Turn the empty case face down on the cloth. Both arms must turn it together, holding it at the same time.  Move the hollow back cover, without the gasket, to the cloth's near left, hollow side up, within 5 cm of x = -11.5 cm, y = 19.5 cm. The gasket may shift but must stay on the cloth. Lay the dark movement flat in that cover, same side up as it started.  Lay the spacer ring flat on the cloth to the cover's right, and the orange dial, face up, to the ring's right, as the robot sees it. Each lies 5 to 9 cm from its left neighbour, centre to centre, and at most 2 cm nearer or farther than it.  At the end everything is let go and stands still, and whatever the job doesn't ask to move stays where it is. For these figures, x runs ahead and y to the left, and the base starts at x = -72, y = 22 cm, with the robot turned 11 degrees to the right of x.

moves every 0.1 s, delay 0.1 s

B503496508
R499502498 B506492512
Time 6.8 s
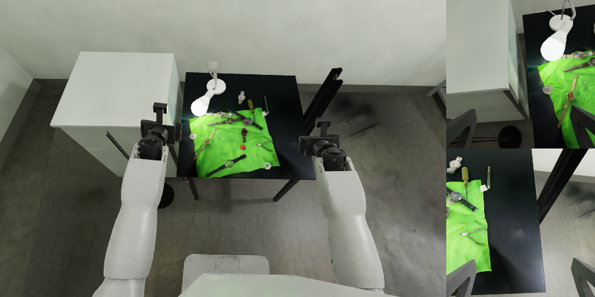C562 R588679361513564576599484497089e573643212 L444670368497560580599512495089e446643217 E500564

R499502498 B509489515
R499502498 B512486517
R499502498 B513485518
B513484518
B513484518
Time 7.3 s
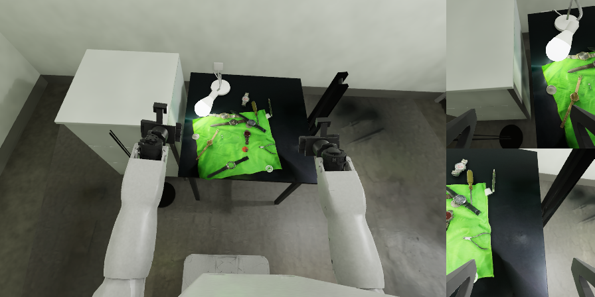C564 R595688356513564576599484497089e579653207 L451680364497560580599512495089e453653212 E500564

B513484517
B512485517
B512485517
B512485518
B512484518
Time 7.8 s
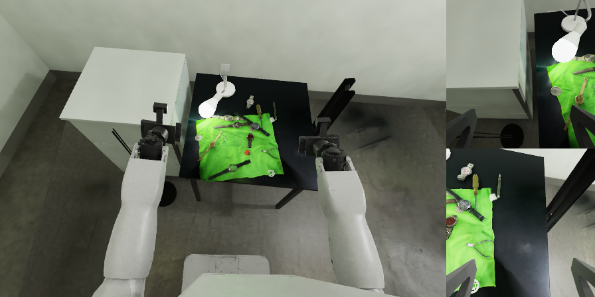C564 R596685356512564576599484498089e581650206 L452677363496560580599512496089e455650211 E500564

B513484518
B513484517
B513484517
B513484517
B512485518
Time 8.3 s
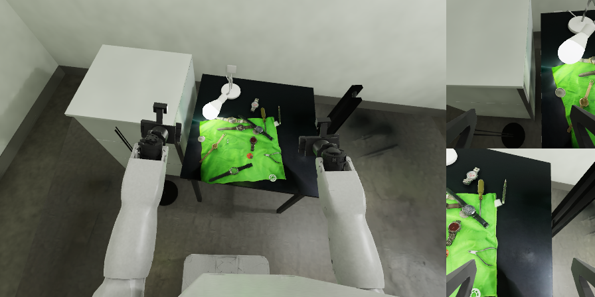C563 R594685356512564576599484499089e580649206 L450676362496560580599512496089e453649210 E500564

B512485518
B512485518
B512484517
B512484517
B513484517
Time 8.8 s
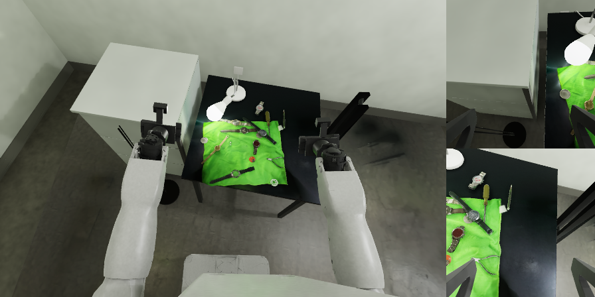C563 R594685358512564576599484498089e579649208 L450676365496560580599512496089e453649213 E500564

B513484517
B513484518
B512484518
B512484518
B512485517
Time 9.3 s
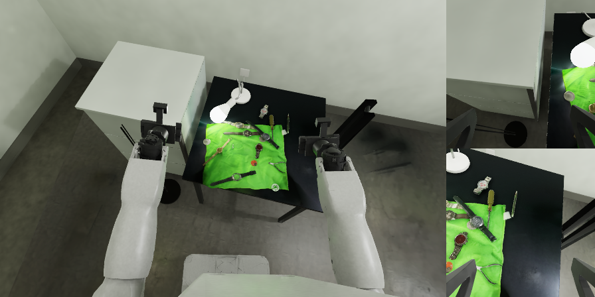C564 R595684355512564576599484499089e581648206 L451675361496560580599512496089e455648210 E500564

B512485517
B512485517
B512484517
B512484518
B512484518
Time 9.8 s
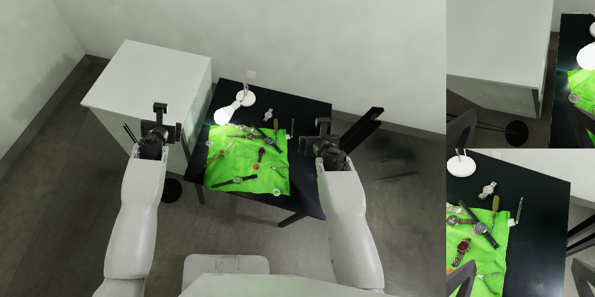C564 R591685355513564576599484497089e575649205 L447676362497560580599512495089e448649210 E500564

B513484518
B513484518
B513484517
B512484517
B512484517
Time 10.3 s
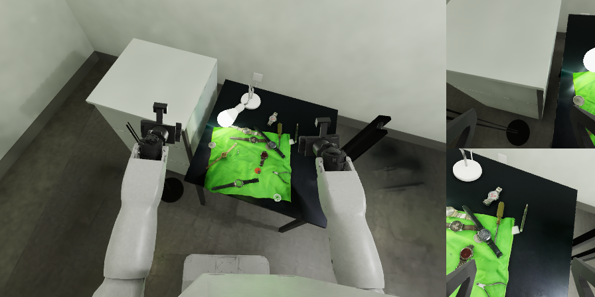C563 R595686357511564576599484499089e582651207 L451678361495560580599512497089e456651209 E500564

B512485517
B512485518
B512485517
B512484518
B512484518
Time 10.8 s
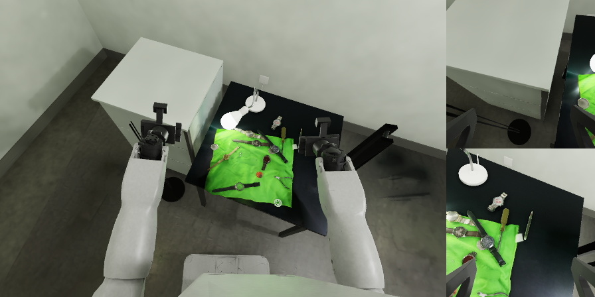C563 R591684358512564576599484498089e577648208 L448675364496560580599512496089e451648212 E500564

B512484518
B512484518
B512484517
B512484517
B512484517
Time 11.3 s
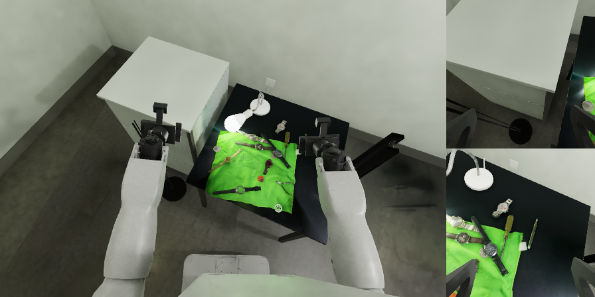C564 R595686357512564576599484498089e580650207 L451677364496560580599512495089e453650212 E500564

B512484517
B512484518
B509488512
B506492507
B503496503
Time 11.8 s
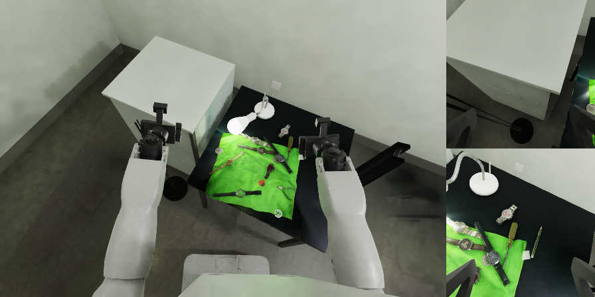C564 R599683355513564576599484497089e582647205 L456675364497560580599512494089e456648212 E500564

hold
hold
hold
hold
R495507496500494501460 L509509495499505500469
R489515492500489502460 L518517490498510501469
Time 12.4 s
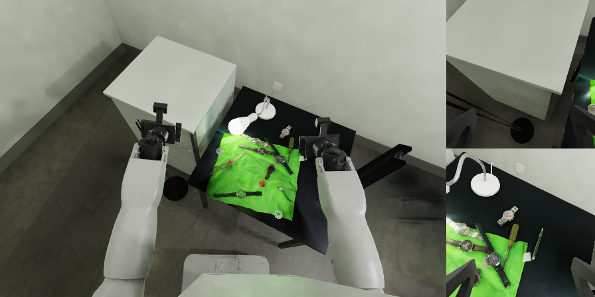C564 R599683354512564576599484497082e583647204 L456674364498560580599512493083e455647211 E500564

R489521488500485502466 L524525485497513501481
R492525486500485502487 L520530483496513502500
R496518490500489501500 L513524486497510502500
R494517491500489501500 L513521488498510502500
R488518490501486503500 L519523487498512501500
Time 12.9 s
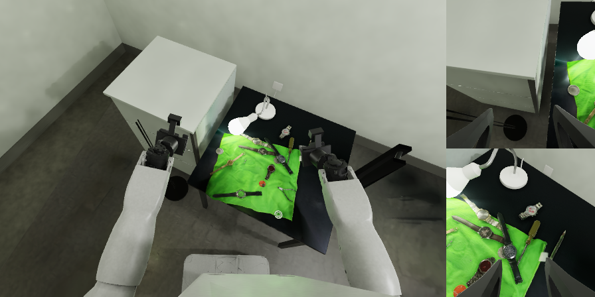C564 R593692350492564577597488519040e594645200 L468684358514563576595512473057e447647208 E500564

R489516491500488502500 L516520488498510501500
R495519490500488501500 L516523486497510501500
R492518490501486502500 L519524486497512501500
R494516492500488502500 L515520489498510502500
R494516492500489501500 L515520489498510502500
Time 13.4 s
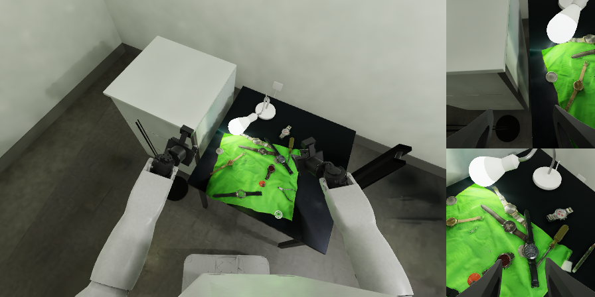C564 R585702344470562572590493544040e603643199 L479696350529567569587511452057e441645207 E500564

R489517491501486502500 L519522488498512501500
R491514493501488502500 L515518492498510501500
R494515494501489502500 L514519491498510501500
R491517494501486502500 L518520490498512501500
R492514495500488502500 L514516493499510502500
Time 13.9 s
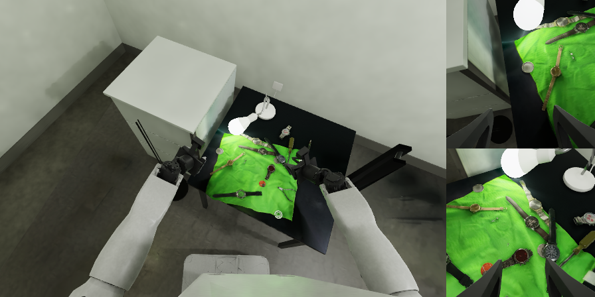C564 R579710340453560565579496561040e607642201 L488704344540568561578510438057e437644209 E500564

R493514495501489501500 L515519492498510502500
R490515494502487502500 L520521490498512501500
R492515494500488502500 L515517493498510501500
R493515495500488502500 L515517492498510501500
R490516494501486502500 L518521490498512501500
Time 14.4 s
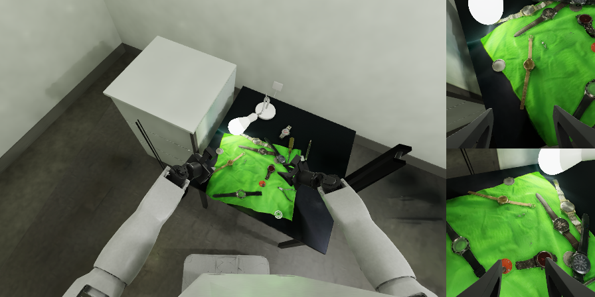C564 R572718335437557553564500577040e610641207 L498714338549571550564508424057e435644213 E500564

R494513497501489501500 L514518493499510501500
R493514496501489502500 L515518493498510501500
R489516493502486503500 L519520490498512501500
R491515495501489501500 L516516494499509501500
R491514497501489502500 L517517493499509501500
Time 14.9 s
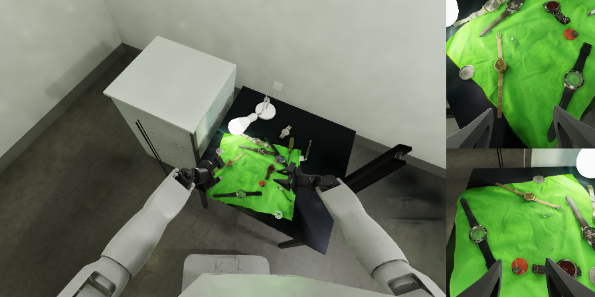C564 R568727330424554537544501590040e609640217 L508725331557574536547507412057e436644220 E500564

R485515494501485503500 L520521491498512501500
R488514496501488502500 L519517493498510501500
R487512498501489502500 L522515494498510500500
R486515495501487503500 L524518491498512500500
R489514496501488502500 L518517494499510501500
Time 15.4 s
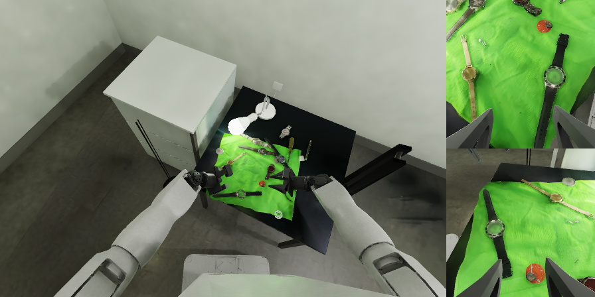C564 R563734325416550521525501597040e605640227 L515733326561575523531504405057e439644226 E500564

R486513498501488503500 L521516493499510500500
R484515496501486503500 L524520490498512500500
R487513498501489502500 L519517494498510501500
R485510501501492503500 L520514495499508500500
R487511500501492502500 L520513495499507500500
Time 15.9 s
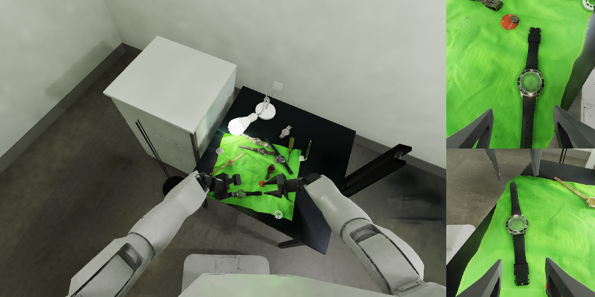C564 R556743321411546503503500600040e593638246 L525743320564576509512501401057e447644234 E500564

R488512498500493501500 L517515495499506500500
R486507501501494501500e482502522 L516511495499505500500
R489508503502497502500e477497528 L511512498
R495511499 L508512499
R494509500 L506511500
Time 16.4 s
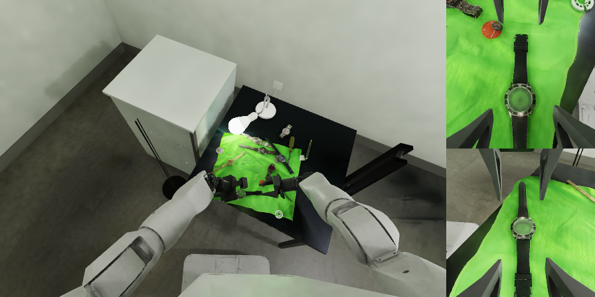C563 R551748319411545495494499600040e582636259 L528749318564577504506500400057e450646237 E500564

R493505504 L506510500
R496506502 L506509500
R496505502 L506507501
R496506501 L505507502
R497505501 L505506502
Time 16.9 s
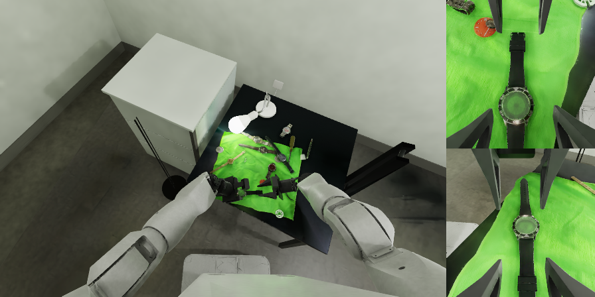C564 R548748318411545495494500600040e579634260 L529750316564577503506499400057e451646236 E500564

R498503502 L503504501
R498501502 L502502501
R498501502 L502501501
R498500502 L501501501
R499500502 L501500502
hold
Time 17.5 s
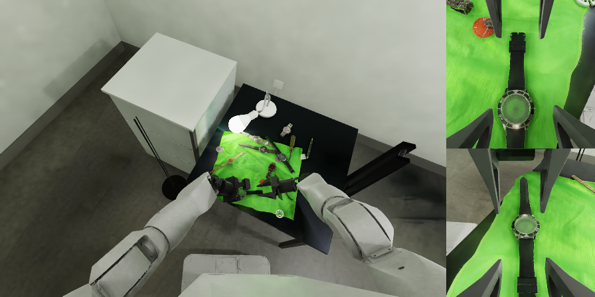C563 R546750323411545494494500600040e577636265 L528752320564577504507499400057e451648240 E500564

hold
hold
hold
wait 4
L502506502
L505511505500502500500
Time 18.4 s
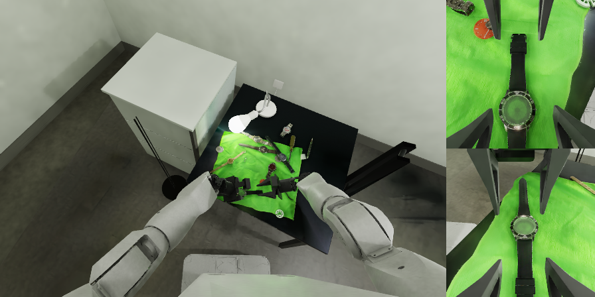C563 R545749323411545494493499600040e577636265 L528752321564577504507500400057e452648240 E500564

L506513505
L506511506500502500500
L504510504
L501512501
L500508499
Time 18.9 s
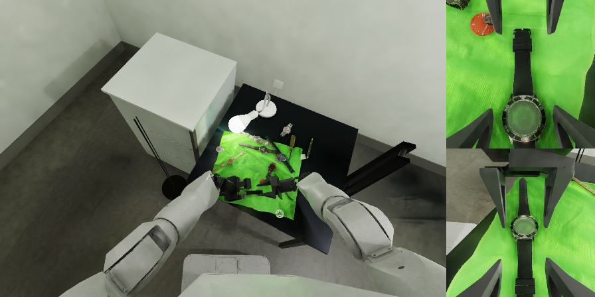C563 R545749323411545494493499600040e577636265 L530758323564577503505500400057e458646246 E500564

L501504498
L500502499500500500479
L501501499500500500479
L501501499500500500488
L500502499500500500494
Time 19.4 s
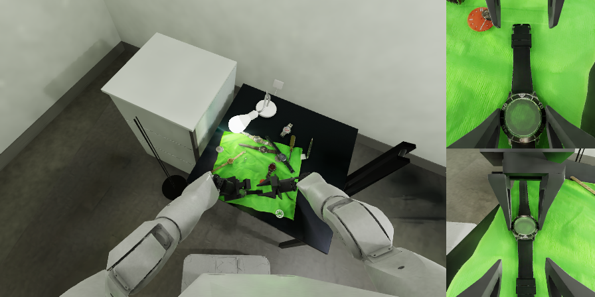C563 R545749323411545494493499600040e577636265 L529759323564577503505500400042e459646246 E500564

L500502499500500500494
L500502499499500500494
L499498499499500500504
L498494500
L496485500
L494478499
L489480497
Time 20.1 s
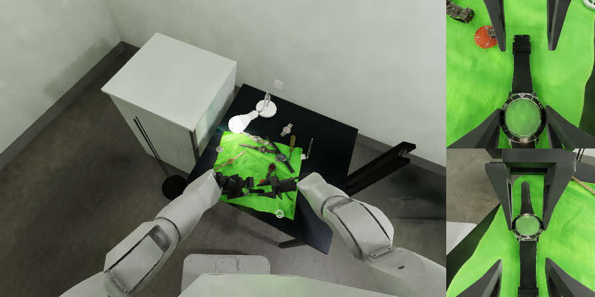C563 R545749323411545494493499600040e577636265 L532752324564577503504501400042e456646245 E500564

L489484497
L494492497
L497498497
L497502499
L498502498
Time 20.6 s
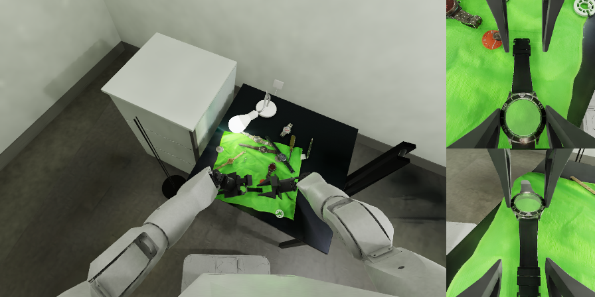C563 R545749323411545494493499600040e577636265 L529747323564577503504500400042e450647241 E500564

L498502498
L498502498
L499502499
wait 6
R496504501
R493507501
R491509501
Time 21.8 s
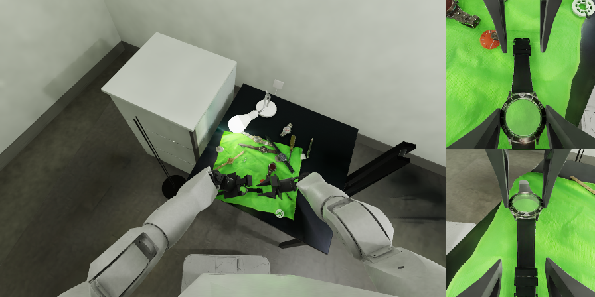C563 R545750324411544494493499600040e577637265 L530747323564577502504500400042e449648241 E500564

R491510501 L498503499
R495510501 L498503498
R498511501 L499502499
R500508501
R501505501
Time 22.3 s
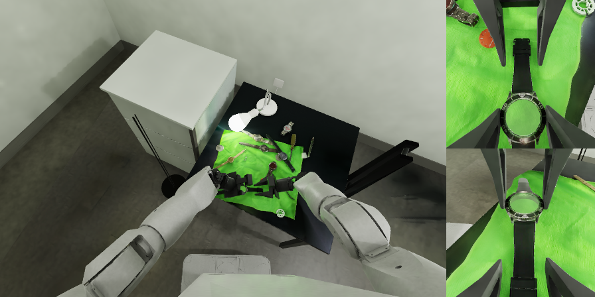C563 R540746322410544494493499600040e574633263 L528741320564577502504500400042e446644238 E500564

R500502500499500499460
R501501500499500499460 L500498500
R500501500500500500474
R500501500501500500481e498498503 L501500498
R501502497500500500481e497498504 L503502496
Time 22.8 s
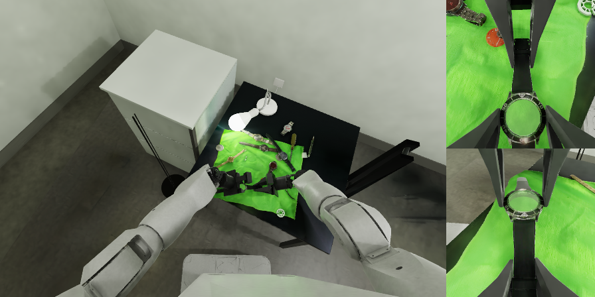C563 R539745323410544495494498600019e575633262 L527739322564577503505500400042e445644238 E500564

R501502497499500499482 L501501498
L500499501501500500517
L500499502501500500517
Re496496506 L501500501501500500512
R502502497e493495509
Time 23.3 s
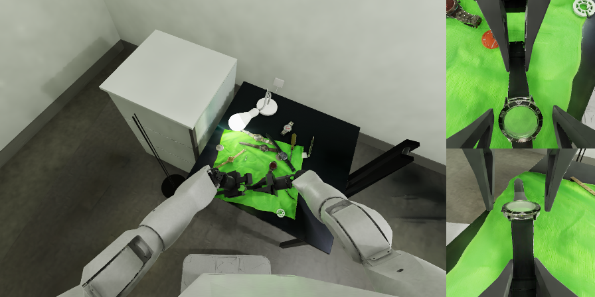C563 R540746322411545495494499600018e575634262 L527739321564577503504500400057e445644238 E500564

R500500499
R495495508
R498497505
R501500498 L491497500500500499500
R501500498 L482496499500500498500
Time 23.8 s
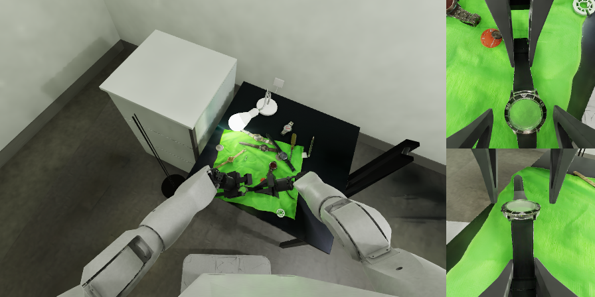C563 R540746322411545494493499600018e575634262 L527740321564577503504500400057e444644237 E500564

R501497499 L478499498500499495500
R501494500 L475502498500499494500
R504495496 L478506496499499494500
R507496492 L482507495499499494500
R504493496 L484508496500499493486
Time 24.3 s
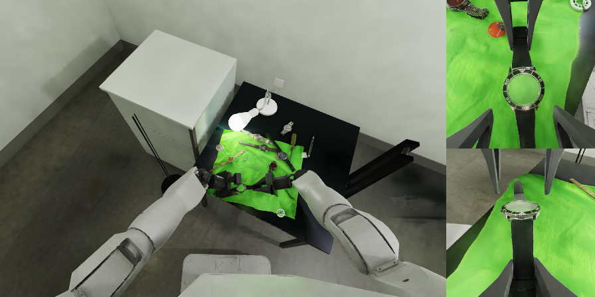C563 R539743323411545494493499600018e580637254 L518740321572570504505501400057e440644236 E500564

R502491499 L485508496500499493486
R502492498 L485509497499499494492
R502493499 L486507497499499495500
R502495499 L490505498500499496500
R502498497 L493504500500500497500
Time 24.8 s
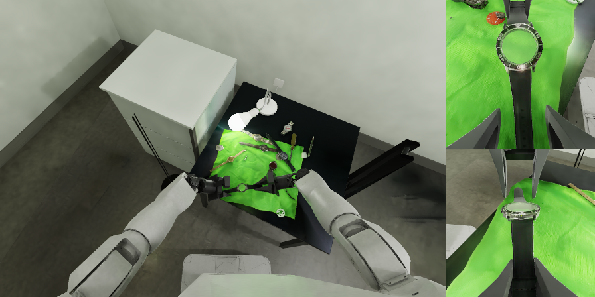C563 R539740323411545494493499600018e584639248 L511744319578562505506500400042e439643236 E500564

R502498498 L495503500500500497500
R502498499 L493504500
R502498499 L495502503
R502498499 L496502503500500498500
R502499499 L499499504
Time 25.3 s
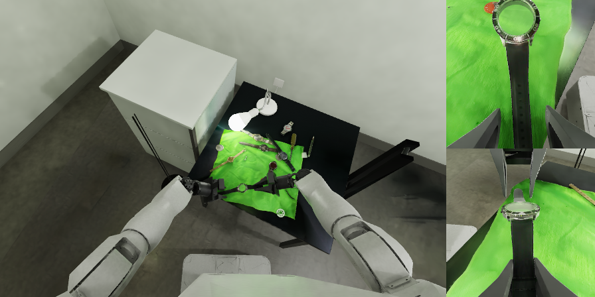C563 R539739323411545494493499600018e585640247 L508747318580560505506500400042e439643236 E500564

L501498503
L502497502
L502497502
L502497502
L502497502
L502497502
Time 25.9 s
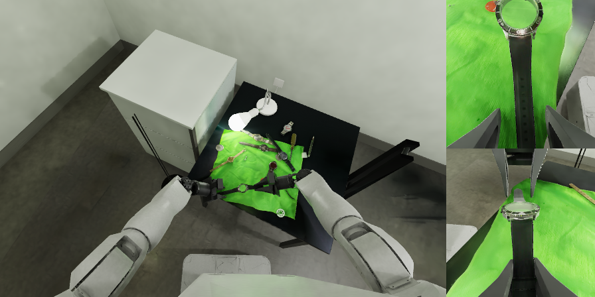C563 R540739322411545494493499600018e586640247 L507747318580560505506500400042e440643237 E500564

L501498502
hold
hold
hold
hold
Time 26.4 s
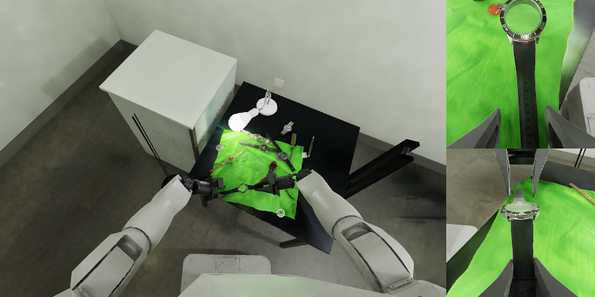C563 R540739322411545494493499600018e586640247 L508747319580559505506500400042e440643237 E500564

hold
L500501497500498500500
L500503496500496500500
L499503496500497500500
L499507492
L499509494500498501500
L500506497
L501502497
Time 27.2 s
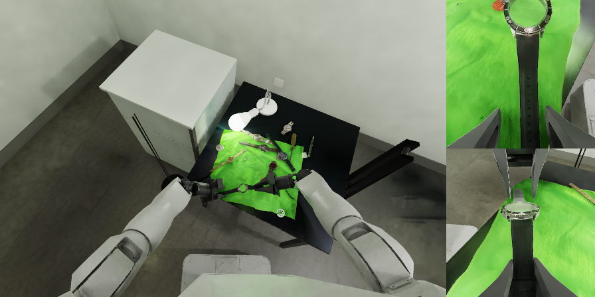C563 R540739323411545494493499600018e586640247 L507748319580559510511501401042e441644236 E500564

L501501496
L500501497499500500460
L500501497499500500460
L500501497500500500471
L499501499500500500485
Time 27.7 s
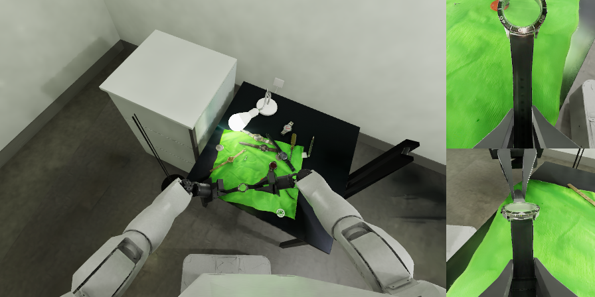C563 R540739323411544495494499600018e586640247 L508748319580559509511500401016e441644236 E500564

L499501499500500500485
L499500499500500500485
L499500500
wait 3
R500492499501499501490 L499494499501500496490
R500486499501499502490 L499488498503499492490
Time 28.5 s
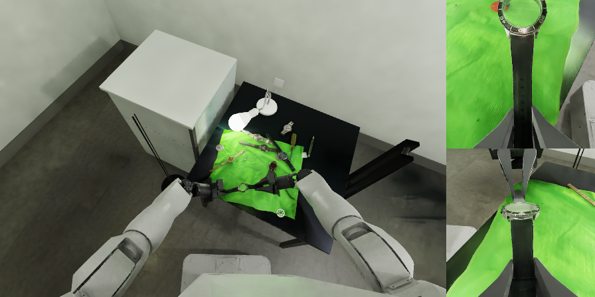C563 R539739323410544495494499600018e586640246 L508748319581558509511500401016e441644235 E500564

R499483495506498502490 L499484495507499493490
R499484492510498502490 L500483492510499497490
R498488488515500502490 L499483493515501498490
R497492486517502502490 L498485494518503498490
R497489486518503502490 L497483496519504499490
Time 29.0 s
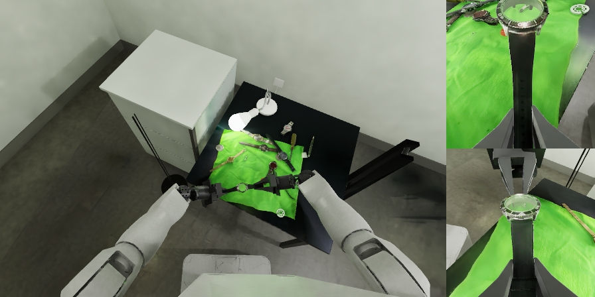C563 R538731321409542500491482598018e593642235 L508742318585549521514517402016e436644228 E500564

R497486487518503502490 L497479497518504499490
R498484488518503502490 L497476498519504499490
R497484489519503503490 L495477499519505500490
R496483488518502503490e517496472 L495476499519504501490
R495482487518502503490e518495475 L496475498518504501490
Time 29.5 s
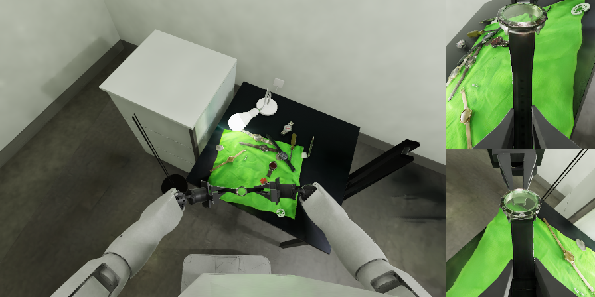C563 R536724317409537518497451587018e599643217 L507733318586540530508549413016e428643222 E500564

R498479487519501503490 L496472497518504500490
R499478489519501503490 L496470497519504500490
R495477486518500503490e517493480 L495470496518504501490e474490493
R493476486518500503490e522490485 L496470495518504500490e473489495
R497475489519500502490 L495469496518504500490
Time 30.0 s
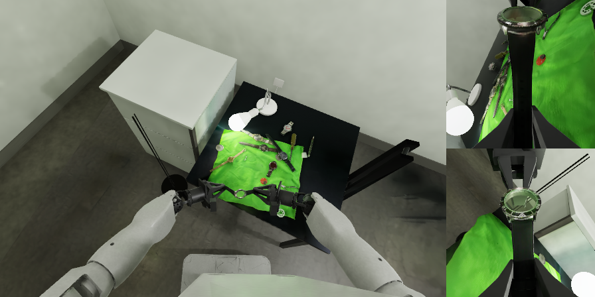C563 R533714312408524530502425566018e606641206 L505720317588529537503575434016e419641217 E500564

R501475493519500501490 L494468499519504500490
R497475491519500501490e522489495 L497467497518504500490
R495476490518499502490e527486501 L497468496518504500490
R500475492518498501490 L499467496518505499490e479488504
R504475498519499500490 L497466498518505498490e478487508
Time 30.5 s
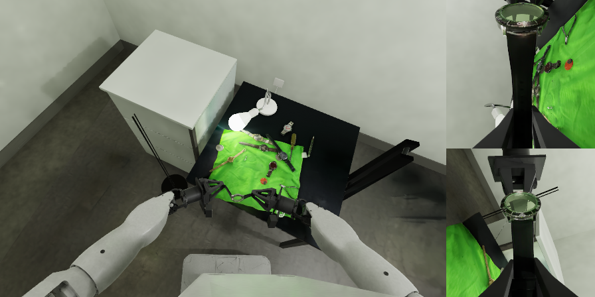C563 R530701306407510536505407538018e615637202 L504705315591516539500593462016e411637215 E500564

R499475497519498501490e519489506 L497465501519506500490
R496473496519498502490e520488509 L496465505519505500490
R498476495518496500490 L497468502519506499490
R502477502519497500490 L499468501519506499490
R501479500519496500490 L500469502519506501490
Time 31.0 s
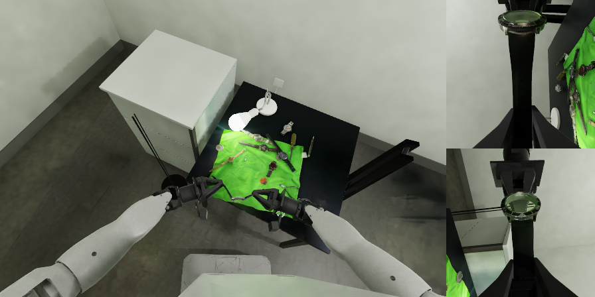C563 R530690304406498533504400506018e622633204 L503692313595502532500600494016e403632217 E500564

R498480498519495500490 L500470502518505501490
R497481498519495499490 L499472500518506501490
R498481500519495499490 L499473498518506501490
R499482500519494498490 L500474498519507502490
R499482500519493497490 L500475498518507502490
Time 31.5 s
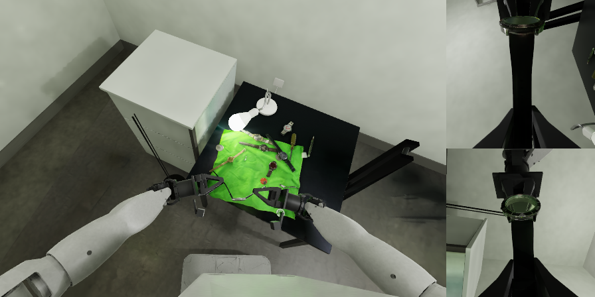C563 R529681302403489523504404474018e625631208 L503680311598495521500597526016e398629221 E500564

R499485501518493497490e512490520 L500478499518507503490
R500487502518493497490e519483530 L500480500518507503490
R501491505518493495490 L501486500518508504490
R504492510519492493490 L502489502518508504490
R504495514520491492490e522468557 L503494506518508504490e495489526
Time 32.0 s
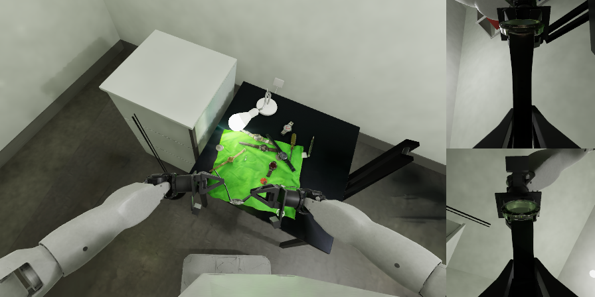C563 R526678300401491509503415448018e632626219 L504674308600496506501585553016e395626226 E500564

R503499515521489490490e516472554 L503498508517508505490e496489529
R502505516521488488490e509477549 L502501512518507506490
R501507519522487487490e504481544 L503504514518507506490
R501510522522488486490e499484541 L504508515517506506490
R500511522521489487490e497487536 L504512515517507509490
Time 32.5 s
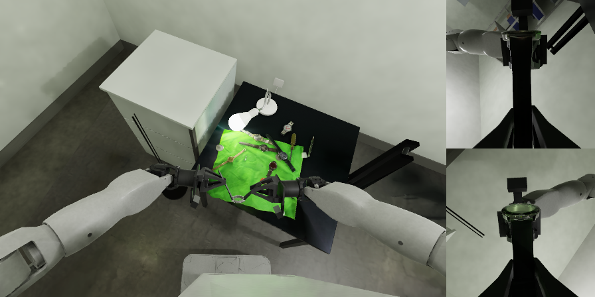C563 R526681302400506494500430429018e636618236 L506677308600505491503567574016e395622237 E500564

R499514524519491488490 L504513520517505509490
R498516525517492490490 L506515521516503507490
R497521525515493491490 L509524520514502508490e510491533
R498527524513494490490e485492536 L510528520512502508490e511490536
R498519519510496493490e489488533 L507521518509502507490e509489533
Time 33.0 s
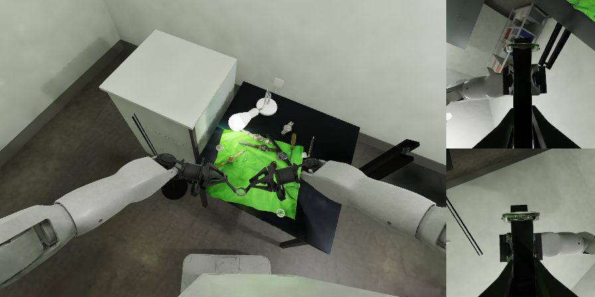C563 R527692311406529483500451413018e632615249 L507689314597522486502545589016e398620248 E500564

R500518528511496493490e486488535 L507517527510501506490
R500516534512494494490 L508518531511499506490
R498518531512495494490 L509523526510499506490e517495526
R496523524510495495490 L511525521509498507490e516492527
R499527524511495494490e475494530 L509526522509499509490
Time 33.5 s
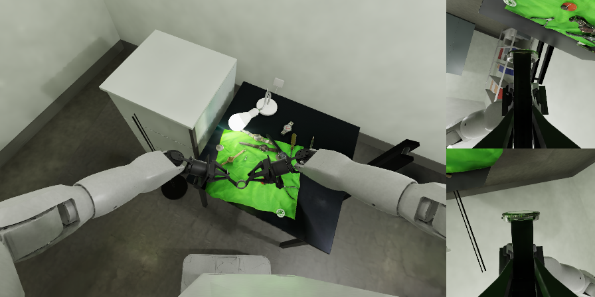C563 R528705321412544482502467406018e625613262 L510703322593536490499529596016e405619260 E500564

R500527525511496494490e475492532 L510520526510499507490
R500521530511494495490e471493530 L513522526510497507490
R499518534511494495490 L511524529510496508490e523494526
R496520528510495495490 L510522526508497507490e523491529
R497523524508497496490 L510520526507498506490
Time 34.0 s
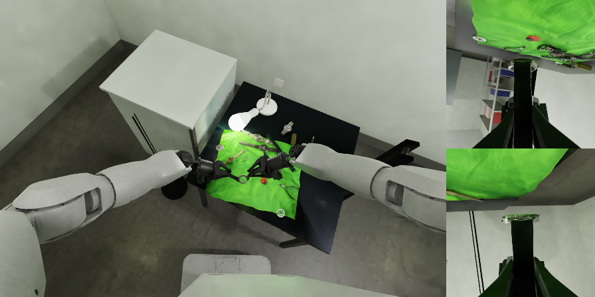C563 R530720331419556484508482402018e612613273 L513718331586551499493514599016e415619268 E500564

R499521521508498498490 L512515524507498505490
R499519514506497498490 L512515517505497504490
R497515510504497498490e471504508 L508514511503497503490
R497511507503498499490e476503506 L505511507502498502490e515499508
R495506506502498500490 L504509506e513498508
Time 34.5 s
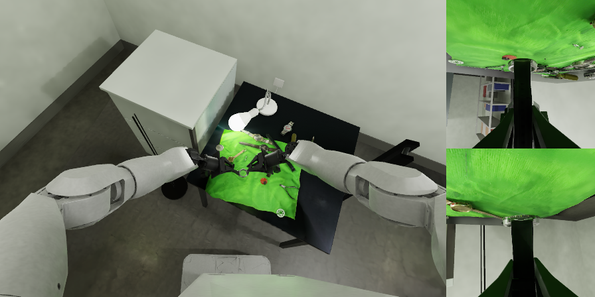C563 R532731339423563488510493401018e597618277 L516728339582557506491504600016e426620274 E500564

R496505506502498500490 L503506508501498501490
R497505507 L505500510
R497504505502499500490 L506501508502499500490
R497504504 L505504505
R497504503502499500490 L504504505501499501490
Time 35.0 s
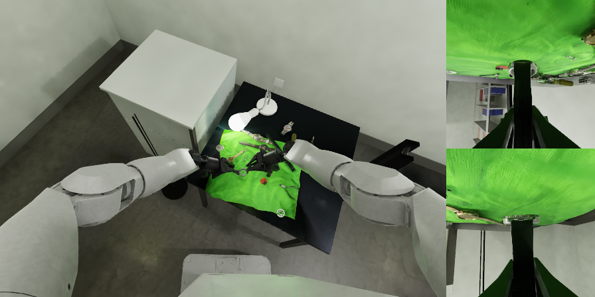C563 R532734343424564488511495401018e589620277 L516731342581559508489501599016e430621276 E500564

R497505501 L504504504
R497502499 L503502502
R496500498 L502500500
R496498498
R498498498
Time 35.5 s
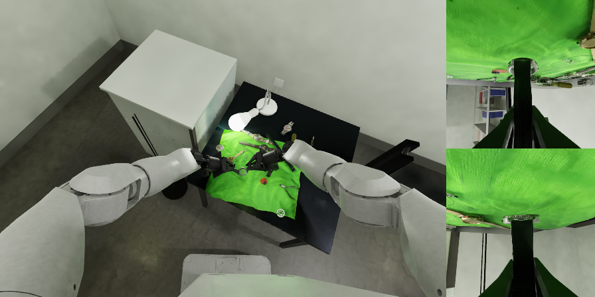C563 R532735344424564489511497401018e584622277 L517733343580560509489500599016e433622276 E500564

R498498498
R498498499
R498498499
R499498499 L501499501
L501499501
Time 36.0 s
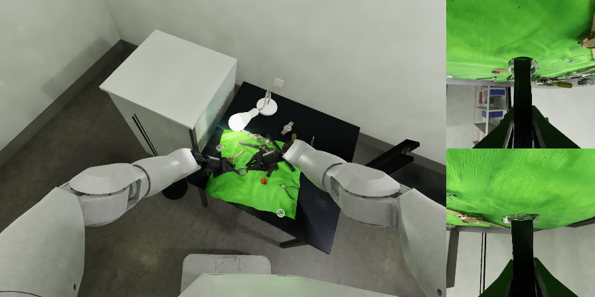C563 R531735344424564489512497401018e584622277 L517733343580559509489500599016e433622276 E500564

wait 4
R500499500500500500540 L500499501500499500540
R500499500500500500540 L500499500500500500540
R500500500500500499537 L500499500501501500539
R501500500499500499516 L500499500501501500519
L500499500501500500506
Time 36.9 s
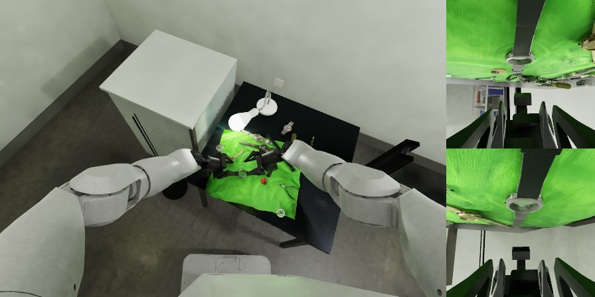C563 R530735343424563488513497401060e584622277 L517733343580559509488501599059e433622276 E500564

hold
hold
hold
R510495502 L490494498
R520490504 L480489497
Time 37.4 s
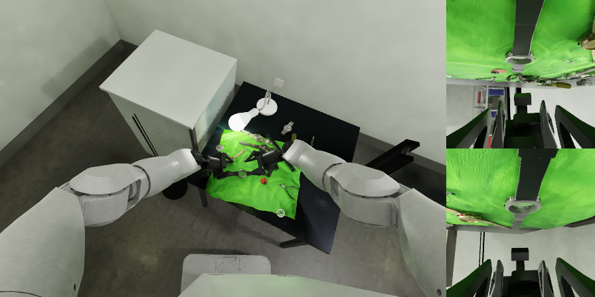C563 R531735343424564488514497401060e587620277 L518732342581559509488500599060e430620275 E500564

R529480505 L468480497
R542473510 L457475503
R542462513e564466507 L460463507
R536455511 L469455506
R524454507 L480454504
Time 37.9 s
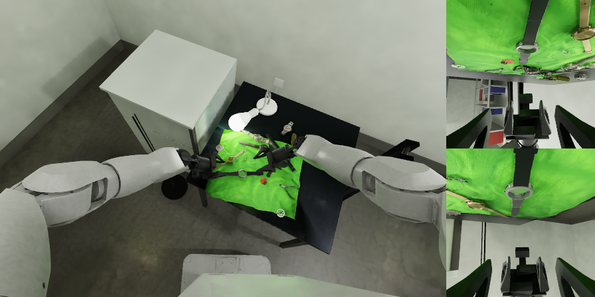C563 R542724344423563487513496401060e603613278 L506722339580559509488501599060e415614274 E500564

R519457506 L483458504
R512474504 L489475504
R506490502 L495489503
R502499501 L498498503
R500502497
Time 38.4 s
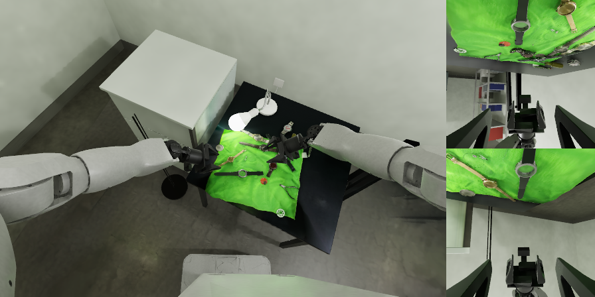C563 R548710347423563489512498401060e618603279 L500709341580559510488500599060e402606274 E500564

R500501497
R500501498
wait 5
B501498494
B501498488
B502498484
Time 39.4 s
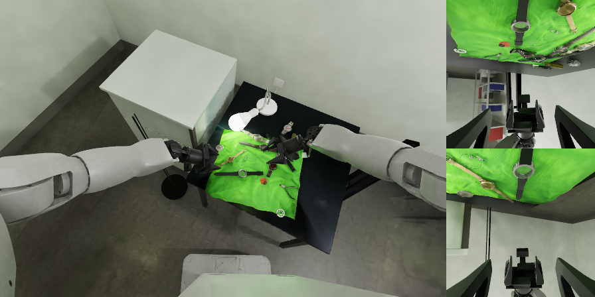C563 R548711347423563489512497401060e618603279 L500709341580559510488500599060e403606275 E500564

B502499482
B502499481
B502499481
B503499481
B503499481
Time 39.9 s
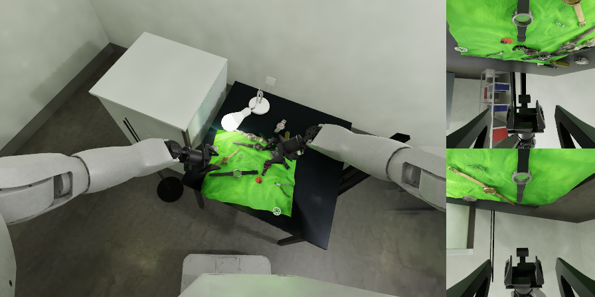C563 R553714347423563489512497401060e623606279 L505712341580559509489500599060e407608276 E500564

B503499481
B503500481
B503500481
B503500481
B503500481
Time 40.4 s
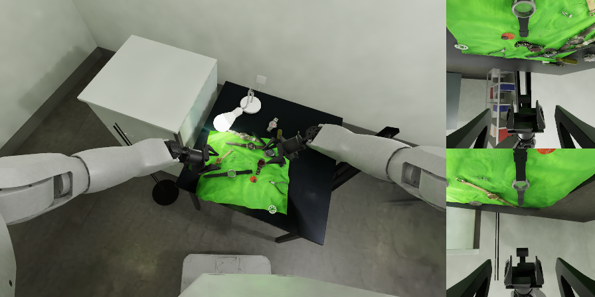C563 R550712347423563489512497401060e620605279 L503711342580559509489500599060e405607276 E500564

B503501481
B503501481
B503501481
B503501481
B503501481
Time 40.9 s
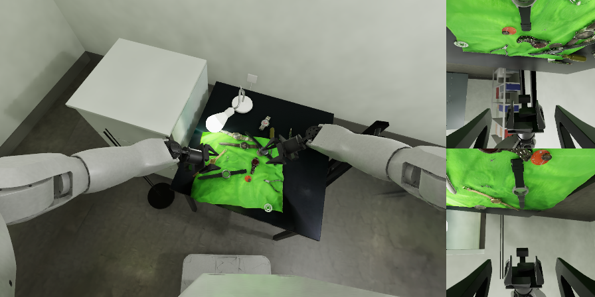C563 R549710347423563489511497401060e619602278 L502709341580559509489500599060e404605276 E500564

B503501481
B503501481
B503501481
B503501481
B504500481
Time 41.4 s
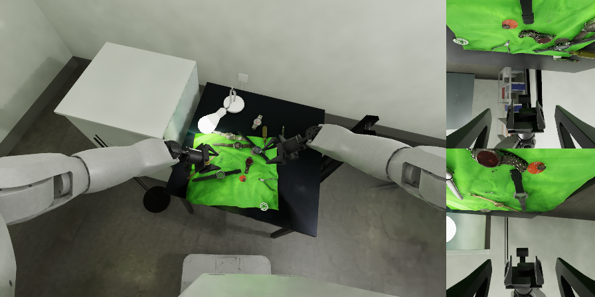C563 R552710348423563488513497401060e623602281 L505709342580559510488500599060e408605275 E500564

B504500481
B504501481
B503501482
B503501481
B503501481
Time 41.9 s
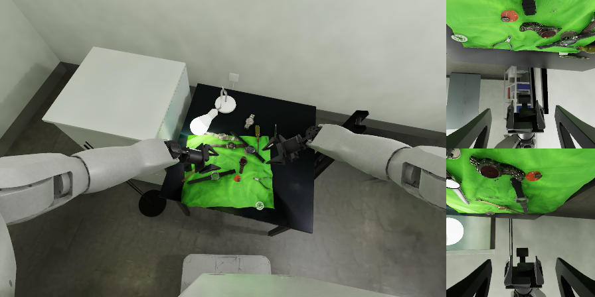C563 R545711344423563489512497401060e615603276 L498709338580559509488500599060e400605272 E500564

B503501481
B503501481
B503501481
B503501481
B503501481
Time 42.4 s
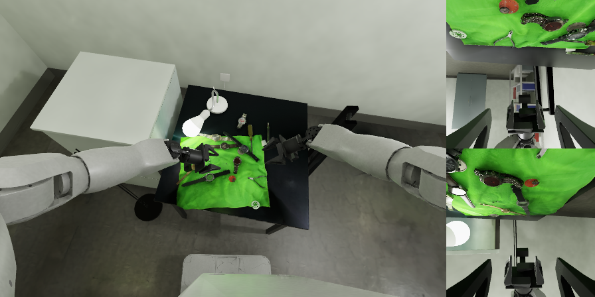C563 R548717345423563489512497401060e618609277 L501716339580559509489500599060e403612274 E500564

B503501482
B503501481
B502501487
B502501493
hold
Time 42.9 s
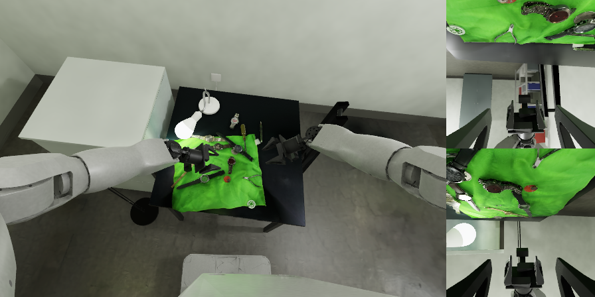C563 R549713346423563489512497401060e619606279 L501712340580559509489500599060e403608275 E500564

hold
hold
hold
L493502501497495502500
L486505503494490504500
L480507503492486505500
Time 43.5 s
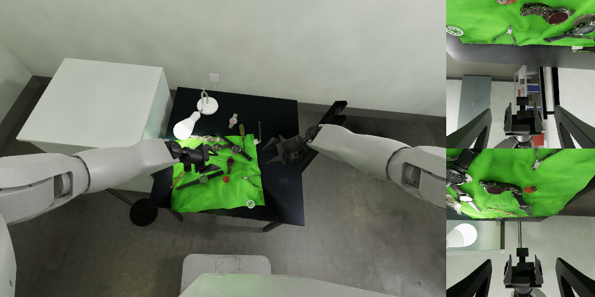C563 R548713346423563489512497401060e618606279 L500713341578561512483503598060e402608274 E500564

L474510504491485507500
L471513502490484508500
L473511502490484507500e490504485
L476509502491484506500e492506484
L476512500491483506500
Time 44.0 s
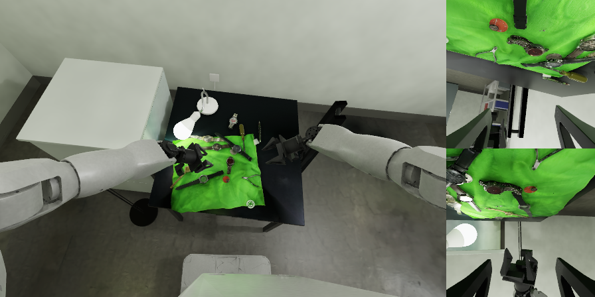C563 R548713346423563489512497401060e618606279 L490716345566572521458513590060e399608270 E500564

L474515496489484507500
L474514498489484507500
L475510502491484506500
L476508505491484506500
L475510503490484507500
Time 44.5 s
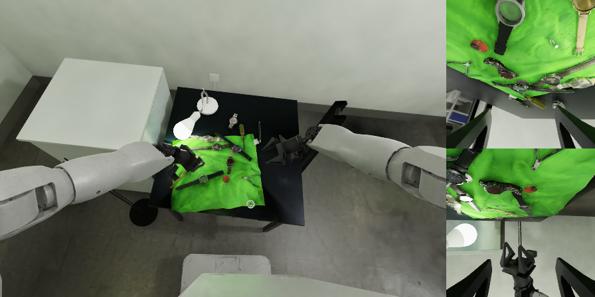C563 R548713346423563489512497401060e618606279 L478722347550583526432519571060e397610267 E500564

L475512501490484507500e502508492
L476512501491484507500e504509492
L477514499490484506500
L477514497489485506500
L479513499490484506500
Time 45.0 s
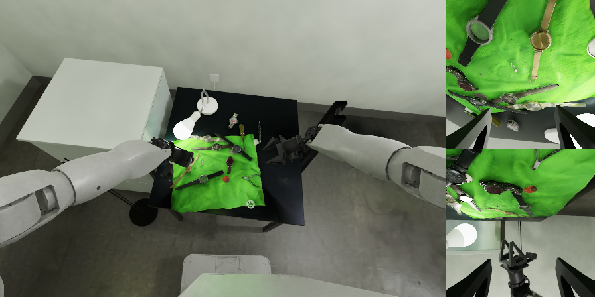C563 R548713346423563489512497401060e618606279 L463728349529593522411518542060e399613264 E500564

L481510502491484506500
L480510502491484506500
L480512501490485506500
L480512501490484506500
L481513502490484507500
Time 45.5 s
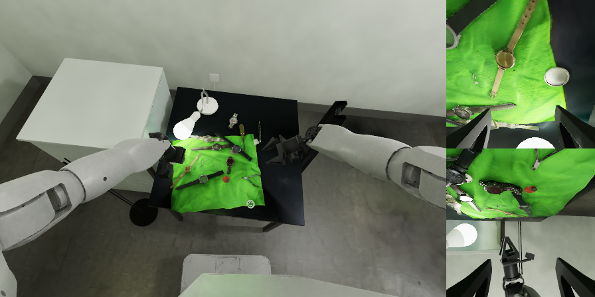C563 R548713346423563489512497401060e618606279 L451732352512598513401510512060e404617266 E500564

L483513503491484506500e520504512
L487514504491486505500e523503516
L489513507492487505500
L495512516496491504500
L502512517498495501500
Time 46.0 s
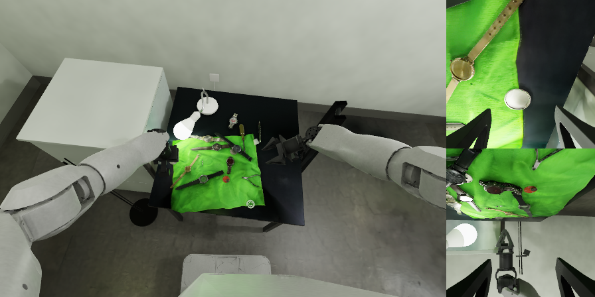C563 R548713346423563489512497401060e618606279 L442740353500600501401500488060e414620270 E500564

L505509511
L505509505
L504509504
L499508504e514497510
L500506504e512496510
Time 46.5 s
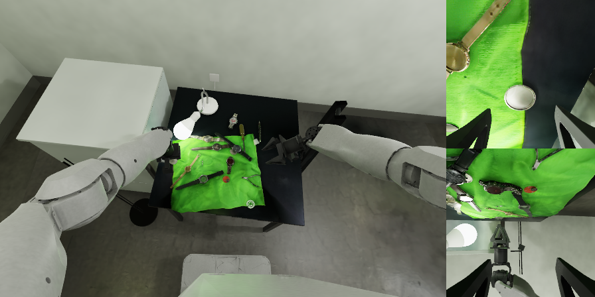C563 R548713346423563489512497401060e618606279 L443746356500600499401499485060e425622275 E500564

L502503507
L504502509
L503504507
L502504503
L503502502
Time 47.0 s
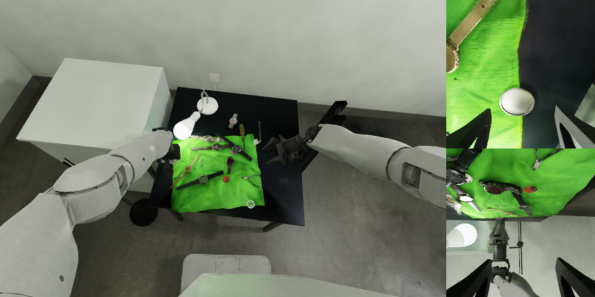C563 R548713346423563489512497401060e618606279 L443749357500600499401499485060e431622277 E500564

L503499502
L501498502
L500498502
L499498502
L500498502
hold
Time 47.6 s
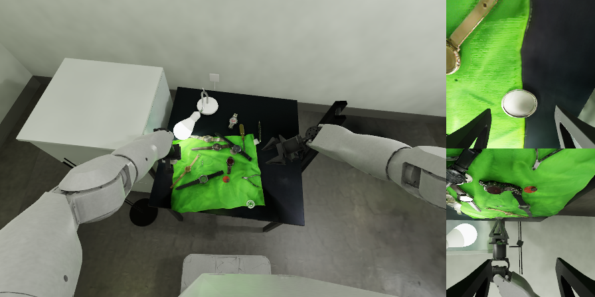C563 R548713346423563489512497401060e618606279 L443750358500600500401500485060e434622278 E500564

hold
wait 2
L502505501
L503511503
L505512503
L510510502
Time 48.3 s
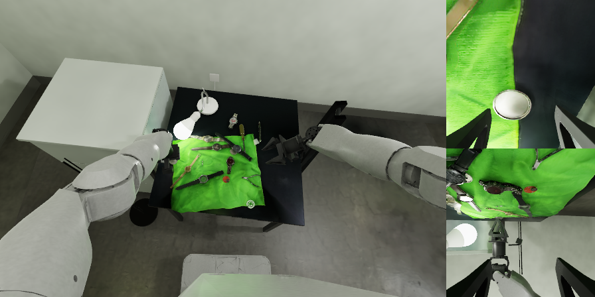C563 R548713346423563489512497401060e619606279 L441753359500600500401500485060e441624279 E500564

L509506502e528506502
L507505502e515506502
R502501501 L496506497e508504500
L495506494
L499505495499499500472
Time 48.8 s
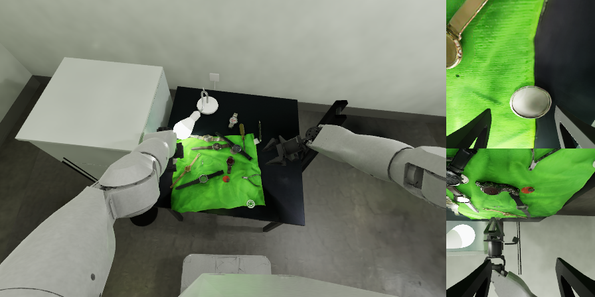C563 R551710349424563487513496401060e622603282 L448750364500600501401500486060e454621284 E500564

L499503497500499500472
L500503497500500500484
L499503497
L496503496e504502500
L494503498e508501501
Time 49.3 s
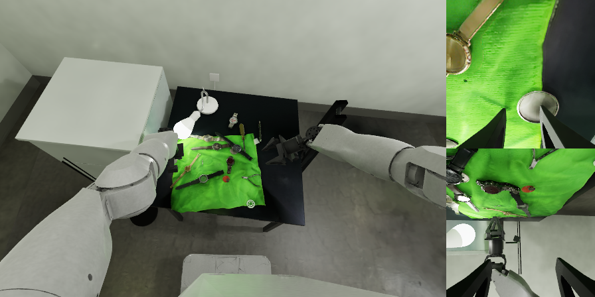C563 R550710349423563488513497401060e623602282 L448750363501600501401501485032e453622283 E500564

L498501499
L507500501
L506498501e504498501
L499497500e485496500
L491489499
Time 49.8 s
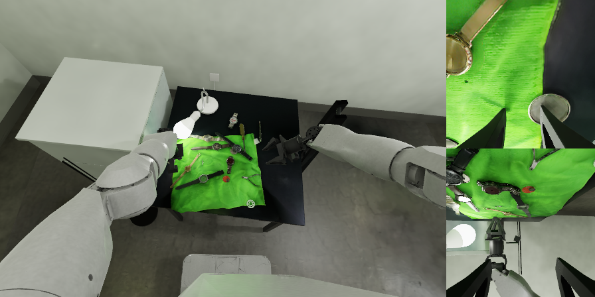C563 R551710349424563488513497401060e623602282 L450750363501600501401501485032e451621283 E500564

L497483499
L487477501e445489494
L485476500
L489485500
L496493501
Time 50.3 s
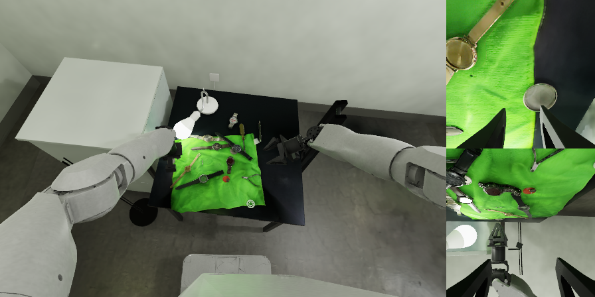C563 R551710349424564488513497401060e623602282 L447743362500600500401500485032e433619281 E500564

L498497501
L502498501
L502498501
L501498502
L500498501
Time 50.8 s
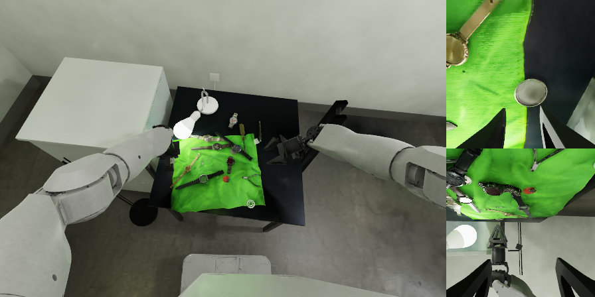C563 R551710349424564488513497401060e623602282 L447743362500600500401500485032e430618280 E500564

hold
hold
hold
hold
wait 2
L496505501500499497525
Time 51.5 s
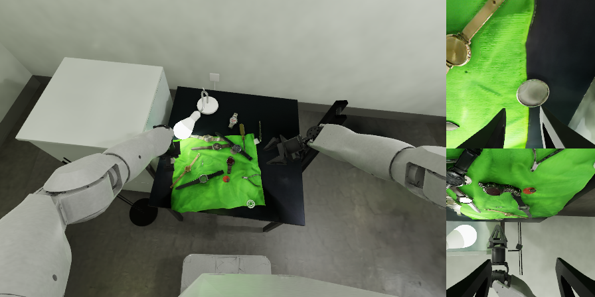C563 R551710349424564488513497401060e623602282 L447743362500600500401500485032e431618280 E500564

L494510500500499495525
L493508500500500497515
L498507499
L502508500500501497500
L503508500
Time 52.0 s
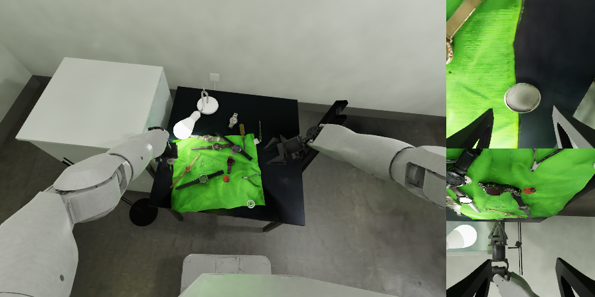C563 R551710349424564488513497401060e623602282 L444747362506600501401506484056e436620281 E500564

L502506500
L502505501
L503506501
L504505501
L507503500
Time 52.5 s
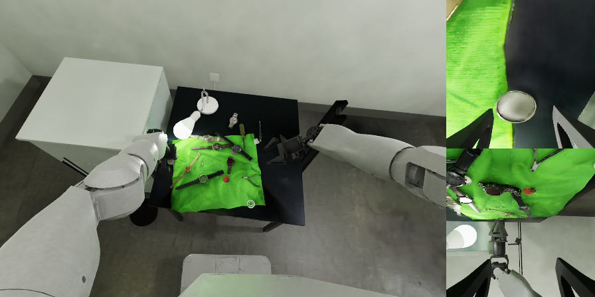C563 R551710349424564488513497401060e623602282 L442750362506600501401506484056e447621282 E500564

L509503501
L502502501
L499502501
hold
hold
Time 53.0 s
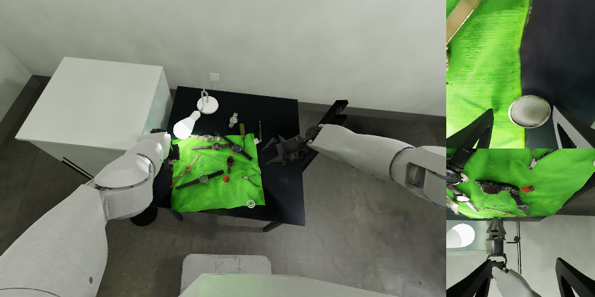C563 R550710349423563487513496401060e623602282 L444750362506600500401506485056e451622283 E500564

hold
hold
hold
hold
L500501499500500499476
L500501500500500499476
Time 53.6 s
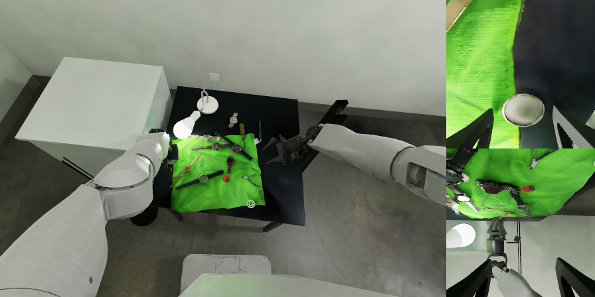C563 R550709349423563488513497401060e623602282 L444750362506600500401506485051e451622283 E500564

L501501500500500499486
L499501500500500500495
L499502499500500500495
L500502499500500500495
L500499500500500500505
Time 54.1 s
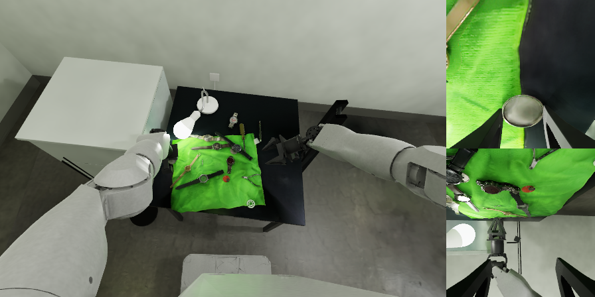C563 R550709349423563488513497401060e623602282 L445750362508600501401508485038e449621283 E500564

L500496500
L498489499e466492496
L490486498e463491494
L490484495e461489493
L492483493e465488493
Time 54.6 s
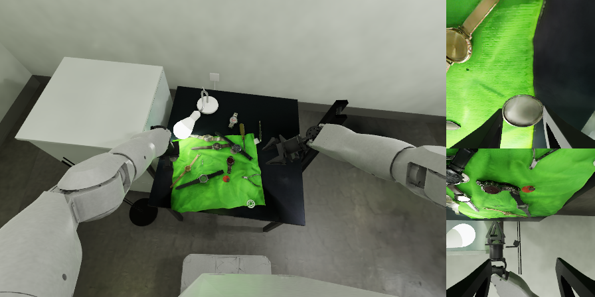C563 R551709349423563488513497401060e623602282 L447745363508600501401508485038e435619281 E500564

L496488498e482492496
L497495500e498496499
L495500501e505498501
L501500501e508499501
L502500502e508499502
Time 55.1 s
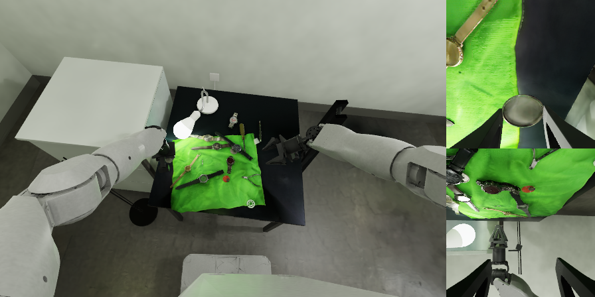C563 R551709349423563488513497401060e623602282 L444742360507600500401507484038e425617279 E500564

Le508499502
Le508499501
Le508499501
L508501489499494501500
L515500477499488501500
L524502466499485499500
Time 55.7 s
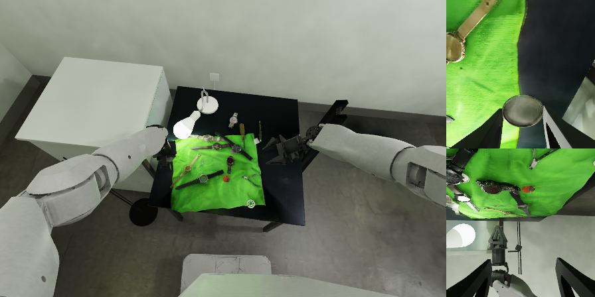C563 R551709349423563488513497401060e623602282 L450738361507600503403507476038e423618276 E500564

L515509456498485501500
L507511460497488502500
L509507463498488502500
L515503466499486502500
L516501472499487500500
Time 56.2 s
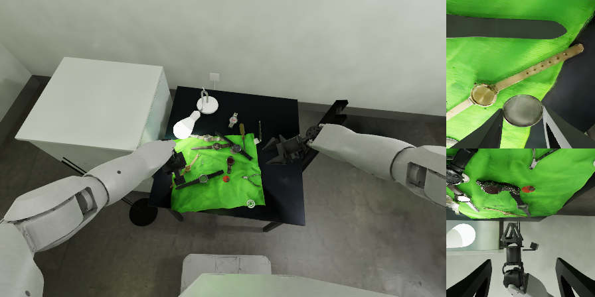C563 R551709349423563488513497401060e623602282 L456741345503600501410503456038e416621266 E500564

L514504469498488500500
L514505465498486501500
L511505467498488502500
L514505466498488502500
L517503466499486501500
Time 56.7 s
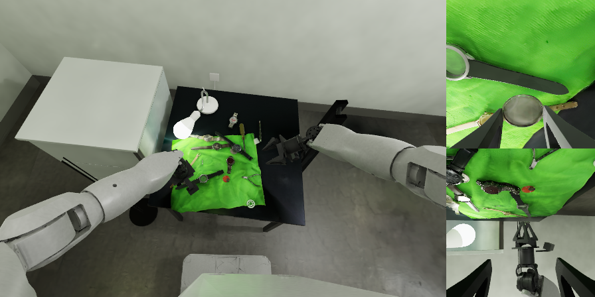C563 R551709349423563488513497401060e623602282 L464740333501600501423501437038e412625258 E500564

L513502473499489500500
L511506471498494500500
L508506473499497501500
L507505479
L505510483
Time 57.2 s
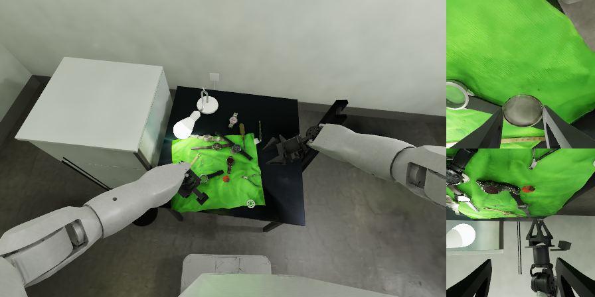C563 R551709349423563488513497401060e623602282 L473740320501600501432501427038e412628251 E500564

L502514488
L502515490
L503512491
L504511493
L502511496
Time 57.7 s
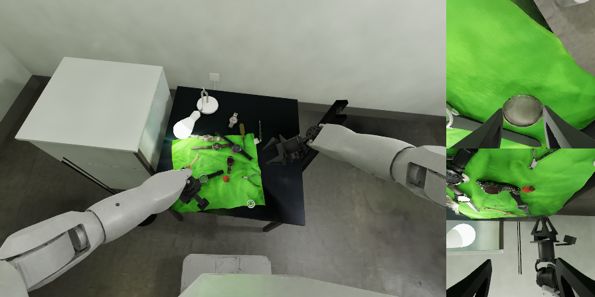C563 R551709349423563488513497401060e623602282 L472744317500600500432500426038e413629250 E500564

L500511498
L499511497
L500511497
L501509496
L501506496
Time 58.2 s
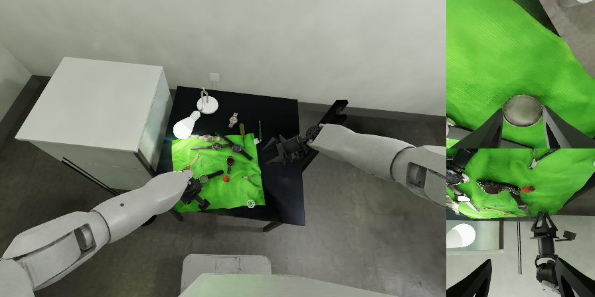C563 R551709349423563488513497401060e623602282 L472748317499600501433500426038e415630250 E500564

L501504496
L500504497499499500519
L499504497499499500519
L500503497500500500514
L500502498
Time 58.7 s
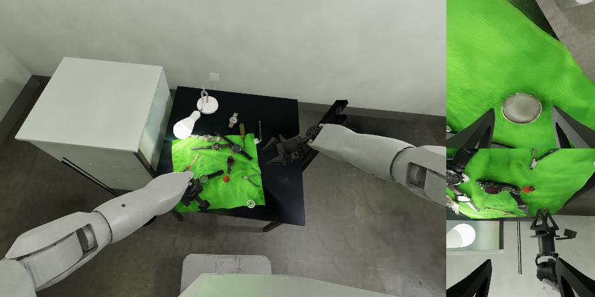C563 R551709349423563488513497401060e623602282 L472749316499600500433499426055e415630250 E500564

hold
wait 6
L501487501
L503473501
L511472506500499500500
L511479512
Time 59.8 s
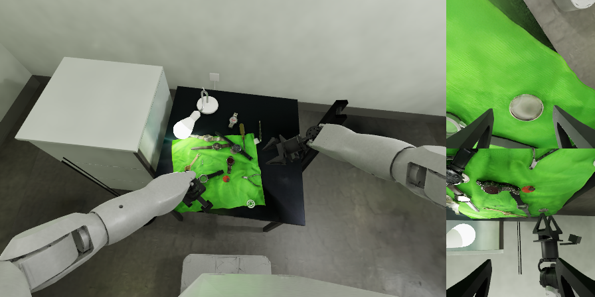C563 R551709349423563488513497401060e623602282 L476743315500600500432500427056e414630249 E500564

L522490517500497500474
L532495522500497500474
L537498521500498499485
L538498520500498499500
L535499520500497500500
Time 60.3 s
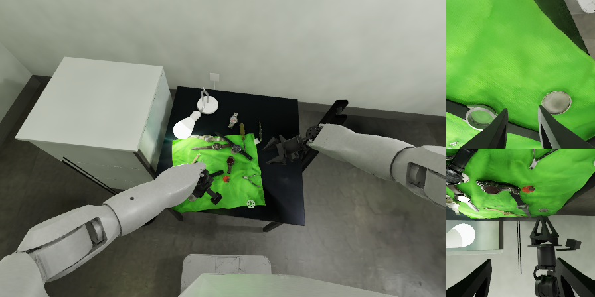C563 R551709349423563488513497401060e623602282 L486740322499600500435499424029e421631254 E500564

L533501521500497500500
L537499522501497499500
L539499523
L537499521500498500500
L525498515
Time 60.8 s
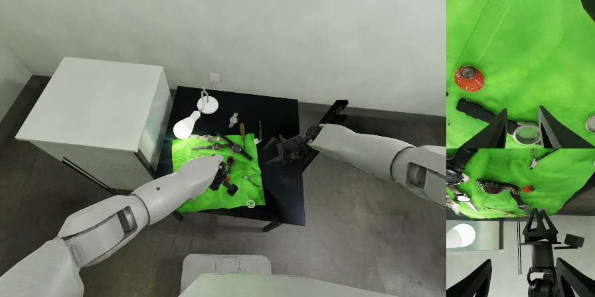C563 R551709349423563488513497401060e623602282 L501741330499600500439499421030e436634261 E500564

L521499513500498500500
L518501512
L514503512
L515501511
L515500510501499499500
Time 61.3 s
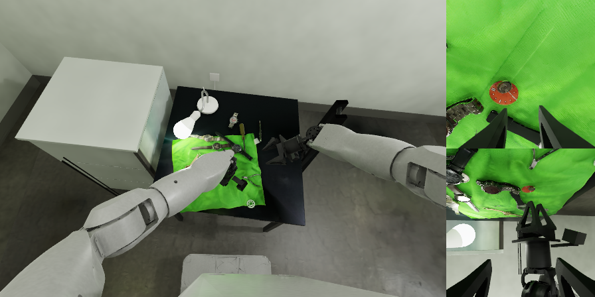C563 R551709349423563488513497401060e623602282 L509742335498600499441498419030e447634265 E500564

L511499507
L506501504
L502505504
L502507505
L504506505
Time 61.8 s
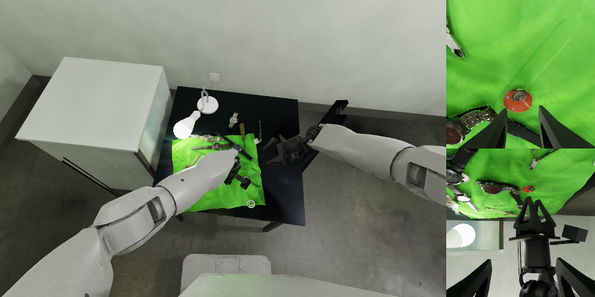C563 R551709349423563488513497401060e623602282 L512744337499600500441499419030e452634266 E500564

L507505504
L505503504
L503501504
L501499504
L501499503
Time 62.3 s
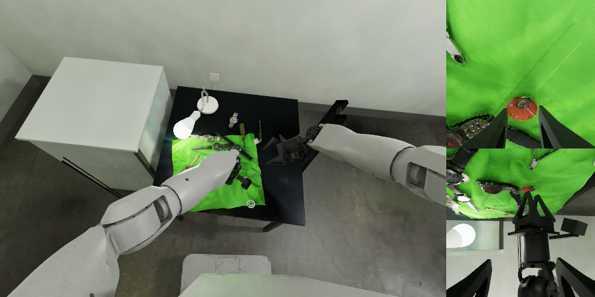C563 R551709349423563488513497401060e623602282 L514746337499600500442499419030e455634266 E500564

L501499503
L501499503
L501499503
L501499502
hold
hold
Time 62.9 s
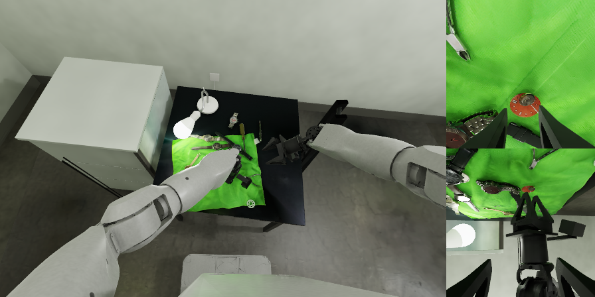C563 R551709349423563488513497401060e623602282 L514745338499600500441500419030e455634267 E500564

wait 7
L499504498499495500500
L499507497499490500500
L500508497500488500500
L501510493500488500500
L501512492499493500500
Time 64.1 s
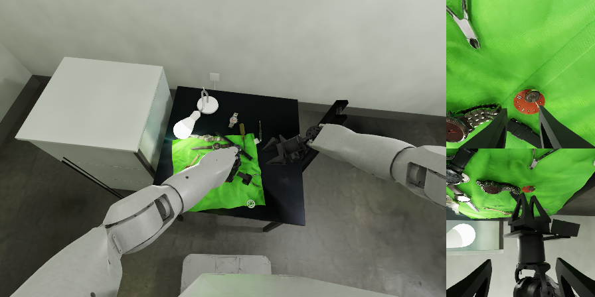C563 R551709349423563488513497401060e623602282 L514746339499600501454500411030e457634266 E500564

L501513493
L501510497
L502506499
L502503500
L502502500
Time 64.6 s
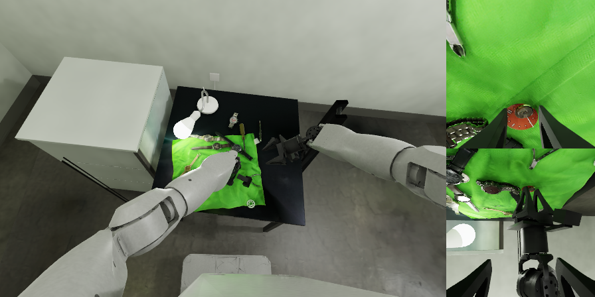C563 R551709349423563488513497401060e623602282 L514750338499600500456499410030e460635265 E500564

L501501500500500500481
L500502500500500500481
L500502500500500500489
hold
hold
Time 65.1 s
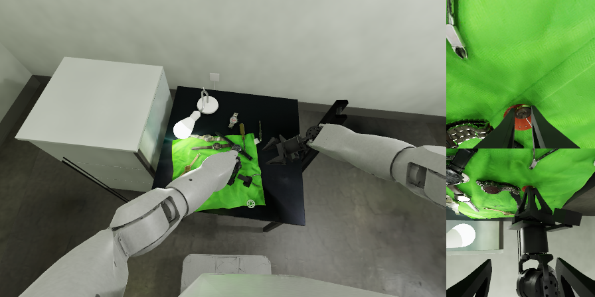C563 R551709349423563488513497401060e623602282 L514749338499600500456499410016e460635265 E500564

hold
L500499500500500500506
L500496500
L499490500
L499485500
L495483500
L493483499
L494490498
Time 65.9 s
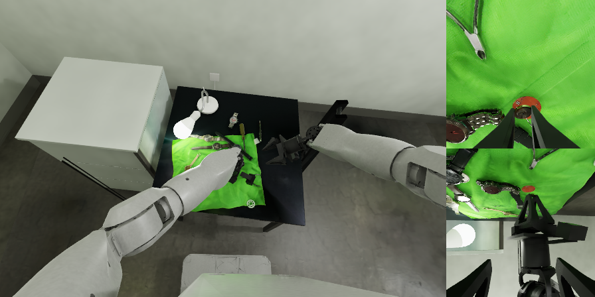C563 R551709349423563488513497401060e623602282 L516742338500600500456500410016e456635265 E500564

L497498498
L497502498
L498502498
L498502498
L498502498
L499502498
L499501499
hold
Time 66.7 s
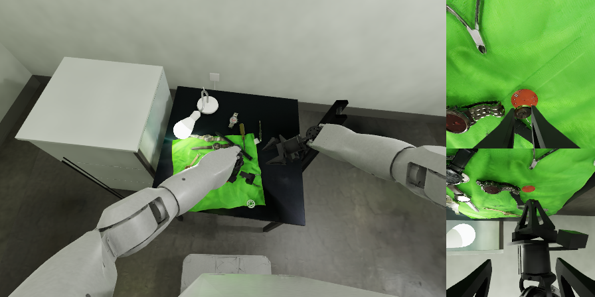C563 R551709349423563488513497401060e623602282 L516740338500600500456500410016e453635265 E500564

hold
L499502500
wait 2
L487501493
L474500486
L474503487
L468506486
L469503485
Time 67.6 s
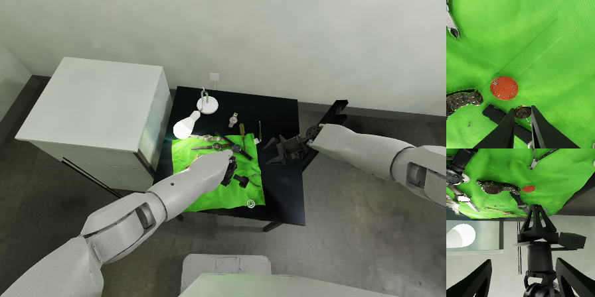C563 R551709349423563488513497401060e623602282 L507741334499600500456500410016e444635261 E500564

L469500484
L466502482
L461503481
L462503481
L464502481
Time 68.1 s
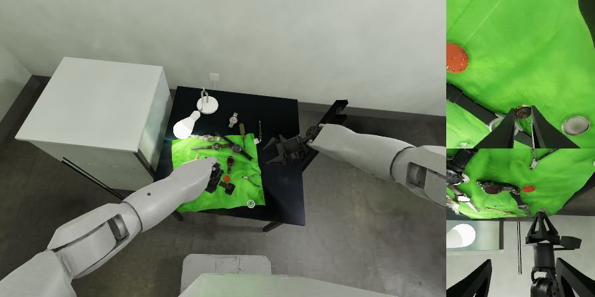C563 R551709349423563488513497401060e623602282 L491741325499600499456499410016e429634254 E500564

L467502483
L471502485
L480502491
L486503493
L488504494
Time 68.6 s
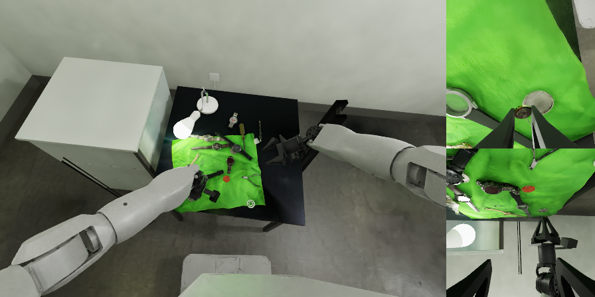C563 R551709349423563488513497401060e623602282 L477741319498600499456498410016e418632248 E500564

L490504494
L491504494
L493504496
L496505499
L499506500
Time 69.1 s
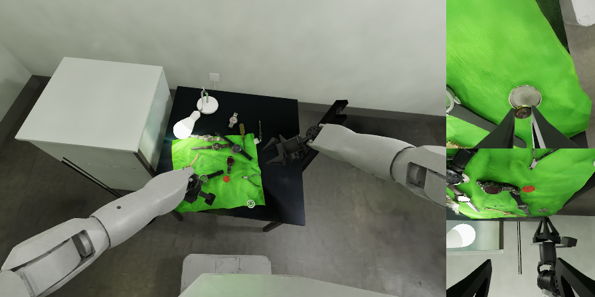C563 R551709349423563488513497401060e623602282 L474742317499600499456499410016e415632246 E500564

L500508500
L500509499
L500510499
L503506500
L504503500
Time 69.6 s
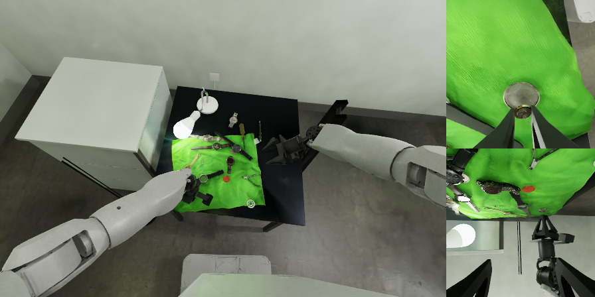C563 R551709349423563488513497401060e623602282 L472746317498600499457499410016e416632245 E500564

L504501500
L504501500
L503501501
L502501500
hold
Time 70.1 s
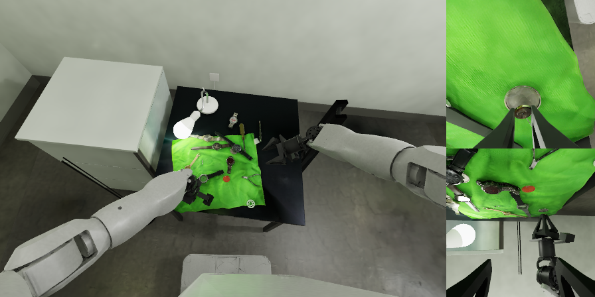C563 R551709349423563488513497401060e623602282 L473746317499600500456499410016e416632246 E500564

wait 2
L500504500
L500507500
L500508500
L501508500
L501508500
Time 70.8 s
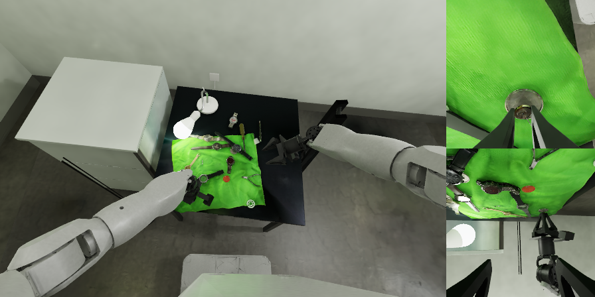C563 R551709349423563488513497401060e623602282 L473747317499600500457499410016e417633246 E500564

L501505500
L500503499
L500501500501500500516
L500501500501500500516
L499501499500500500512
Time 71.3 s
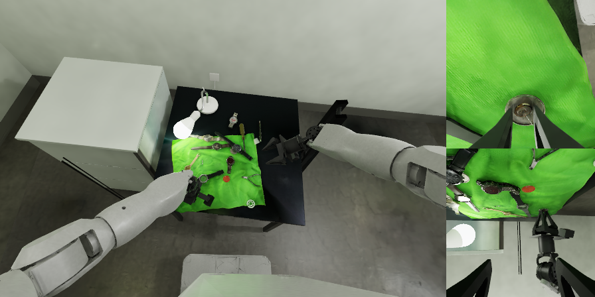C563 R551709349423563488513497401060e623602282 L473749317500600500456500410029e418633246 E500564

L499501500
hold
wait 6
L501488501
L502475501
L510474506500505500500
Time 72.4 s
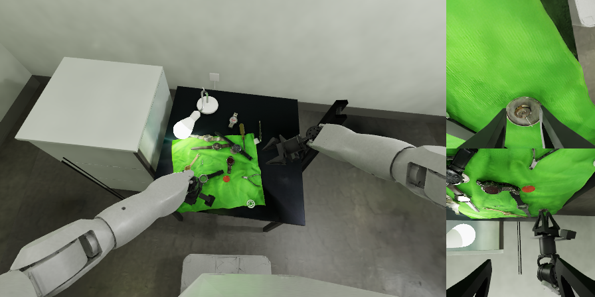C563 R551709349423563488513497401060e623602282 L475746316500600500456500410031e418633246 E500564

L512481512500508501500
L521490520501511501516
L530494525501512500516
L534497523501511499510
L536498521501511499500
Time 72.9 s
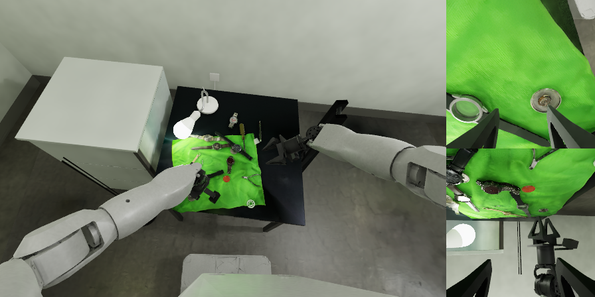C563 R551709349423563488513497401060e623602282 L484740322499600499442499419046e421632253 E500564

L534500521501512499500
L531501522500512500500
L534499524500512500500
L536498526501512500500
L535498524501512499500
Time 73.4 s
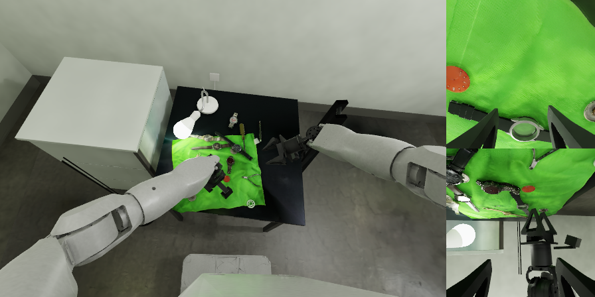C563 R551709349423563488513497401060e623602282 L499741331499600499426498433047e434632262 E500564

L523498515501507499500
L517500512501505500500
L516502511500505500500
L513504511500505501500
L514501512501504500500
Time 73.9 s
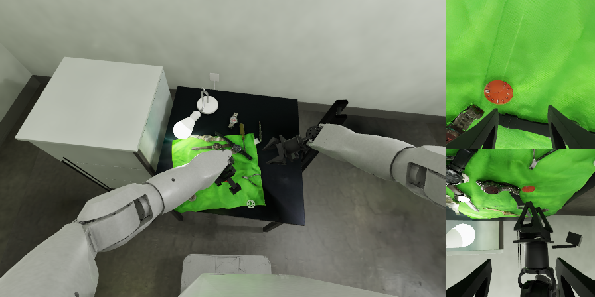C563 R551709349423563488513497401060e623602282 L506742336499600499420498440047e444632268 E500564

L516499510501504499500
L512502506
L506506504
L502508503
L503508503
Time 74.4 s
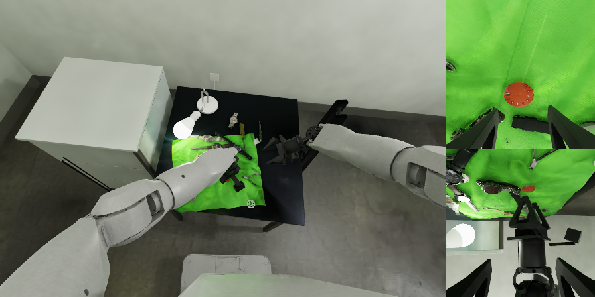C563 R551709349423563488513497401060e623602282 L511743339499600499418499443047e450631270 E500564

L505507504
L505503503
L504500503
L501500503
L501500502
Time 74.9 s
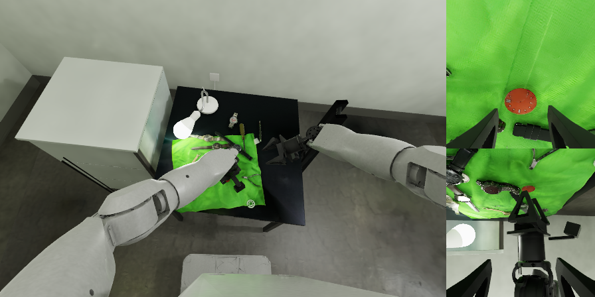C563 R551709349423563488513497401060e623602282 L512746339499600499418499443047e453631270 E500564

L502500502
L502500502
L501500502
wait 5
L500505499500503500507
L499509499500507500507
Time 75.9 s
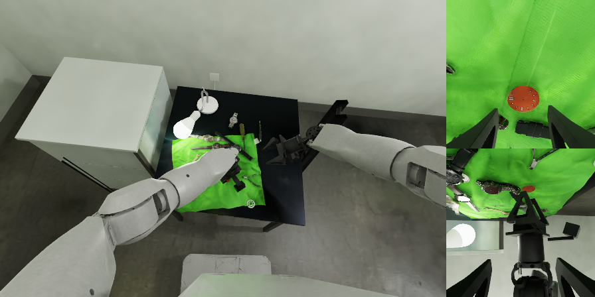C563 R551709349423563488513497401060e623602282 L512746340499600500417499444048e454631271 E500564

L499511499500507500505
L500509500500504500500
L500507501
L501507502
L501506501
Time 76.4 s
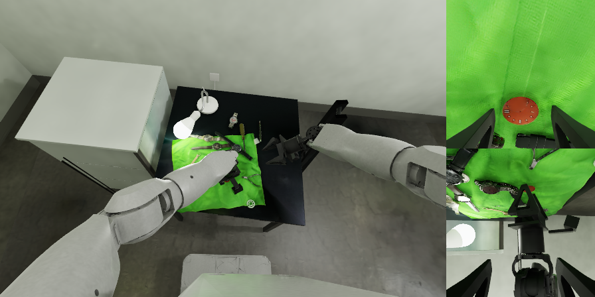C563 R551709349423563488513497401060e623602282 L512750339500600499413499451053e457631271 E500564

L501504500
L500504499
L500504500
L500503500501500500475
L500503500501500500475
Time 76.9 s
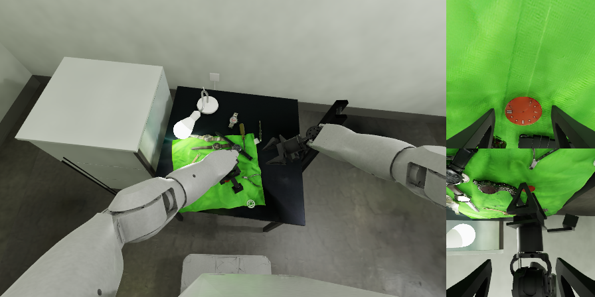C563 R551709349423563488513497401060e623602282 L512750340499600499412499452048e458631272 E500564

L498503499500500500485
L498503498
L498503499
L498503499
L498500499500499500506
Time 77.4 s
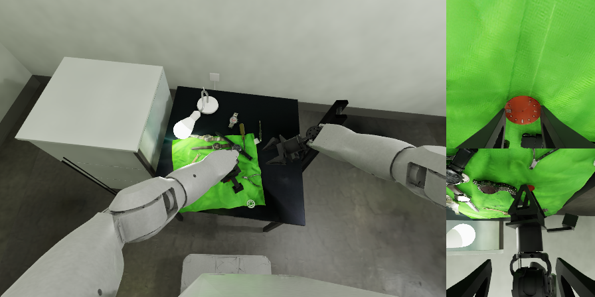C563 R551709349423563488513497401060e623602282 L513750340500600500412500452032e458631272 E500564

L499497499
L500491498
L499486498
L497482500
L497481501
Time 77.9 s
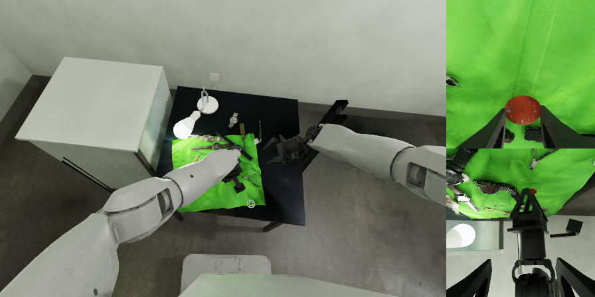C563 R551709349423563488513497401060e623602282 L514745340500600500412500452033e455631272 E500564

L498488501
L499496501
hold
hold
L496498487
L491497474
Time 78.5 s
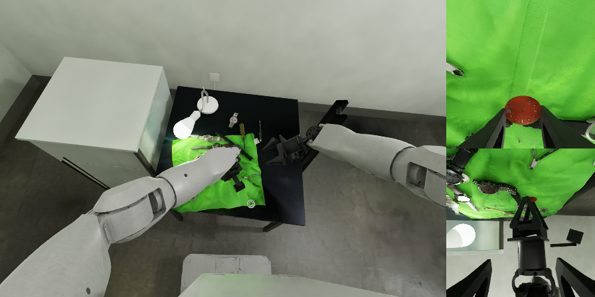C563 R551709349423563488513497401060e623602282 L513741339500600501413500452033e448631270 E500564

L485500463
L481504460
L485504471
L490506478
L492506482
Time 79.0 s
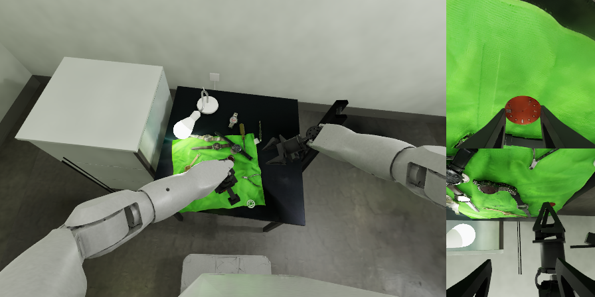C563 R551709349423563488513497401060e623602282 L507742325500600499413499451033e437632264 E500564

L497503487
L498508491
L499512494
L498513495
L499511495
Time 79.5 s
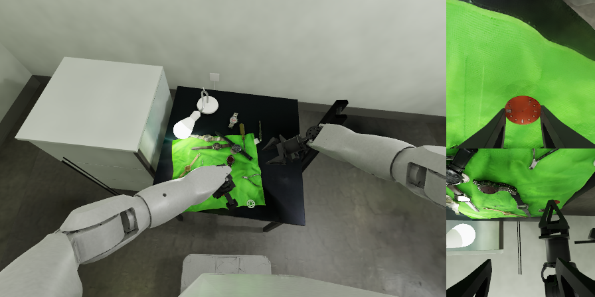C563 R551709349423563488513497401060e623602282 L504745321499600500413499451033e435633261 E500564

L502509496
L505508498
L504508498
L504508498
L503507498
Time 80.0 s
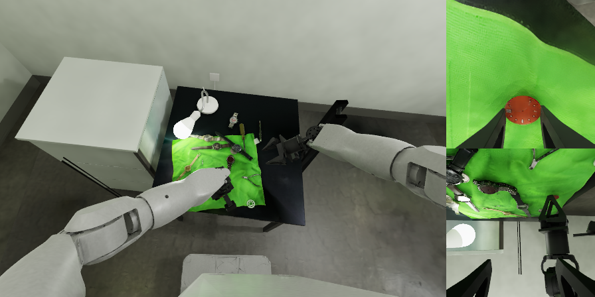C563 R551709349423563488513497401060e623602282 L504749321499600500413499450033e437634261 E500564

L503504498
L504501498
L503501498500501500520
L503501499500501500520
L503501498500501500513
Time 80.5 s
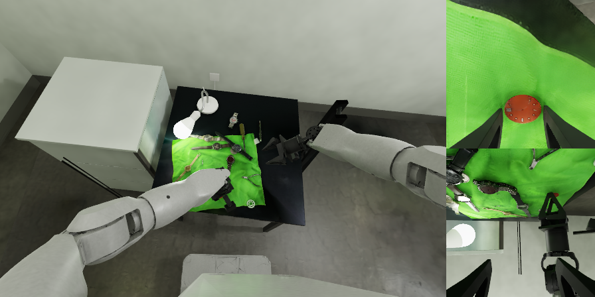C563 R551709349423563488513497401060e623602282 L504750321499600500413499451050e438634261 E500564

L503500499
hold
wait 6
L502487500
L503474499500502500500
L511473498500505499506
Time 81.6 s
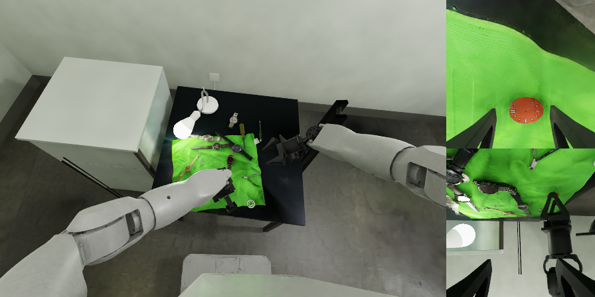C563 R551709349423563488513497401060e623602282 L507747319499600500412499453051e437634261 E500564

L513480499500508500506
L521489499501510501500
L532495498501511500500
L534499497501510499500
L539499495500511499500
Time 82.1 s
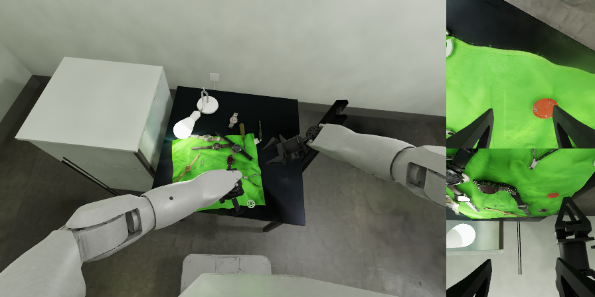C563 R551709349423563488513497401060e623602282 L516741316499600499406499466056e438633263 E500564

L537499496500512500500
L536499498501511500500
L525498502501507499500
L521500502501505499500
L518502501501505500500
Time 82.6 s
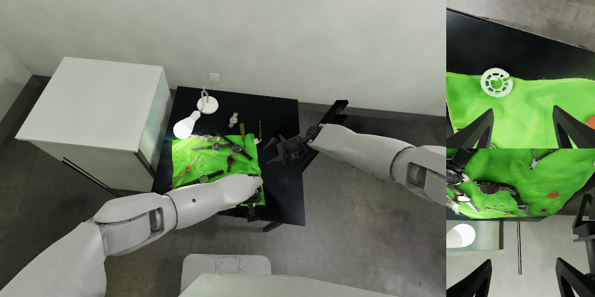C563 R551709349423563488513497401060e623602282 L533741311500600499401500484056e449634265 E500564

L515503500501505501500
L514502500500505500500
L515501502500504500500
L510499504
L505502505
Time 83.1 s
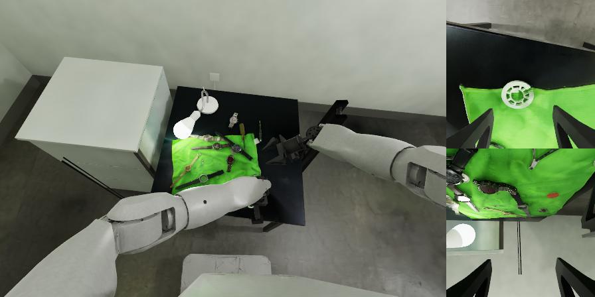C563 R551709349423563488513497401060e623602282 L539742309499600499400499491056e456634266 E500564

L501505504
L500508504
L501508503
L504507501
L504504501
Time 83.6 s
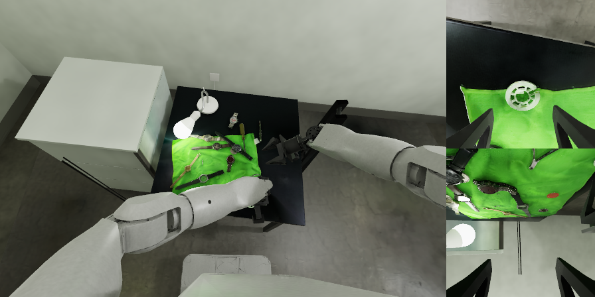C563 R551709349423563488513497401060e623602282 L540745311499600500400499491056e459634266 E500564

L501502502
L500501502
L499501502
L499501502
L499501502
L499501502
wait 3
L498506499
L497509499
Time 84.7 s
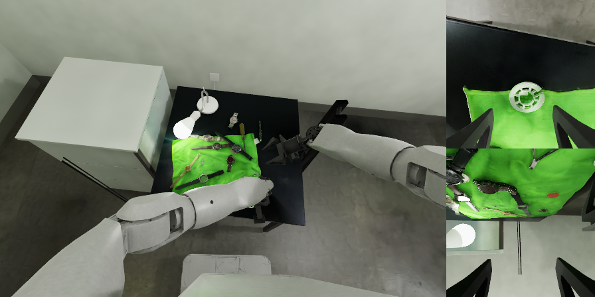C563 R551709349423563488513497401060e623602282 L541745311499600500400499491056e460634266 E500564

L496510499
L499507497
L501507496
L502508497
L502508497
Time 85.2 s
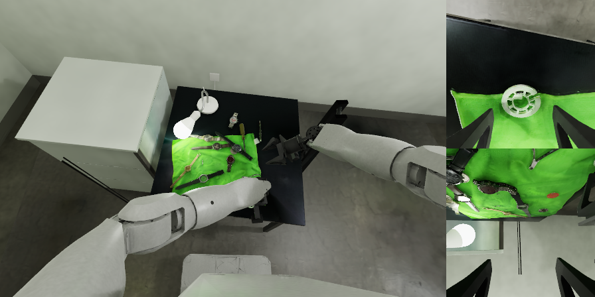C563 R551709349423563488513497401060e623602282 L539749311499600500400499491056e461635266 E500564

L501506497
L502505497
L501504497
L501503497
L501502497
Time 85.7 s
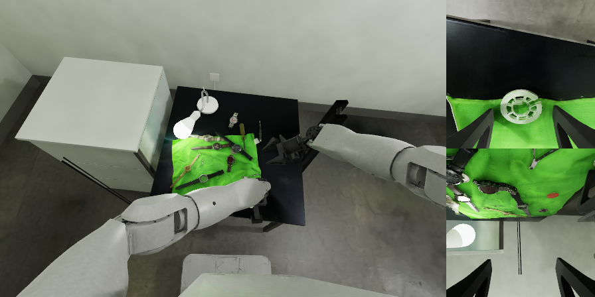C563 R551709349424563488513497401060e623602282 L539750311499600500400499491056e462635265 E500564

L501502498
L501502497
L501502497
L501502498
L501502498
L501502498
L501502498
L501502498
L501502498
L501502498
L501502496
L502501495
L502502494
L501503494
L501503494
L501503494
L500503494499500499475
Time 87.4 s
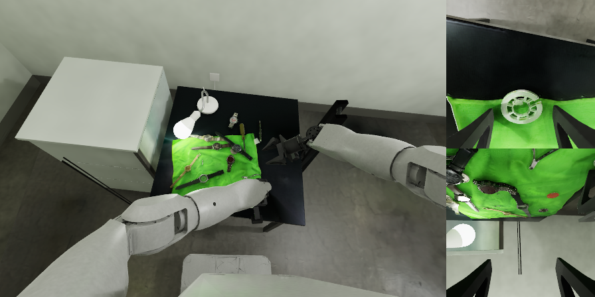C563 R551709349424563488513497401060e623602282 L540750311498600501400498491056e462635265 E500564

L501503494499500499475
L499503495499500500485
L499502498
L499502498500500500495
L499502498500500500495
L500499498500500500505
L500496498
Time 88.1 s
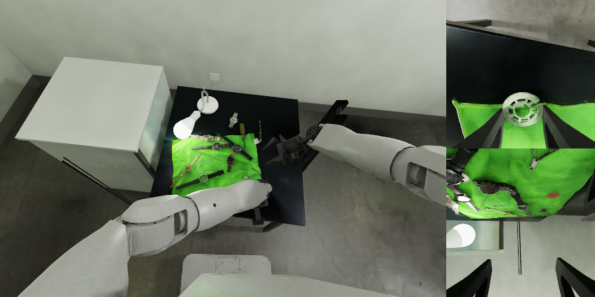C563 R551709349424563488513497401060e623602282 L541750310500600501400500491036e462635265 E500564

L500490500
L497483507
L496479510
L496477511
L497484512
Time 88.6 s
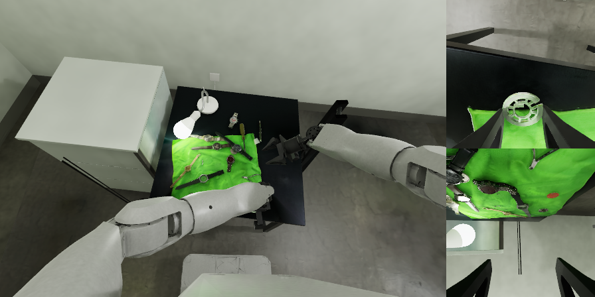C563 R551709349424563488513497401060e623602282 L542745305500600498400500493036e459635264 E500564

L497492514
L497496514
L497496512
L498496512
L498496512
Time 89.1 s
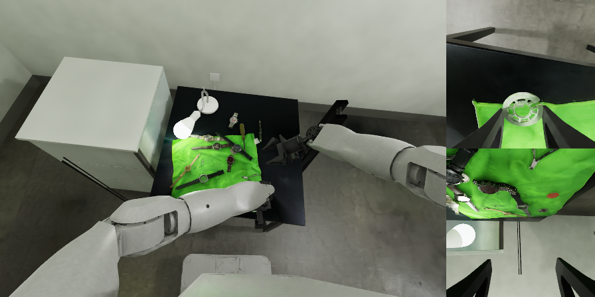C563 R551709349424563488513497401060e623602282 L542743305500600498400500493036e457635264 E500564

L498497510
L498499506
L499501502
hold
hold
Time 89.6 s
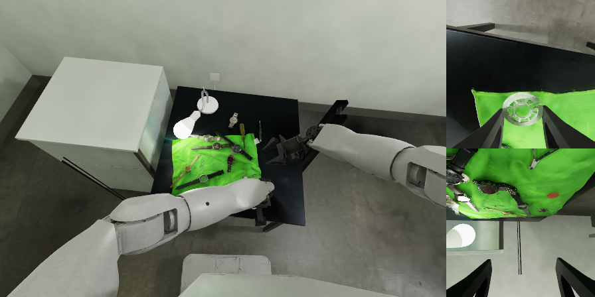C563 R551709349424563488513497401060e623602282 L542742308500600500400500492036e456635265 E500564

L488501502500495500500
L477500504500489500500
L464501505499484500500
L458504502499483501500
L470506497499489501500
L472505497499489500500
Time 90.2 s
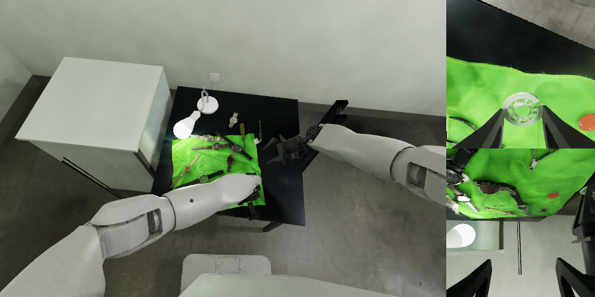C563 R551709349424563488513497401060e623602282 L529741313500600501404500471036e447635263 E500564

L470503500499485499500
L479501500499488499500
L473503501499488501500
L467503501499485501500
L475503498499489500500
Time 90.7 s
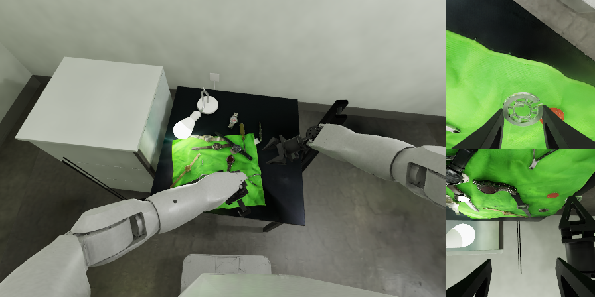C563 R551709349424563488513497401060e623602282 L517740315500600501413500451036e438635260 E500564

L471504499499489500500
L468503501500485500500
L477502499499488499500
L475504499499490500500
L474503500499488500500
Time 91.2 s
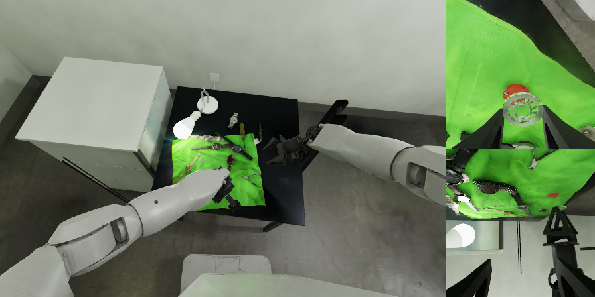C563 R551709349424563488513497401060e623602282 L503740317499600500426500433036e430634255 E500564

L471505500500491500500
L471507501500496500500
L480506500
L489510499
L494513499
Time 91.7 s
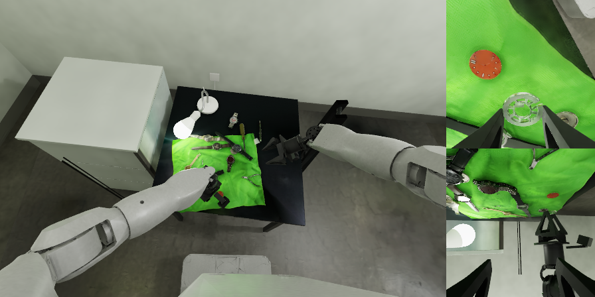C563 R551709349424563488513497401060e623602282 L490742319498600501433499426036e424633253 E500564

L495514498
L498512497
L503510497
L505510497
L505510497
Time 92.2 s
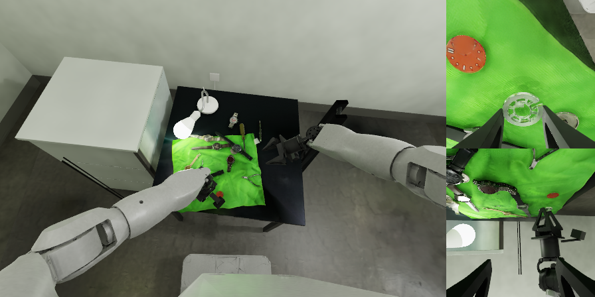C563 R551709349424563488513497401060e623602282 L487746320498600500433499426036e425633253 E500564

L505510497
L505510497
L505508496
L505505496
L505503497
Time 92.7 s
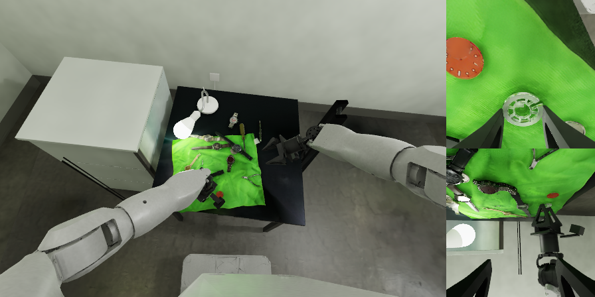C563 R551709349424563488513497401060e623602282 L487749320498600500433499426036e427634253 E500564

L504503497500501499520
L504502497500501499520
L503502497500500499514
L502502498
L501502499
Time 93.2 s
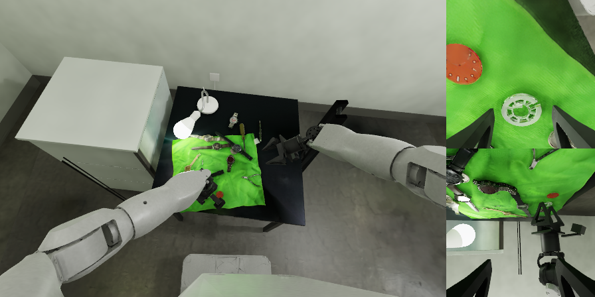C563 R551709349424563488513497401060e623602282 L488750319499600500433499426055e427634253 E500564

hold
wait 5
L500489500
L500478500
L498464500
L490456502
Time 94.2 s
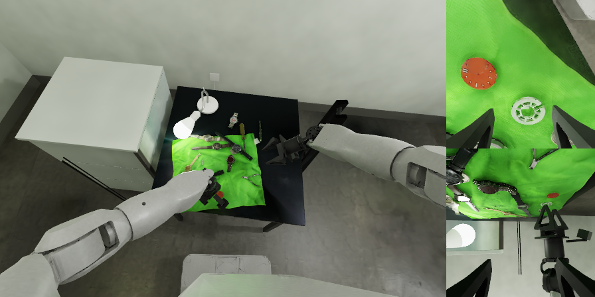C563 R551709349424563488513497401060e623602282 L492744317501600500432501427055e424633252 E500564

L477454503
L471455502
L464457502
L459459502
L461466502
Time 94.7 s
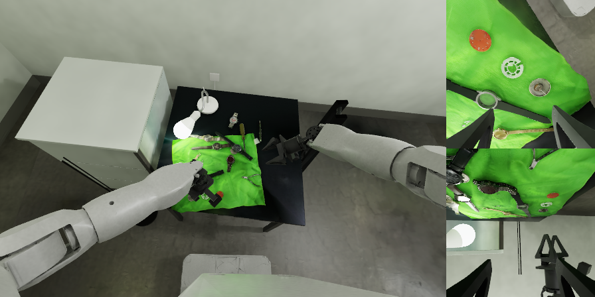C563 R551709349424563488513497401060e623602282 L480721317501600500432500426055e407625250 E500564

L466470501
L480483501
L491494501
L497500502
hold
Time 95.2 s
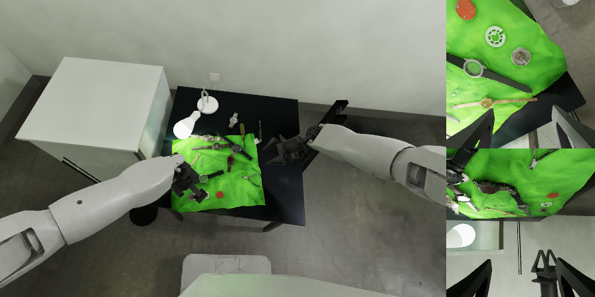C563 R551709349424563488513497401060e623602282 L471713317499600501433500426055e397619248 E500564

hold
hold
hold
hold
hold
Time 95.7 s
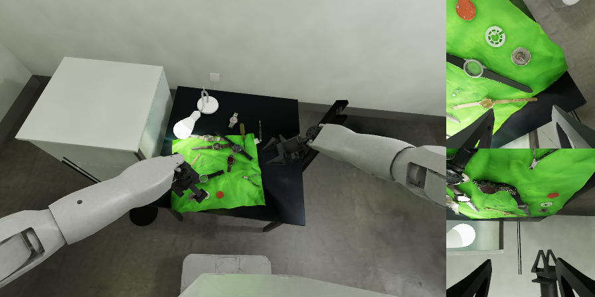C563 R551709349424563488513497401060e623602282 L471713317499600501433500426055e397619248 E500564

hold
hold
hold
hold
hold
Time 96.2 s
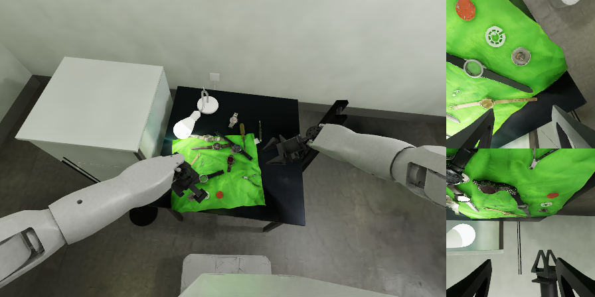C563 R551709349424563488513497401060e623602282 L471713317499600500433500426055e397619248 E500564

hold
hold
hold
hold
hold
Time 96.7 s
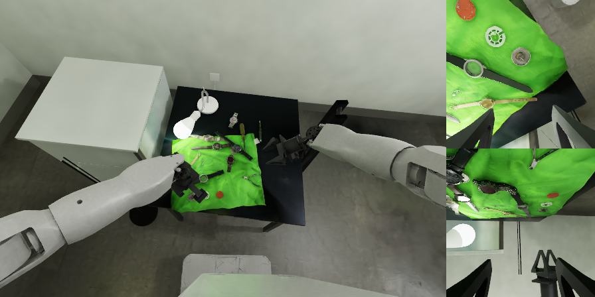C563 R551709349424563488513497401060e623602282 L471713317499600500433500426055e397619248 E500564

done
